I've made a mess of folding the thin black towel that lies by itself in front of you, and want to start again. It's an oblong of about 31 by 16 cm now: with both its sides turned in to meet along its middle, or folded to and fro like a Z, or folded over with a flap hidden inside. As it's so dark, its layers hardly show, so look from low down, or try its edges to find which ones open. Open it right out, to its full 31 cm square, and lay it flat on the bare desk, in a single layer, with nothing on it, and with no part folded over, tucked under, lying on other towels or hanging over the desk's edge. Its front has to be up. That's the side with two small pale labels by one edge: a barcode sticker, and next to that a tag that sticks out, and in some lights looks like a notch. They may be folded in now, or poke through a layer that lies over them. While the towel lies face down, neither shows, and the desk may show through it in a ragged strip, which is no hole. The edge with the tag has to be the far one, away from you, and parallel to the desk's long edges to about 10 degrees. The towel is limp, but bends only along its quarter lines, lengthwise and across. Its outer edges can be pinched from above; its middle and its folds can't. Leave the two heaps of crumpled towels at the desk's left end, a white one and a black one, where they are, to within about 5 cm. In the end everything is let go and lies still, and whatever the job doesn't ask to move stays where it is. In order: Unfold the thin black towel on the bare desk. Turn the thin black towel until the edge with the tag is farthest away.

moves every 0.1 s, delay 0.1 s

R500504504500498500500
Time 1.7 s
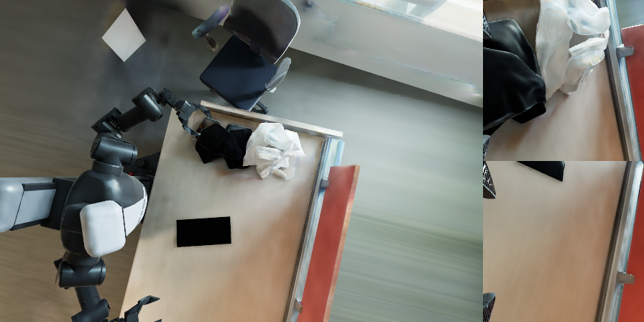C587 R406810092580559508511498401093e309792155 L459812309565558451441499419092e345793302

R500508508500496500500
R499519518501491500500
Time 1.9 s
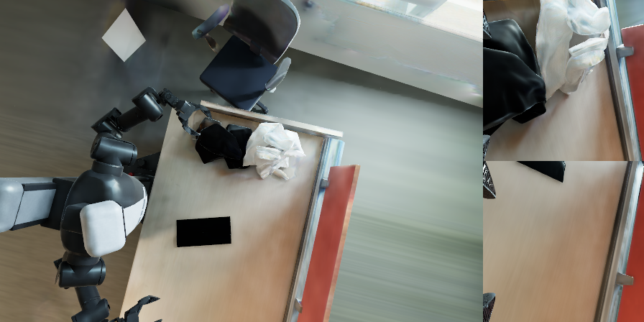C587 R406811093580559510514497401093e309792155 L459812309565558451441499419092e345793302

R499527525502487500500e482486500
R498536532503484500500e478482496
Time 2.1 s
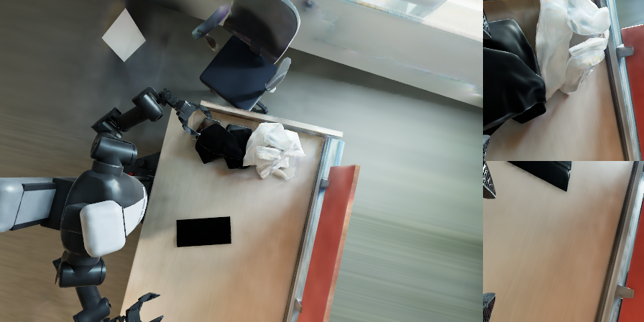C587 R407816098580558517523497403093e306790155 L459812309565558451441499419092e345793302

R495541536502482501500
R496543538503482501500
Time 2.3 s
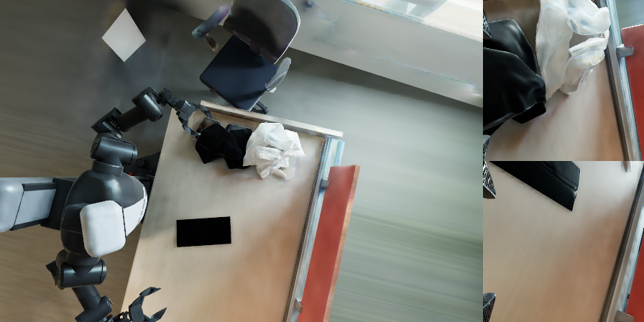C587 R406825107576558531539498408093e303787154 L459812309565558451441499419092e345793302

R497542538502481500500e493490484
R498539535502482500500e493489478
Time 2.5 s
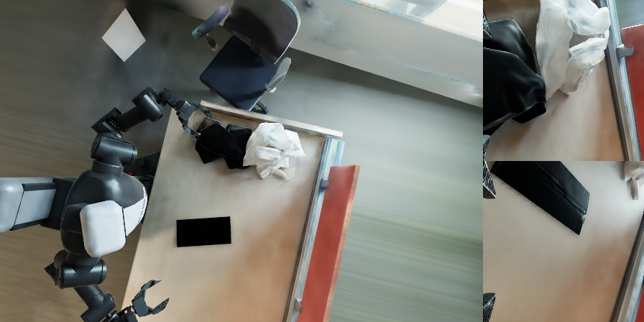C587 R406831113573557538548498412093e302786152 L459812309565558451441499419092e345793302

R495538533502484501500
R497530527502487501500
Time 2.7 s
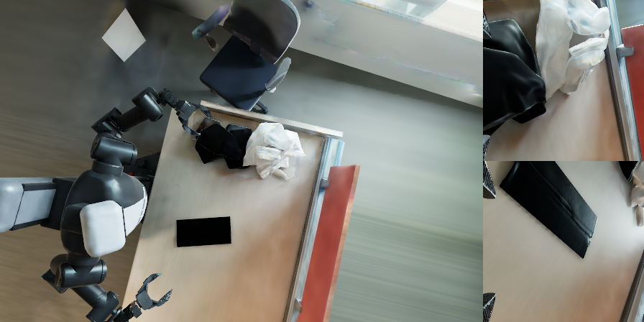C587 R405839119567557547558499419093e302785148 L459812309565558451441499419092e345793302

R499523522502489500500
R501514514501493499500e502497486
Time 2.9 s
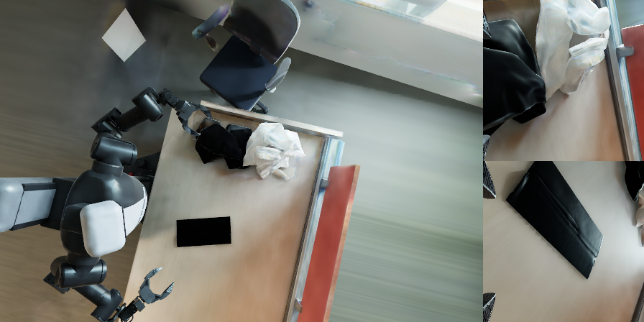C587 R405843124563556553564500423093e303785146 L459812309565558451441499419092e345793302

R501510509501496500500e499494487
R498505505
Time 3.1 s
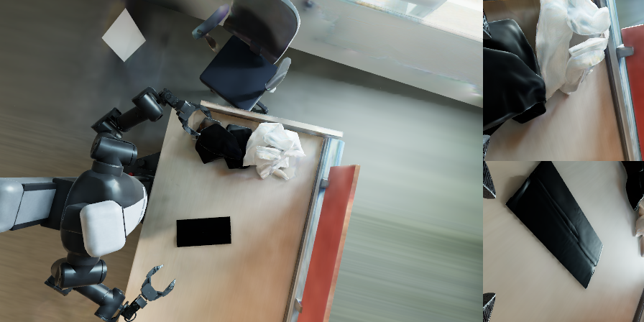C587 R405845125562556555566500425093e303785144 L459812309565558451441499419092e345793302

R499502503
hold
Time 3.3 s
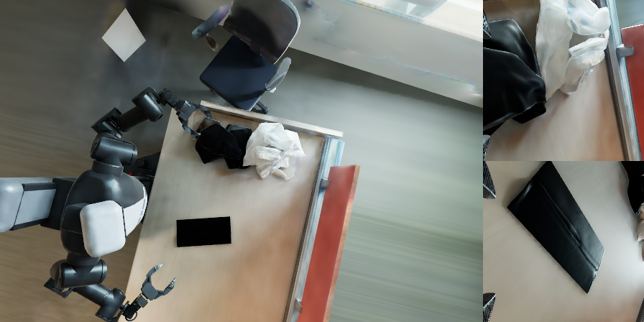C587 R405846126562556556567500426093e303784143 L459812309565558451441499419092e345793302

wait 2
L500501494501502500500
L499502489503505499500
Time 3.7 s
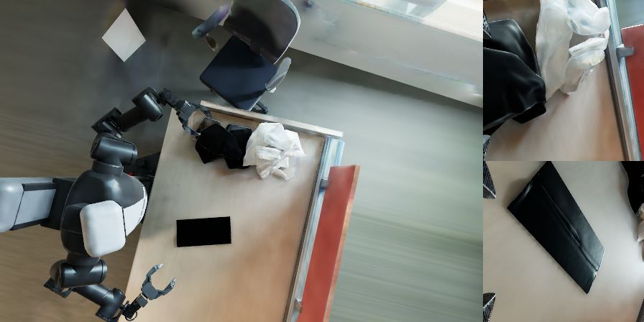C587 R405846126562556556567500426093e303784143 L459812308565558451440499420092e345792302

L499505474506511498492
L498508463508516498492e487484517
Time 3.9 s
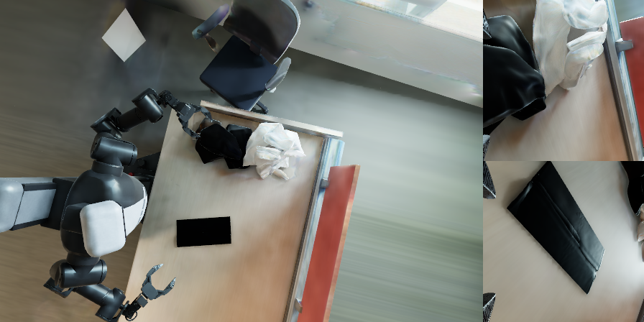C587 R405846126562556556567500426093e303784143 L459813304563559449435504424092e343791303

L497510451510521497485e488479526
L494513446512524498489
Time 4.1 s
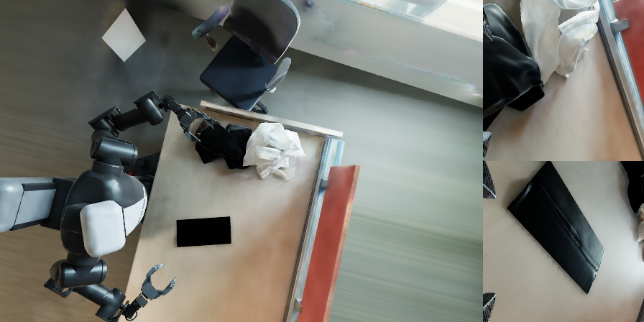C587 R405846126562556556567500426093e303784143 L459814295557561445425511434084e342788307

L495513442512524498485
L496512441512524497489
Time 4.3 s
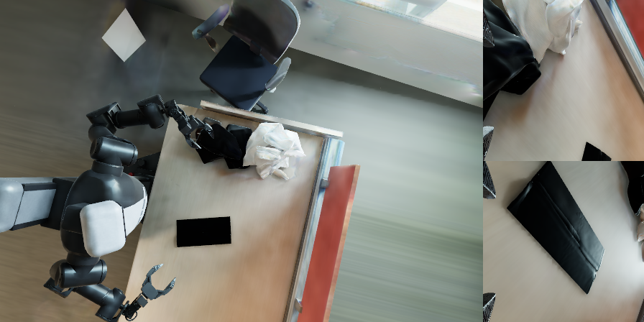C587 R405846126562556556567500426093e303784143 L458817284549566442416518449076e343785312

L495511440512525497485e522488533
L495511441512525497490e532490536
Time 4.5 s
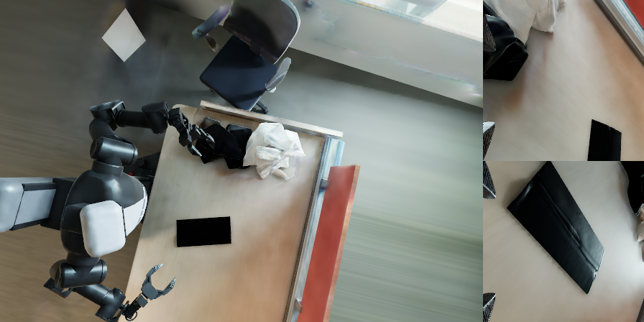C587 R405846126562556556567500426093e303784143 L458820270539571441408525470066e348783320

L495511441512526497485
L495511441512525497489
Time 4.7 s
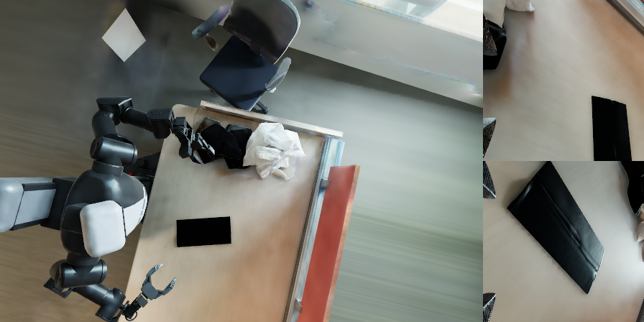C587 R405846126562556556567500426093e303784143 L457822262532574441405528484060e355782325

L496510441512525496485
L495510441512526496490
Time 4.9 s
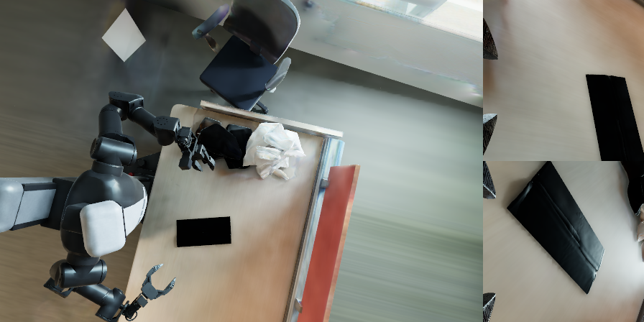C587 R405846126562556556567500426093e303784143 L457824250524579443405531502052e368781330

L496510442512526496485
L495511443513525497489
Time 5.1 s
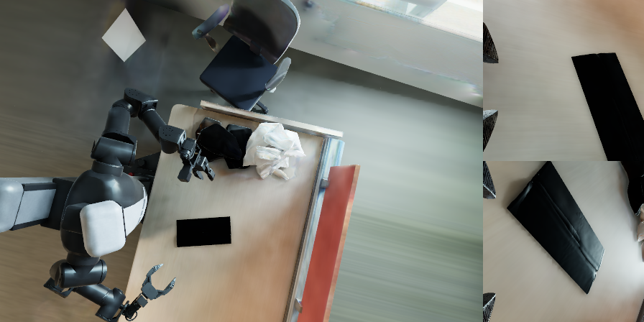C587 R405846126562556556567500426093e303784143 L456826239517583446408533522045e384781331

L496511443513525496485
L496511442512525496490
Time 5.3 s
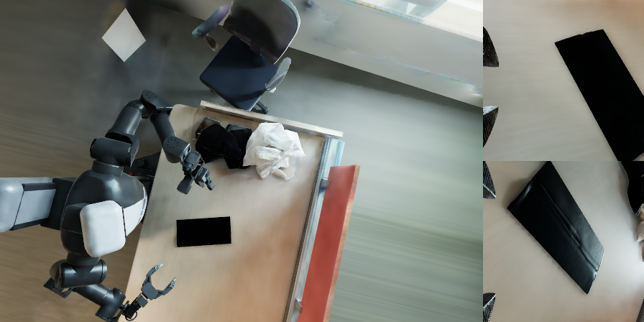C587 R405846126562556556567500426093e303784143 L455828229511587453414532540036e398783326

L496513442512525497485
L497514443512525497489
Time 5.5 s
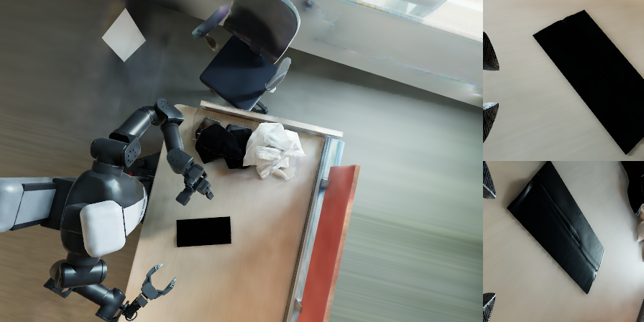C587 R405846126562556556567500426093e303784143 L454832215503592461426529561027e412787313

L498518445512524496493
L499521447512524496500
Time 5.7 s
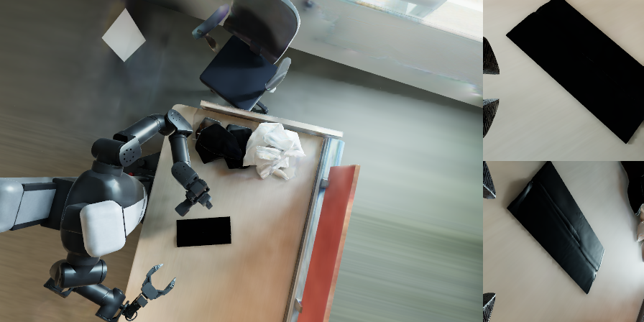C587 R405846126562556556567500426093e303784143 L454835207501594467436526572023e419789304

L498525449512524496500
L500527450512524496500
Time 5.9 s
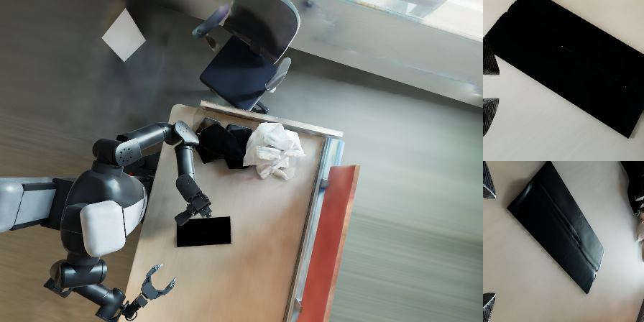C587 R405846126562556556567500426093e303784143 L454840196499597475450521584022e425789292

L499527454512522497500e531485441
L500525457512521497500e528479442
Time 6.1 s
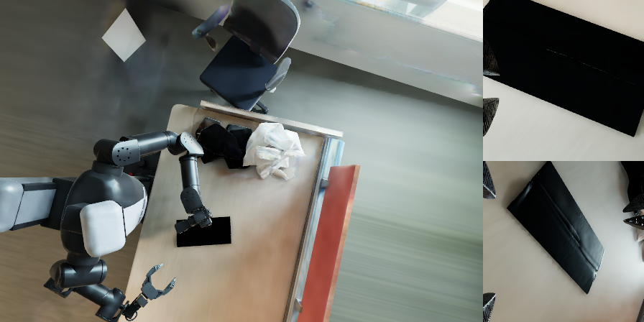C587 R405846126562556556567500426093e303784143 L453845187497599483465515592022e431787281

L502521464510519496500
L500519468509516497500
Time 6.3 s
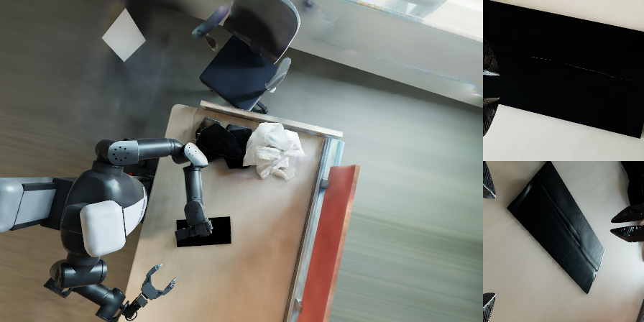C587 R405846126562556556567500426093e303784143 L453850179498600491479508597022e435783270

L500515475507512498500
L500511478505510498500
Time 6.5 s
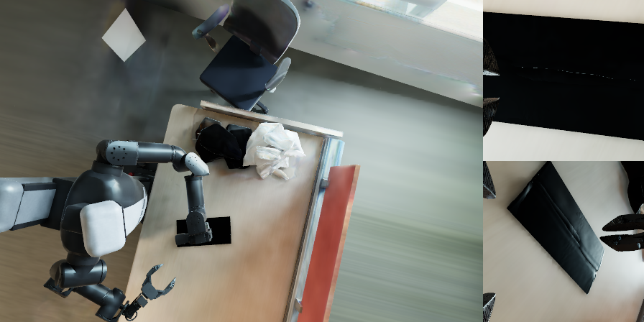C587 R405846126562556556567500426093e303784143 L453853174499600496488504599022e436781261

L501508487504506498500e507484478
L500505491502503499500e507485485
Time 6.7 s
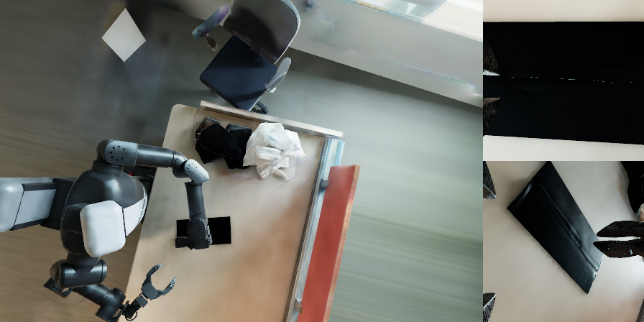C587 R405846126562556556567500426093e303784143 L452855170499600499493501600022e437778256

L503502498
hold
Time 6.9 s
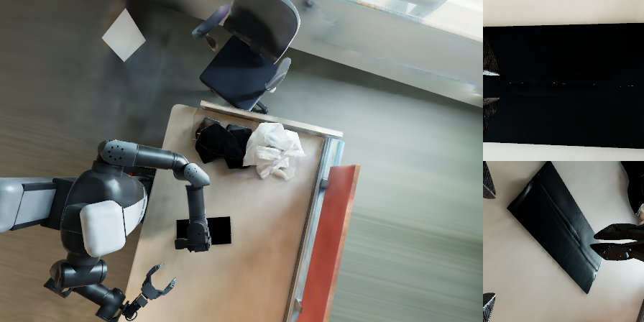C587 R405846126562556556567500426093e303784143 L453855170500600500494500600022e437776254

hold
hold
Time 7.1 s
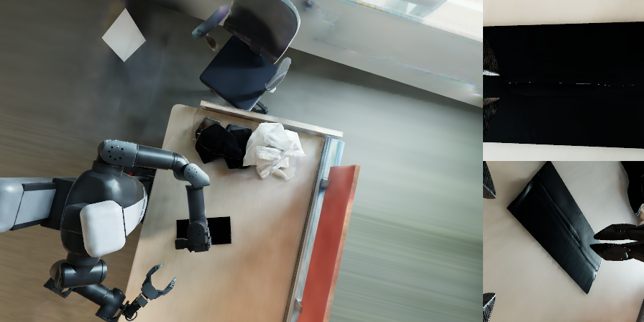C587 R405846126562556556567500426093e303784143 L453855170500600500494500600022e438776254

L500504501
L500508502
L500513504
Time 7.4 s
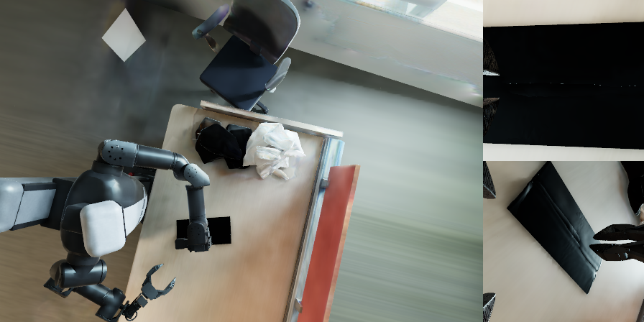C587 R405846126562556556567500426093e303784143 L453856170500600499494501600022e437776254

L500516506
L500513505
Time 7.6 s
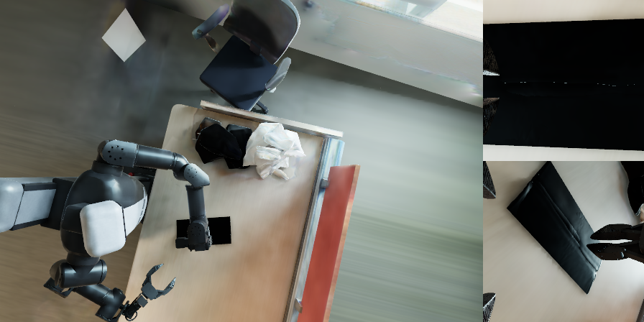C587 R405846126562556556567500426093e303784143 L453859170500600499494501600022e437777254

L500509504
L500505502
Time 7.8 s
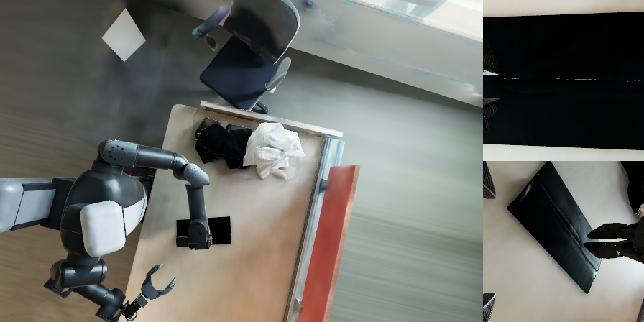C587 R405846126562556556567500426093e303784143 L453861171500600499494501600022e437778255

L499503501e502496499
Le503496499
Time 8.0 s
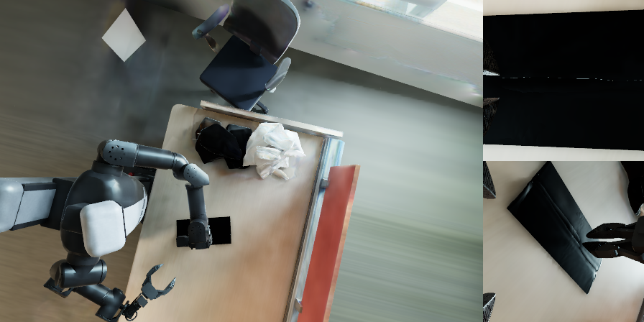C587 R405846126562556556567500426093e303784143 L452862171500600499494501600022e437777255

L502500502
hold
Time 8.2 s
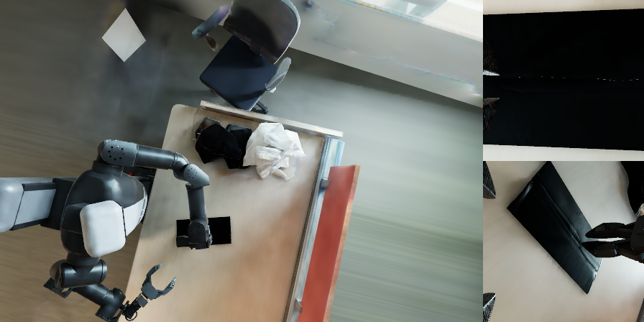C587 R405846126562556556567500426093e303784143 L453862172500600500494500600022e437777255

hold
hold
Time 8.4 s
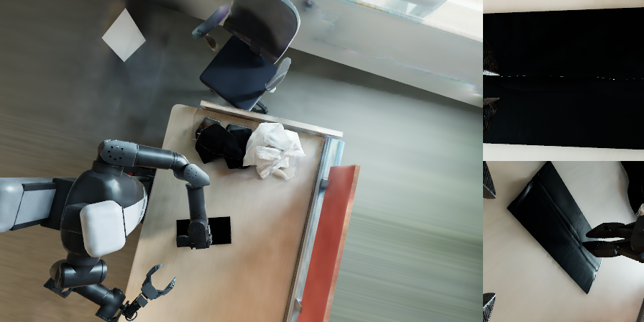C587 R405846126562556556567500426093e303784143 L453862172500600500494500600022e437777255

hold
L500501500501499500500
L500503500
L499504500
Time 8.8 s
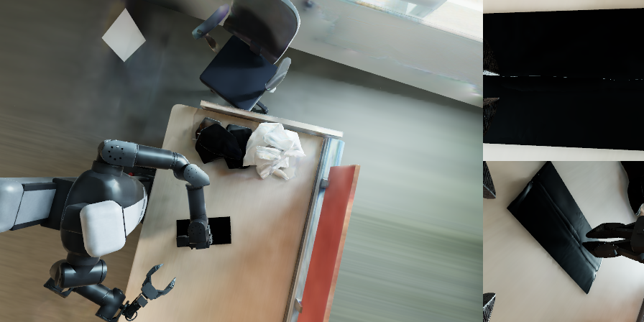C587 R405846126562556556567500426093e303784143 L453862172500600500493500600022e437777254

L499503500
L499504500
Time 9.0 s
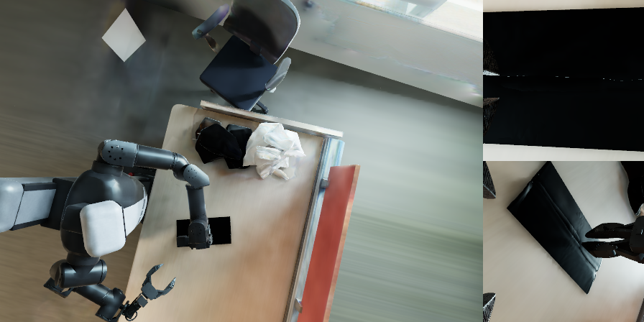C587 R405846126562556556567500426093e303784143 L453862172500600500493500600022e437777254

L499504499
L499505500
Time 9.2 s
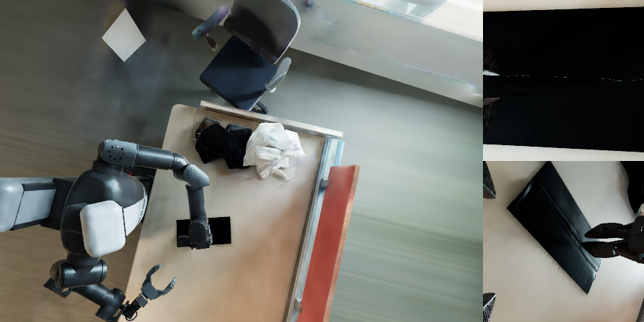C587 R405846126562556556567500426093e303784143 L453863172500600500493500600022e437777254

L499505500
L499505500
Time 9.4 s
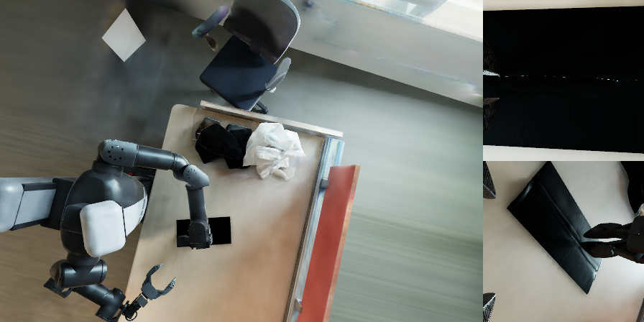C587 R405846126562556556567500426093e303784143 L453864172500600500493500600022e437777254

L499505500
L499505500
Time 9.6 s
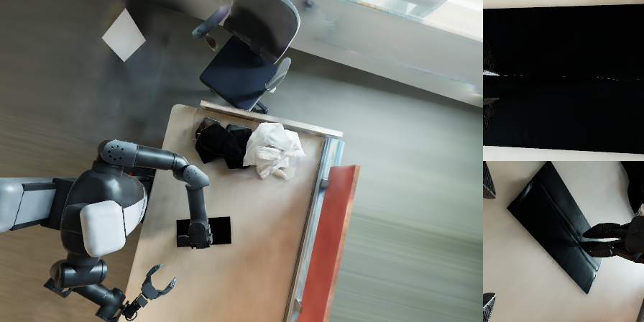C587 R405846126562556556567500426093e303784143 L453864172500600500493500600022e437777254

L499505500
L500500500
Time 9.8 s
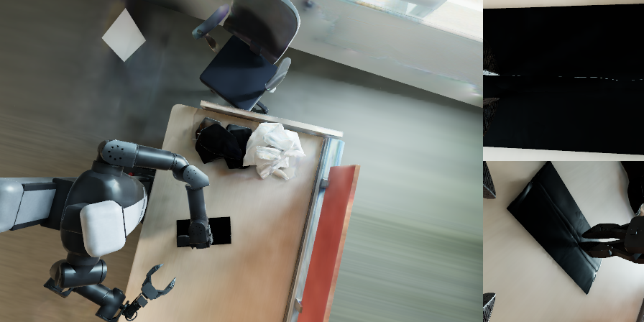C587 R405846126562556556567500426093e303784143 L453865171500600500493500600022e437777253

L500500500
hold
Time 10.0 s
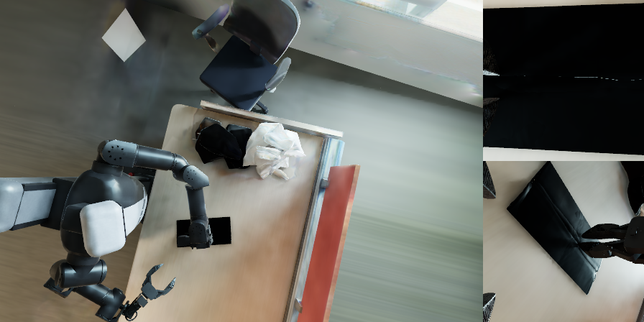C587 R405846126562556556567500426093e303784143 L453865171500600500493500600022e437777253

hold
L500501500500500500477
L500501500500500500477
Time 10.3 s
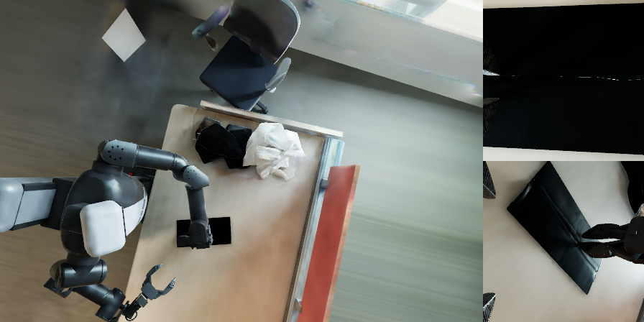C587 R405846126562556556567500426093e303784143 L453864171500600500493500600012e437777253

L500501501500500500485
L500501502501500500492
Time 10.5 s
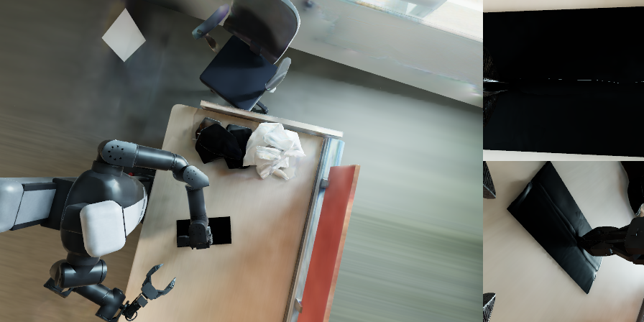C587 R405846126562556556567500426093e303784143 L453864171500600500493500600009e437777253

L500501502500500500492
L499501501500500500492
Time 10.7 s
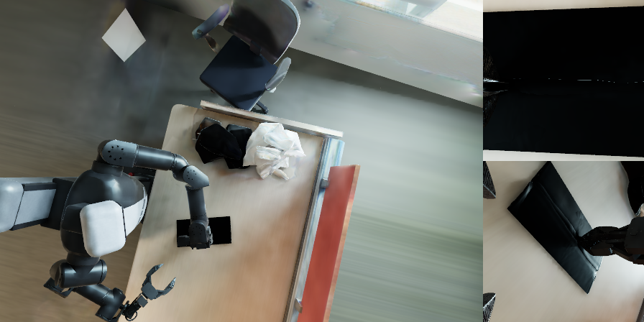C587 R405846126562556556567500426093e303784143 L453865171500600500493500600009e437777253

hold
hold
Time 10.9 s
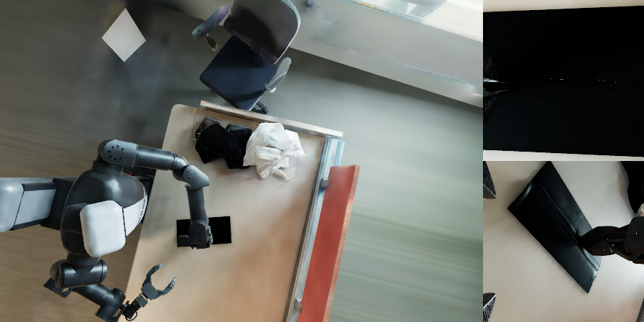C587 R405846126562556556567500426093e303784143 L453865171500600500493500600009e437777253

hold
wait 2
L500496501498500500492
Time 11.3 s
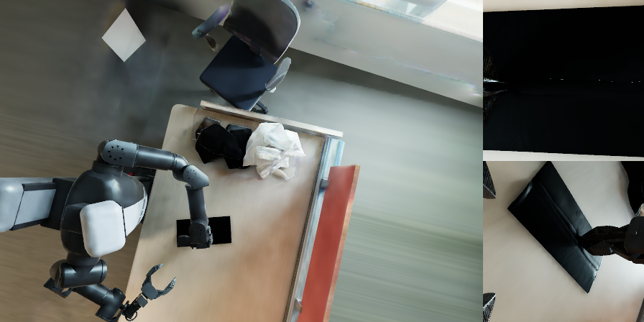C587 R405846126562556556567500426093e303784143 L453865171500600500493500600009e437777254

L500491502495500500492
R502500502498497500500 L501479505489500499492
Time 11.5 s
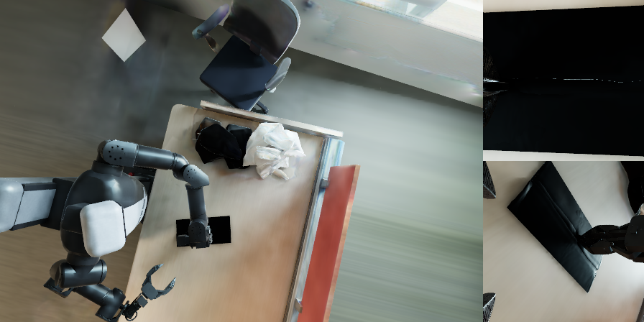C587 R405846126562556556567500426093e303784143 L452864172500600498493502600009e437778257

R504500503497495499500 L502469506484500499492
R510500508494489497492 L501465513481499499492
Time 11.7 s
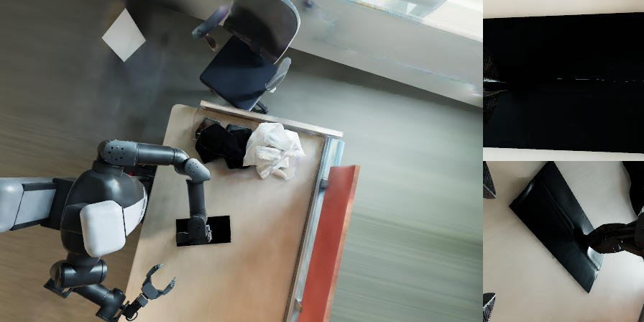C587 R406846127559557557571497430092e304784141 L452857174501599483493517598009e439779269

R513501512492484496492e513502478 L501464517481499498492
R518501515490479496485e519502473 L500468523481500498492
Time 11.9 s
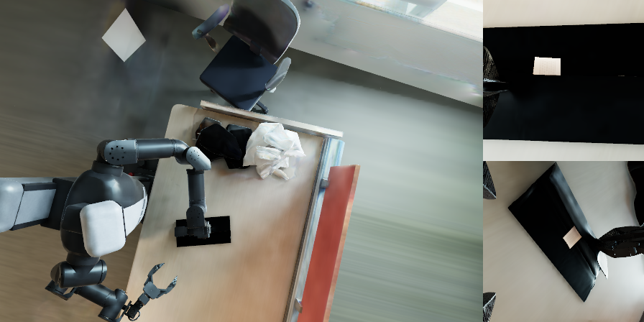C587 R408846129555559560577492437088e306785138 L452852177502596474493526596009e438779279

R520502516489477496489 L500471525481500498492
R522501517488477494485 L501480530481499498492
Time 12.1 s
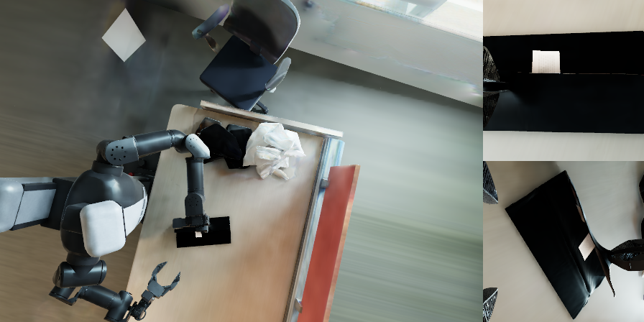C587 R411846132546562563586485451079e310785132 L452846181502592460494540592009e436778292

R521501517488477494489 L500485531481500498492
R521501517488476495485 L500497535482500499492
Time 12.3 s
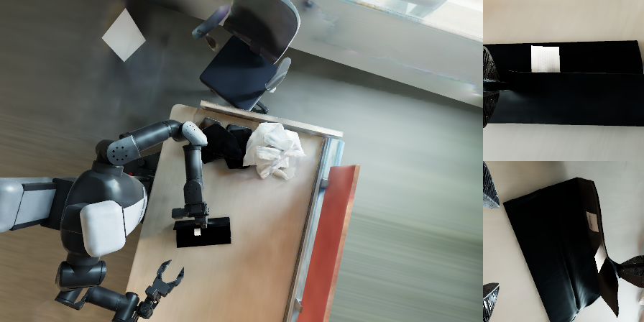C587 R416847136536567564593477472070e317786126 L451843188503583444495556583009e431776308

R522500516488476495489 L501504534483499499492
R522500516488476495485 L501516534484499499492e470492541
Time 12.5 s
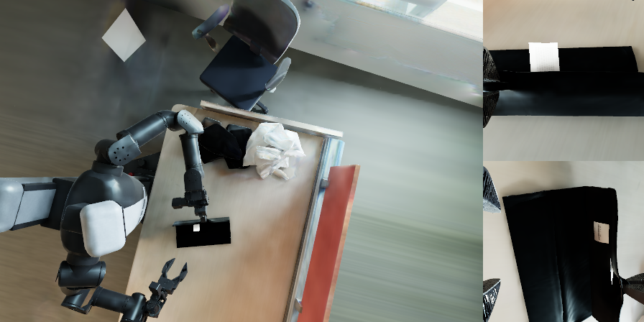C587 R419847139530571564595473486064e322787122 L451844193504577436495564577009e427774315

R522501517488476494489 L499522531483499498492e472495531
R523501517488476494485 L501529529484498499492
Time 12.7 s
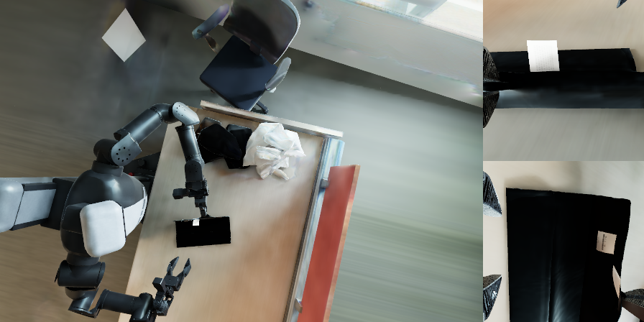C587 R423847142522575562595469505056e329787118 L451847198505567426496574567009e422773322

R522501516488476495489 L500532526485499499492
R523500516488476494485 L501526518489500500492
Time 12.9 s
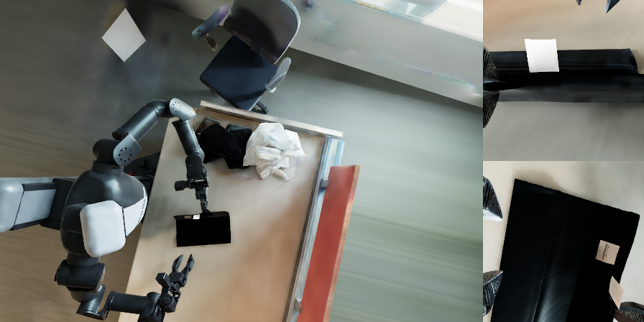C587 R427848145514580558591467524048e337788116 L450853202506558418497582557009e419773324

R523500516488476494489 L501520513494500500492
R523500516488477495485e544495490 L503506503497499499517
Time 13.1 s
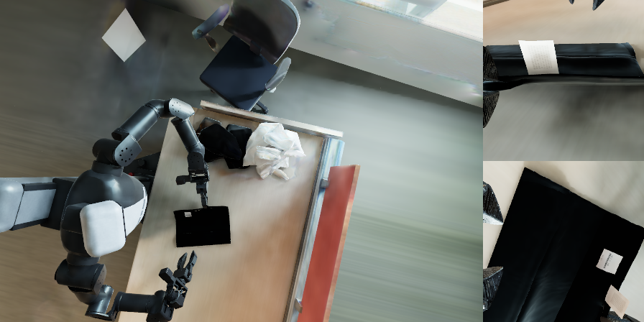C587 R432849149506585552582467546038e348788114 L450858206506554416496584554009e417774324

R524500516488477494490e545493491 L501501500499500500517
R522502514487476494486 L502498498499500500514
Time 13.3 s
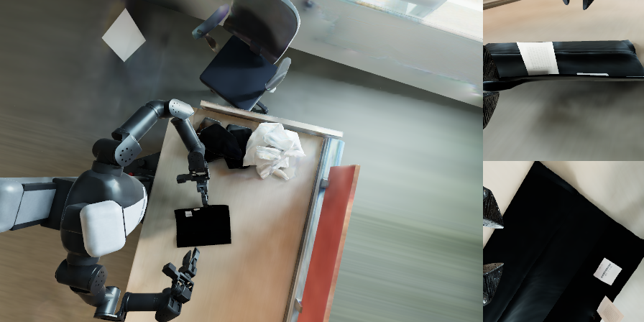C587 R435849151502589546574467558032e355787113 L450859206505554416496584554019e417774324

R521503515487476495490 L504497498499500500506
R522505517488476494492 L503492502
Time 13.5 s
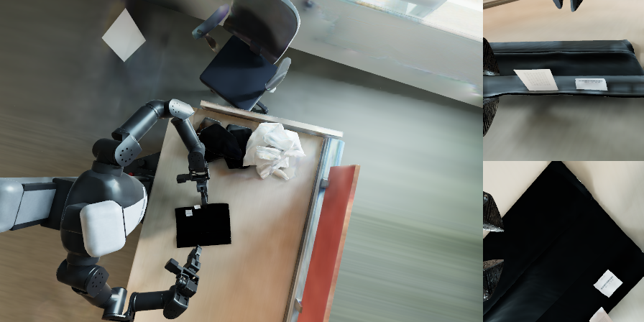C587 R439850154498593538562472573025e363787114 L450859206505554416496584554024e417774324

R523507516488476494500e545491505 L503486507
R521510515488477495500e544488506 L502479515
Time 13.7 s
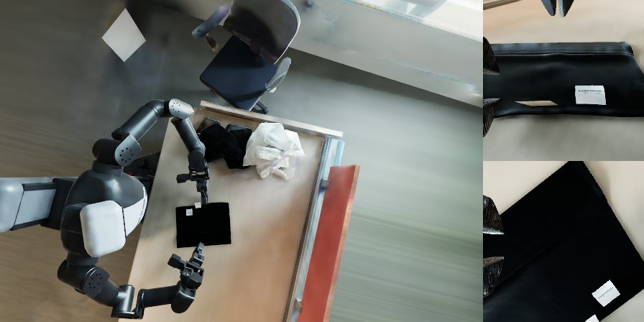C587 R443852158496595529547476585022e372786115 L450857207505553416496585553024e417772326

R521510513488476495500 L502473518
R519511514489477495500 L501461519500500499528
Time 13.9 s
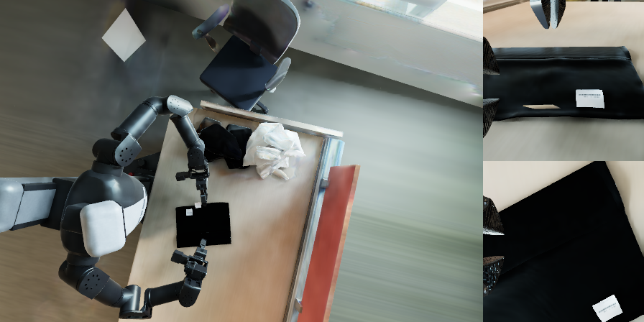C587 R447855160495598518527484595022e382784118 L449850212505553416495585553027e416767331

R519510513489479495500 L500453519500500499528
R516509511490482496500e529490513 L501450516500500499540
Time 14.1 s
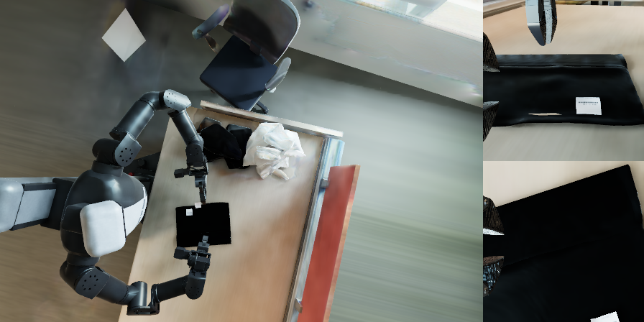C587 R451857163496599510513491599022e389783122 L449841216505553416495585553049e414760335

R514507511492484496500e525489510 L501453513500500499530
R512505506493487497500 L501460509499500498533
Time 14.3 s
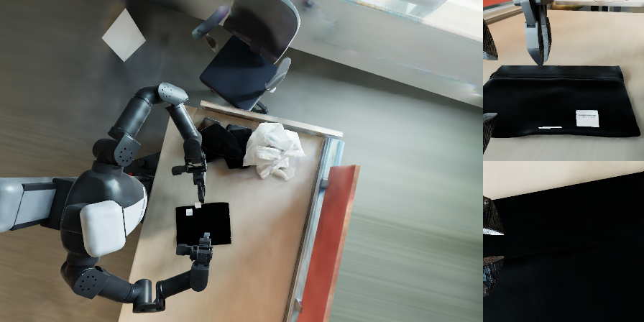C587 R453858164498600505504495600022e392782124 L449834218505553416495585553066e413755338

R509504507495490498500 L501468508500500498522
R507503504497494498500 L501478505500500499517
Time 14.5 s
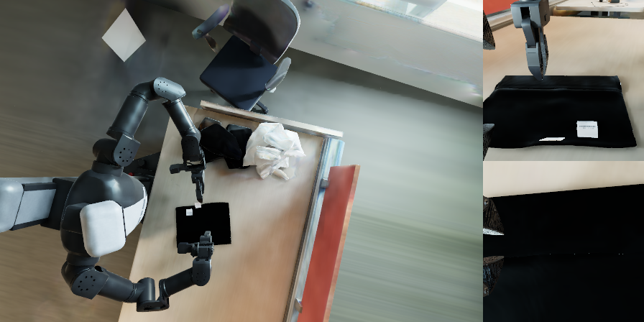C587 R454860165499600501497499600022e395781125 L448828219506553416495585553083e412751340

R505502503498496499500 L503485502500500499509
R503500501 L502493501
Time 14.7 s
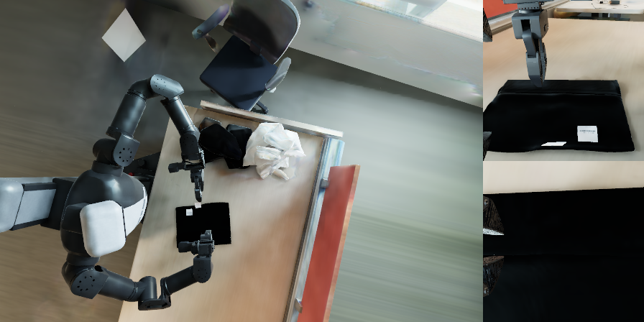C587 R455860165499600500494500600022e396780127 L449825220506553416496585553090e411748341

R502499502e503495497 L502496500
Re501496496 L501497500
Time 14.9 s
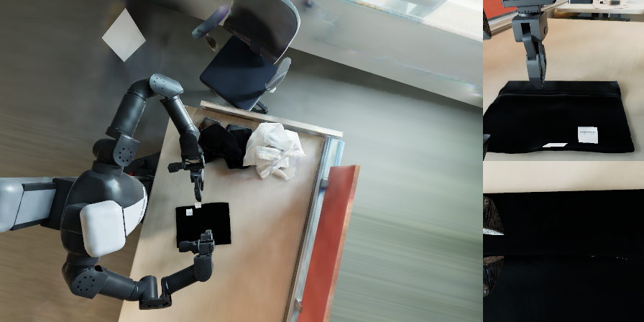C587 R455860166499600500493500600022e397780126 L449825220506553416496584553091e411748341

R501499498 L501497500
L502498500
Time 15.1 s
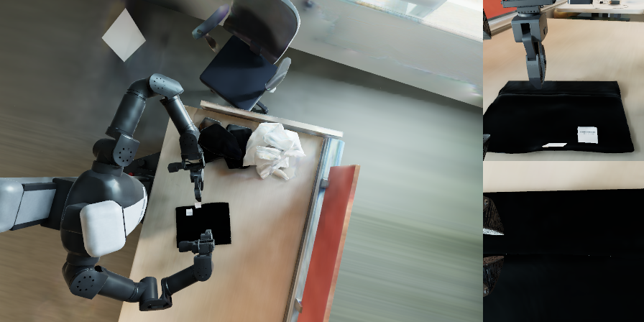C587 R455860166499600500493500600022e397779126 L449825220506553416496585553091e411748341

L501498499
L501499499
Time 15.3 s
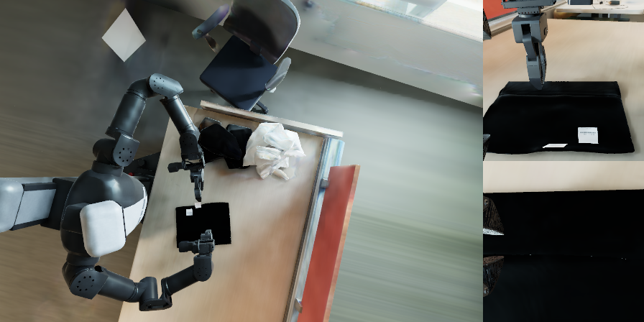C587 R455860166499600500493500600022e397779126 L449824220506553416496585553091e411748341

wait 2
R501501501
R501503501500501499500
R500503502
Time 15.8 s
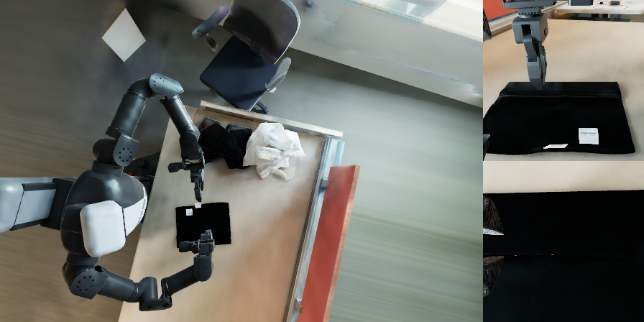C587 R456860166500600499493501600022e397779126 L449824220506553416496585553091e411748341

R499504503
R499504502
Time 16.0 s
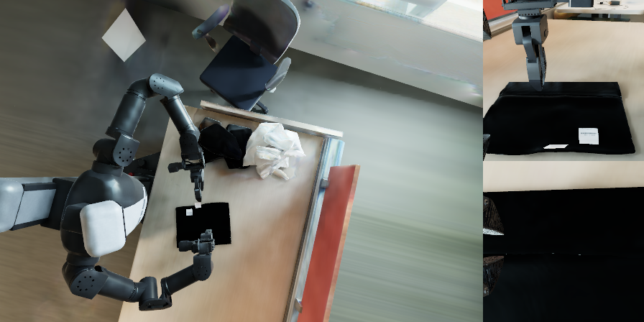C587 R455861166501600499494501600022e397780126 L449824220506553416496585553091e411748341

R499504503
R499504503
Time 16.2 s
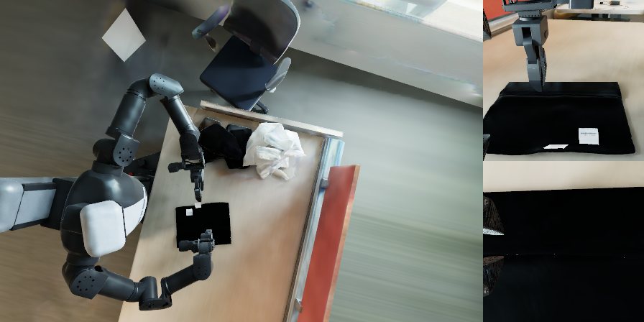C587 R455862166501600499494501600022e397780127 L449824220506553416496585553091e411748341

R500505502
R499505501
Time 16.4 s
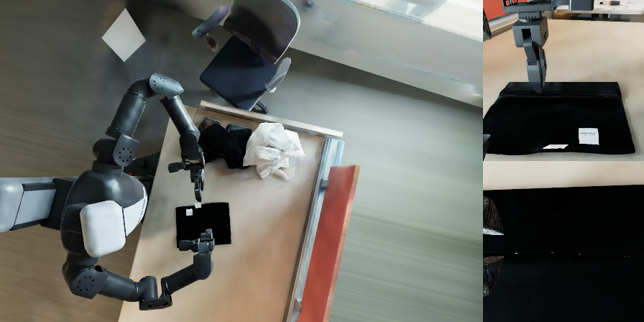C587 R456862166501600499494501600022e397780127 L449824220506553416496585553091e411748341

R499505502
R499505502
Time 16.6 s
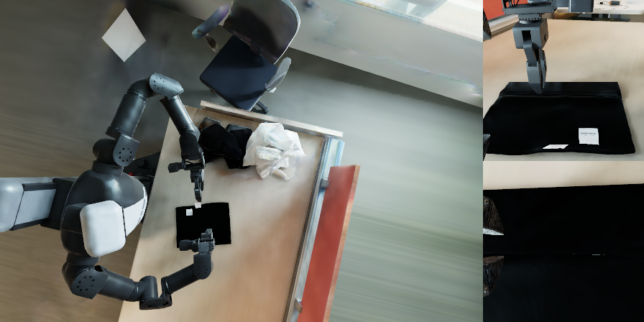C587 R456863166501600499494501600022e397780127 L449824220506553416496585553091e411748341

R499504502e500498498
R498504501e500498497
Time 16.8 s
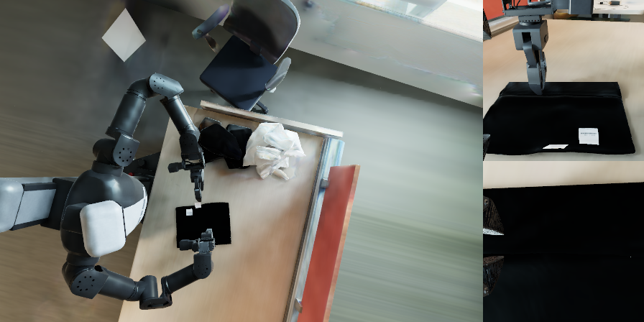C587 R456864167501600500494500600022e397780127 L449824220506553416496585553091e411748341

R499504499
R500504500
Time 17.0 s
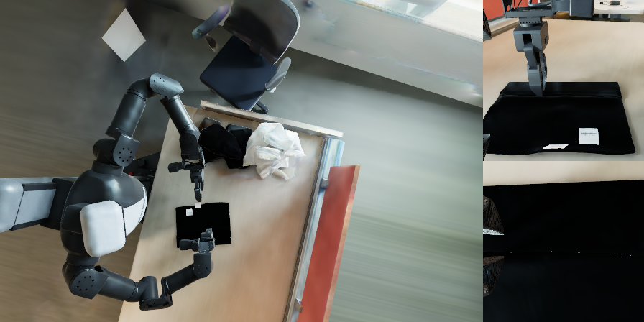C587 R455864167501600500494500600022e397780127 L449824220506553416496585553091e411748341

R500505500
R499505500
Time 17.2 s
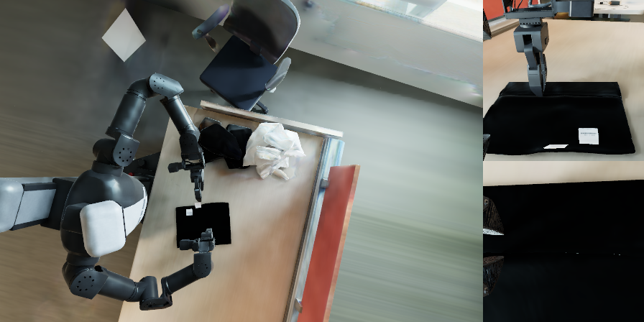C587 R456865167501600500494500600022e397780127 L449824220506553416496585553091e411748341

R500500500
R500500500
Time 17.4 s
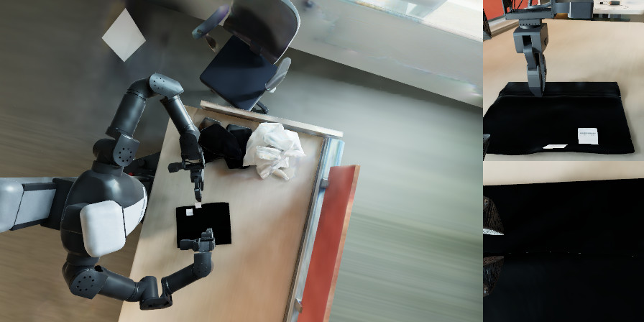C587 R456865167501600500494500600022e397780127 L449824220506553416496585553091e411748341

hold
hold
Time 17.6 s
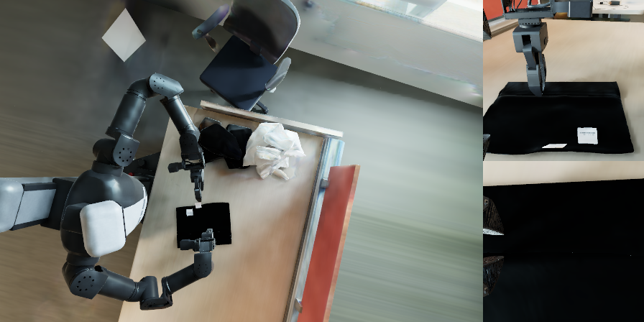C587 R456865166501600500494500600022e398780127 L449824220506553416496585553091e411748341

R499501501500500500478
R499501501500500500478
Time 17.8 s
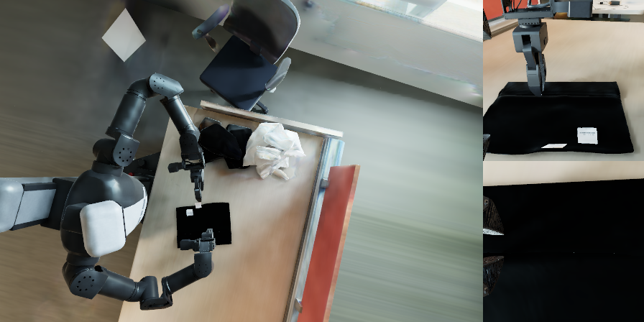C587 R456865167501600500494500600016e398780127 L449824220506553416496585553091e411748341

R499502500500500500485
R498503499500500500492
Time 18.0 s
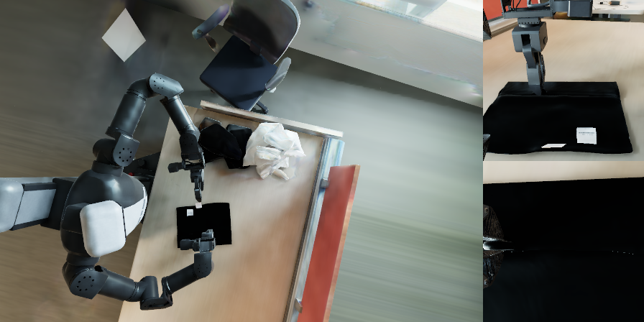C587 R456865167501600500494500600009e398780127 L449824220506553416496585553091e411748341

R498502499500500500492
R498501499500500500492
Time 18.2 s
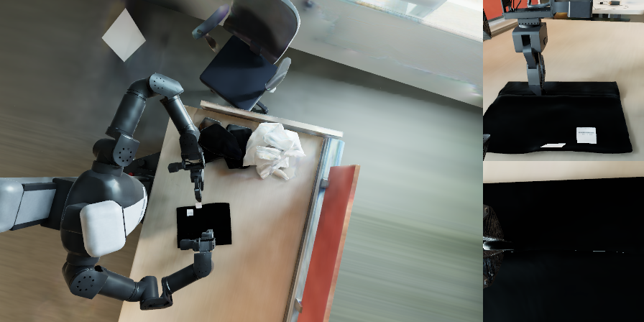C587 R456865167501600500494500600009e397780127 L449824220506553416496585553091e411748341

R498501499
R499501499
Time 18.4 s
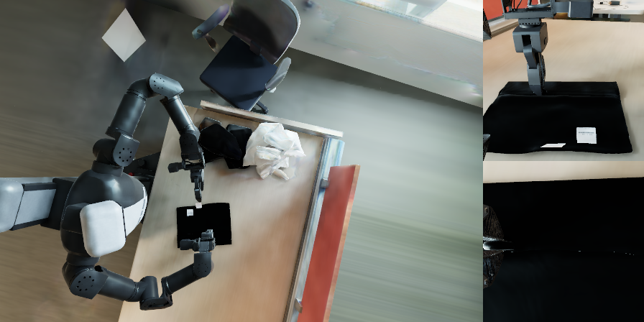C587 R456865167501600500494500600009e397780127 L449824220506553416496585553091e411748341

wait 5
R499501497500503500492
R498500495500506500492
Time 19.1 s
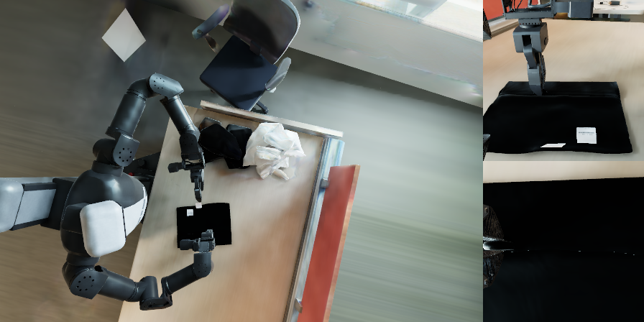C587 R456865167502600500495500600009e397780126 L449824220506553416496585553091e411748341

R497499490500512501492
R496498486500516501492
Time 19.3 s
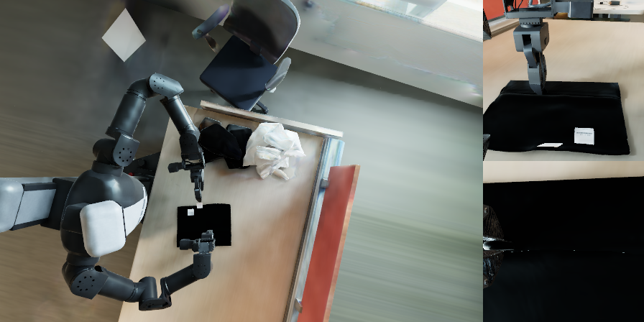C587 R456865165501600500503500600009e395781125 L449824220506553416496585553091e411748341

R496497484500518500492
R496496485500519500492
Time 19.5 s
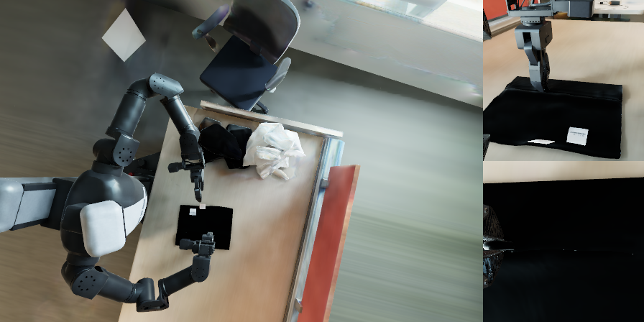C587 R455864161501600499517501599009e391782123 L449824220506553416496585553091e411748341

R497495486500519500492
R498495487501519499492
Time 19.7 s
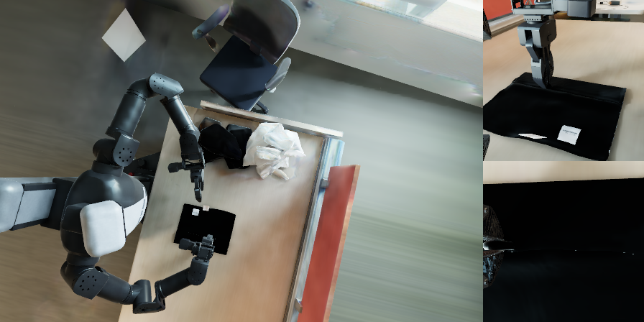C587 R454864158500600498530501595009e387783121 L449824220506553416496585553091e411748341

R497495488501520499492
R496495488501520499492
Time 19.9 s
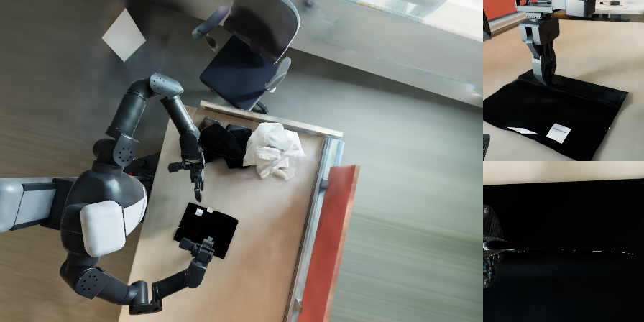C587 R453863154501600499547501588009e382785119 L449824220506553416496585553091e411748341

R496495491501519499492
R496495492501519499492
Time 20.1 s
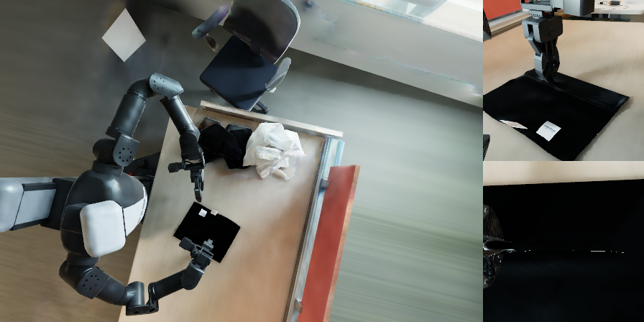C587 R452863152501600499557501582009e379786118 L449824220506553416496585553091e411748341

R496496493502519498492e483500491
R495496492502519498492e483499490
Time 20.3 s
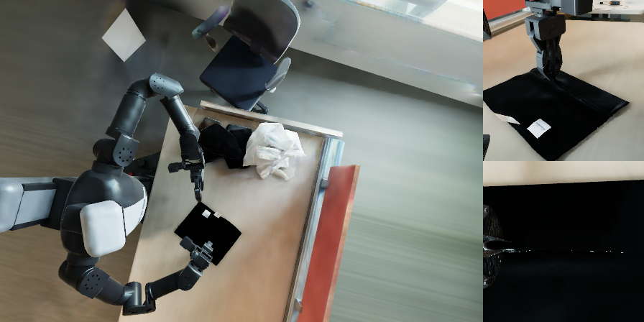C587 R452862151502600500568499573009e375786117 L449824220506553416496585553091e411748341

R494496491501518499492
R494496494501519499492
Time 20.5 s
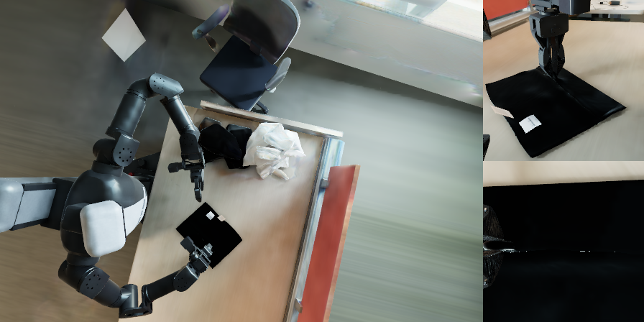C587 R450862149502600500577499563009e372786116 L449824220506553416496585553091e411748341

R496496494501519499492
R496496495501519498492
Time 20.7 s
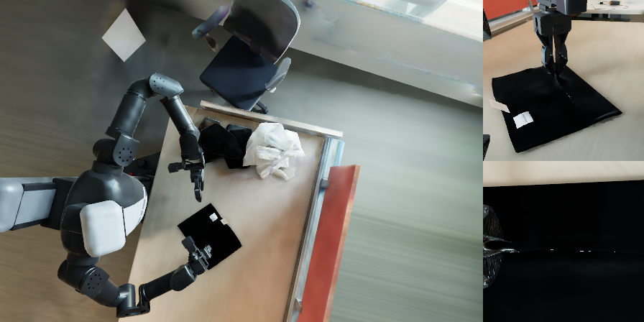C587 R449862147502600500586498551009e368788116 L449824220506553416496585553091e411748341

R497496497501519498492e488502499
R497496500502519498492e491502500
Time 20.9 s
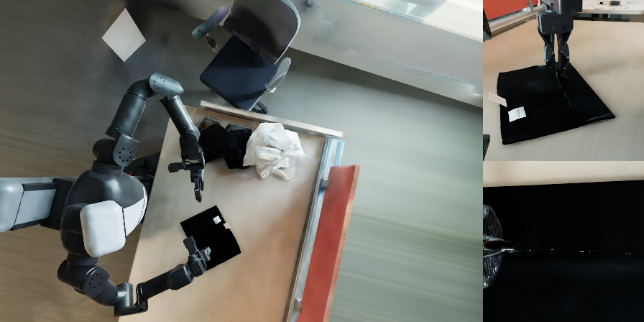C587 R448861145504600499592497538009e366788116 L449824220506553416496585553091e411748341

R497496500501518498492
R496496500501519498492
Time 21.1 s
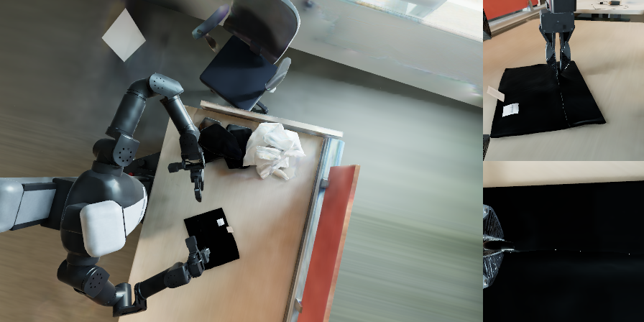C587 R447861144505600499597496525009e364789117 L449824220506553416496585553091e411748341

R497495502501519498492
R497495502501519498492
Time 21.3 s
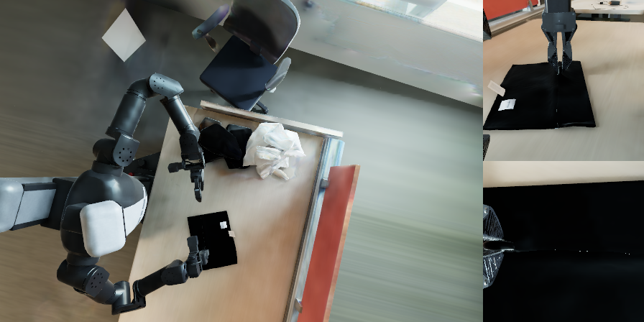C587 R446860144505600498599495511009e362791119 L449824220506553416496585553091e411748341

R496489504501517494492e489503502
R493484504500516490492e482500498
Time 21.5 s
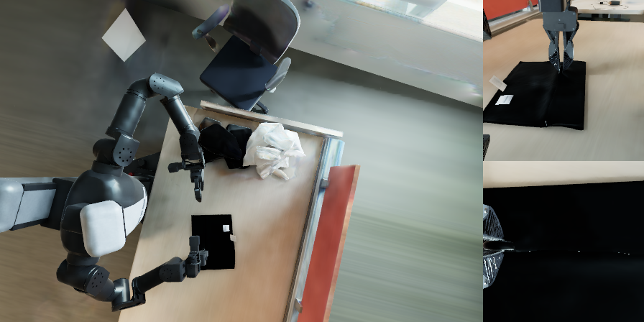C587 R445859144509600497600491496009e359792120 L449824220506553416496585553091e411748341

R489479505499513487492
R486477509499511485492
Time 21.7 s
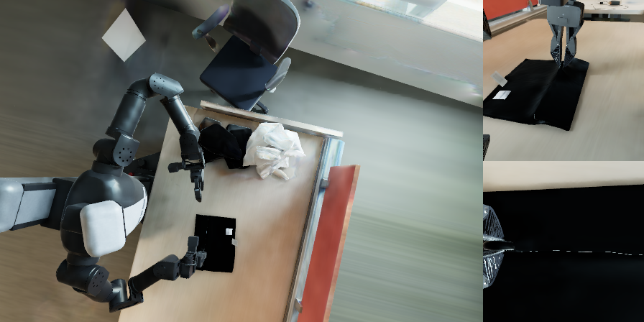C587 R444855144518598494597482486009e354792120 L449824220506553416496585553091e411748341

R481474509499508483492
R477474510498505483492
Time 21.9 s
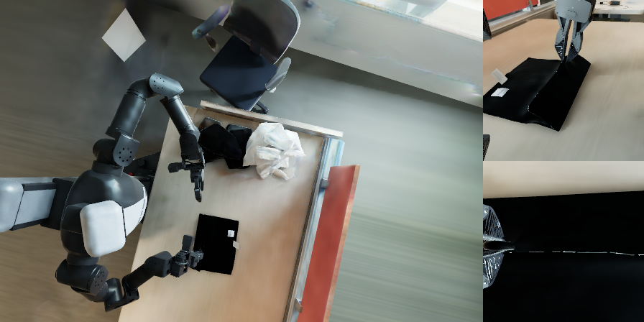C587 R440848145533594489592466480009e345792120 L449824220506553416496585553091e411748341

R470480511498502483492
R467485513497500482492
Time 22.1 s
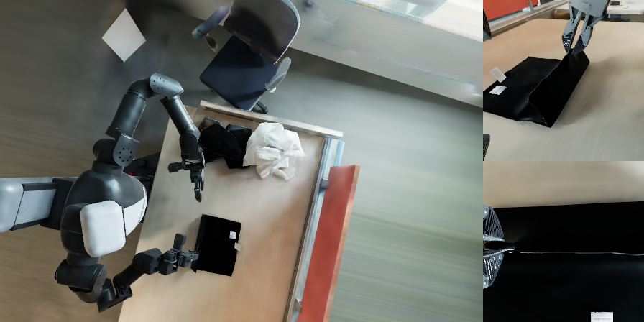C587 R437844146543590487587456479009e337790120 L449824220506553416496585553091e411748341

R462497512497499483492
R461506514497499483492
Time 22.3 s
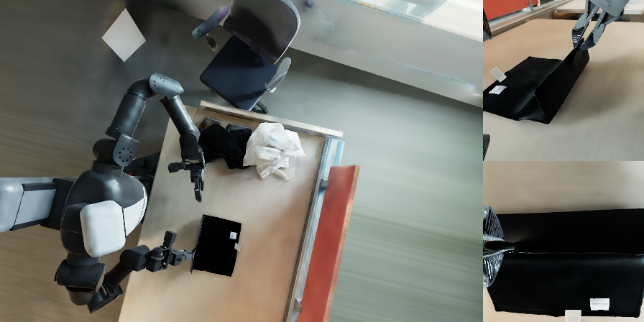C587 R431842147556582484579442481009e326787120 L449824220506553416496585553091e411748341

R460518512497499484492
R462526512497499484492
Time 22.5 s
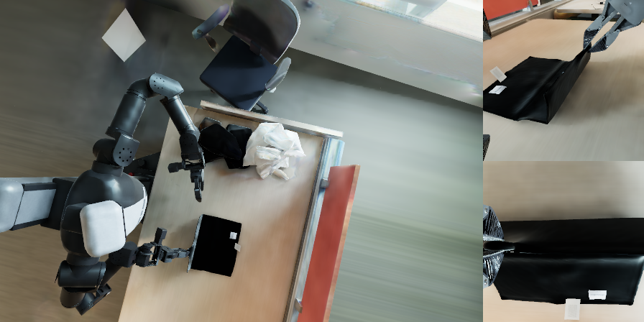C587 R425844150567572482570431484009e316782121 L449824220506553416496585553091e411748341

R466534508497500485492
R470537507497500486492
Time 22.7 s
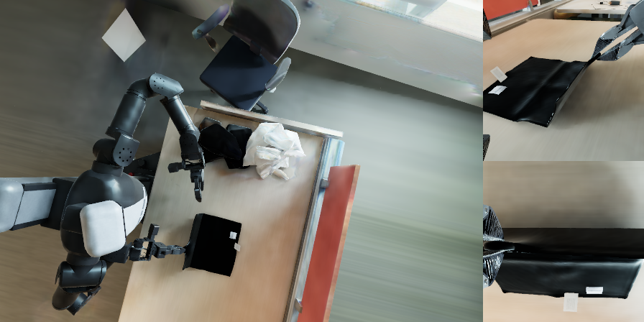C587 R419850151576562480561422486009e309778123 L449824220506553416496585553091e411748341

R480528505498500490492
R488519501498501494492
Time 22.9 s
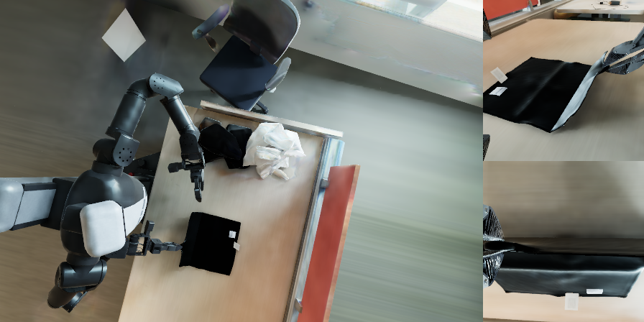C587 R413856153580556480555417488009e306777126 L449824220506553416496585553091e411748341

R498507499499501496517
R500503500500500499517
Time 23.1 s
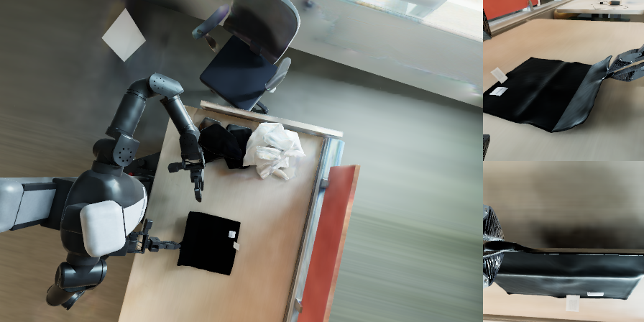C587 R412858153582554479552416489010e305778128 L449824220506553416496585553091e411748341

R503498499500500500514
R503498499500500500506
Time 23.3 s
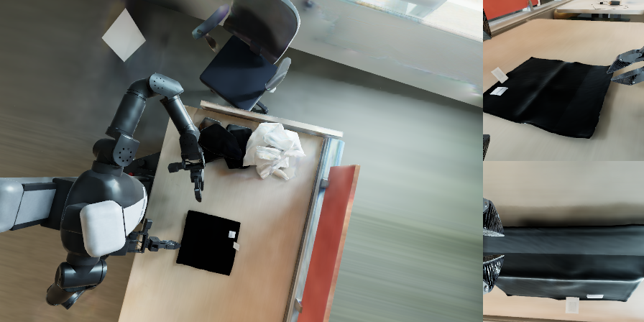C587 R412859153582554479553416489023e305778128 L449824220506553416496585553091e411748341

R503498499
R503498499
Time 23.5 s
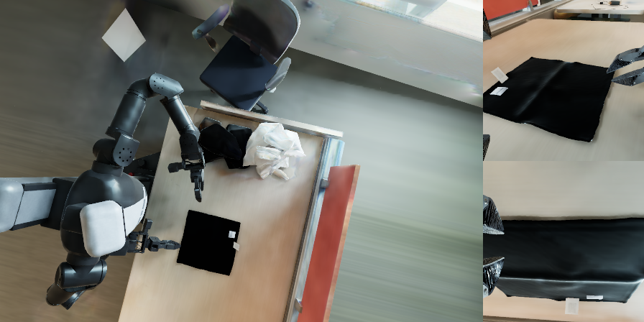C587 R412858153582554479553416489024e305778128 L449824220506553416496585553091e411748341

R502498499
R502499499
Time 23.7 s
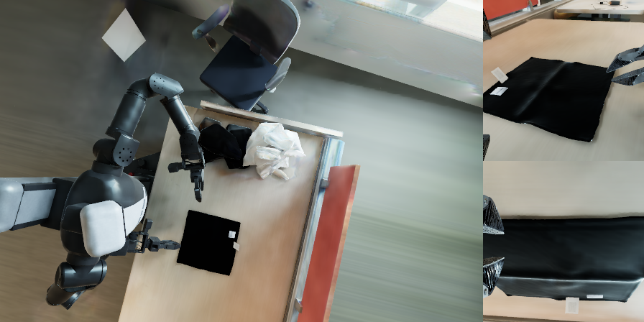C587 R413858152582554479552416489024e305778128 L449824220506553416496585553091e411748341

hold
hold
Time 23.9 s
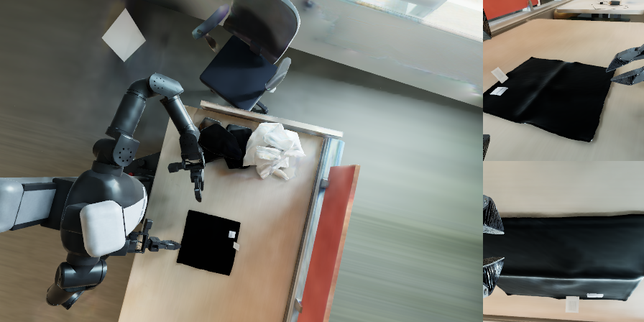C587 R413858152582553479552415489024e305778128 L449824220506553416496585553091e411748341

R495495501
R489490501
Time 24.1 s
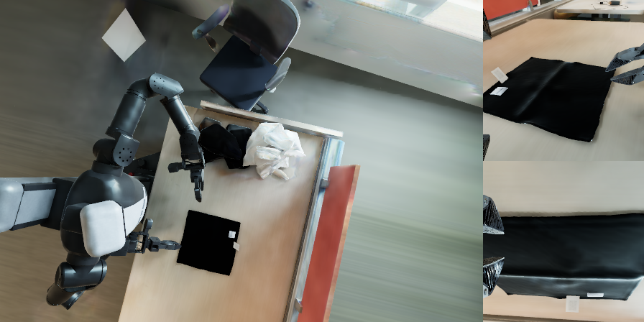C587 R413857152582553479552415489024e305777127 L449824220506553416496585553091e411748341

R482480497501500500507
R477473492501500500507
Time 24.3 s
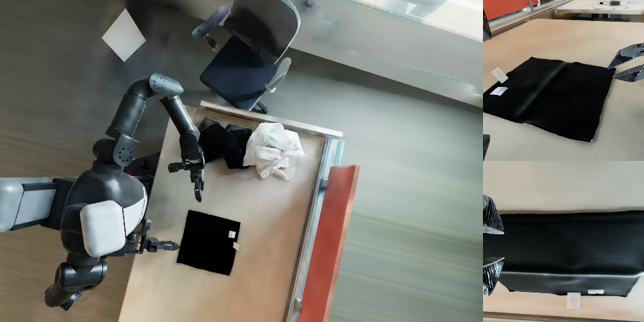C587 R410854152582553479552415488025e303773125 L449824220506553416496585553091e411748341

R480466477500500500531
R483463465500500501528e500449462
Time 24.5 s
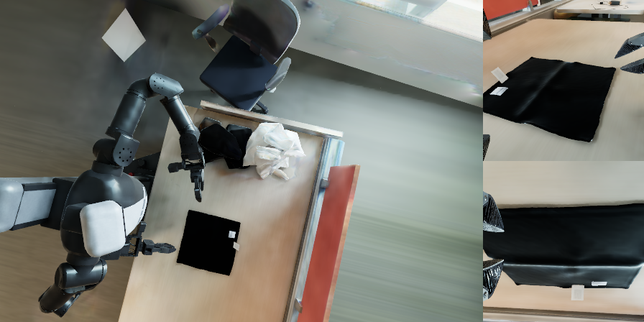C587 R405847148582553479552415488036e302766119 L449824220506553416496585553091e411748341

R489462461500500501540e509445459
R491466463500500501528
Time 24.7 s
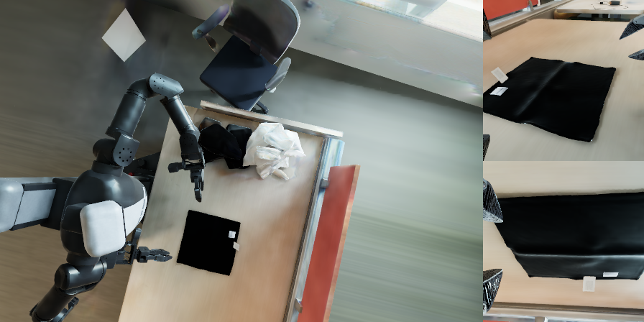C587 R403839140582553479552415487058e304755111 L449824220506553416496585553091e411748341

R493473470499500500529
R495478477499499500518
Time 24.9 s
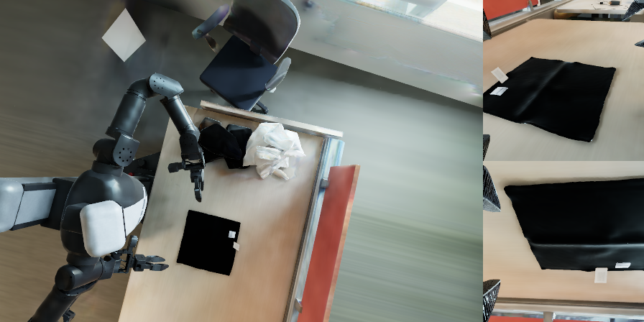C587 R402832132582553478551415488080e308743103 L449824220506553416496585553091e411748341

R495487485500500501515
R497491491500499501508
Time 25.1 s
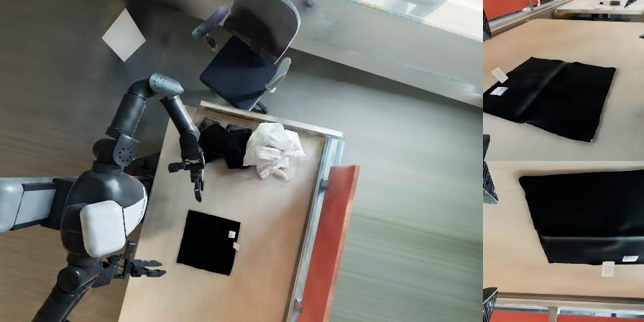C587 R402830129582553479551415488087e309739102 L449824220506553416496585553091e411748341

R497497496
R497499497e494496504
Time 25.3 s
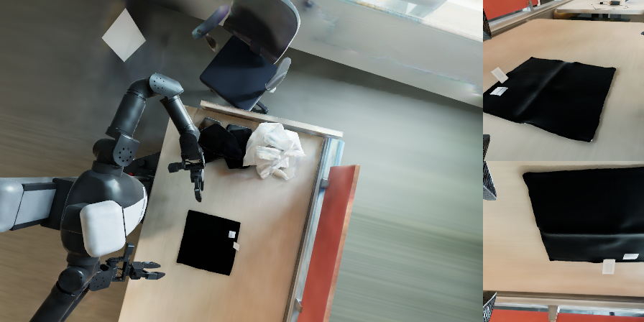C587 R401829128582553479552415488091e309736102 L449824220506553416496585553091e411748341

Re494500504
R498501499
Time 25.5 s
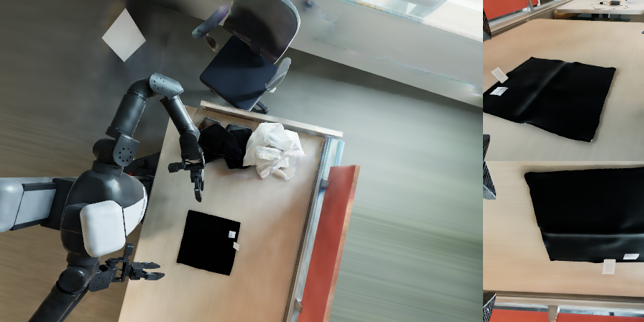C587 R401829128582553479552415488091e308735102 L449824220506553416496585553091e411748341

hold
hold
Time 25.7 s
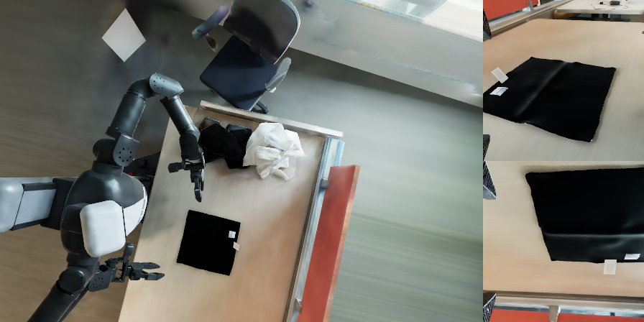C587 R401829128582553479552415488091e308735102 L449824220506553416496585553091e411748341

hold
hold
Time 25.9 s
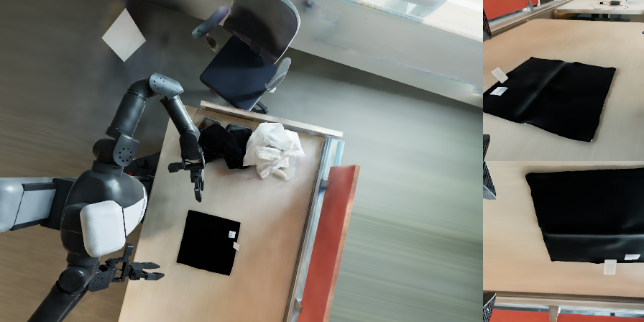C587 R401829128582553479552415488091e308735102 L449824220506553416496585553091e411748341

hold
hold
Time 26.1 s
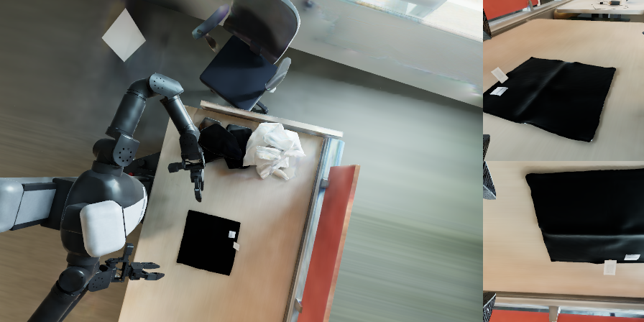C587 R401829128582553479552415488091e308735102 L449824220506553416496585553091e411748341

hold
hold
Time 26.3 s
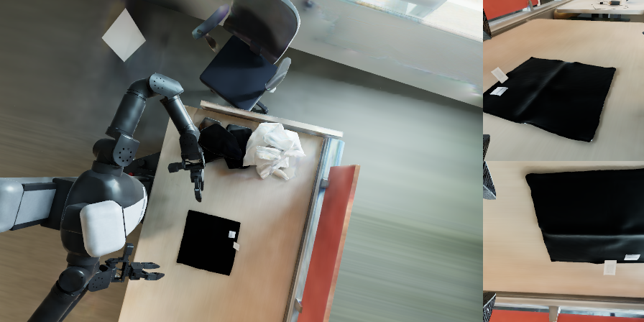C587 R401829128582553479552415488091e308735102 L449824220506553416496585553091e411748341

hold
hold
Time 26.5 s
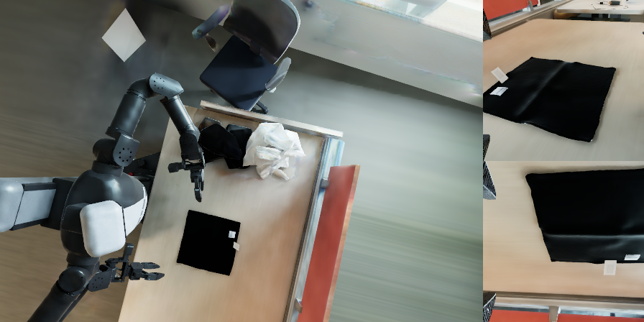C587 R401829128582553479552415488091e308735102 L449824220506553416496585553091e411748341

hold
hold
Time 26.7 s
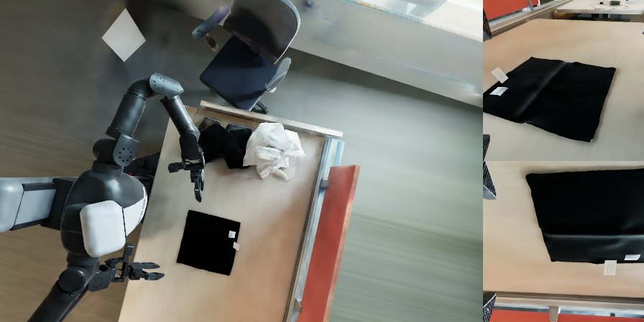C587 R401829128582553479552415488091e308735102 L449824220506553416496585553091e411748341

done
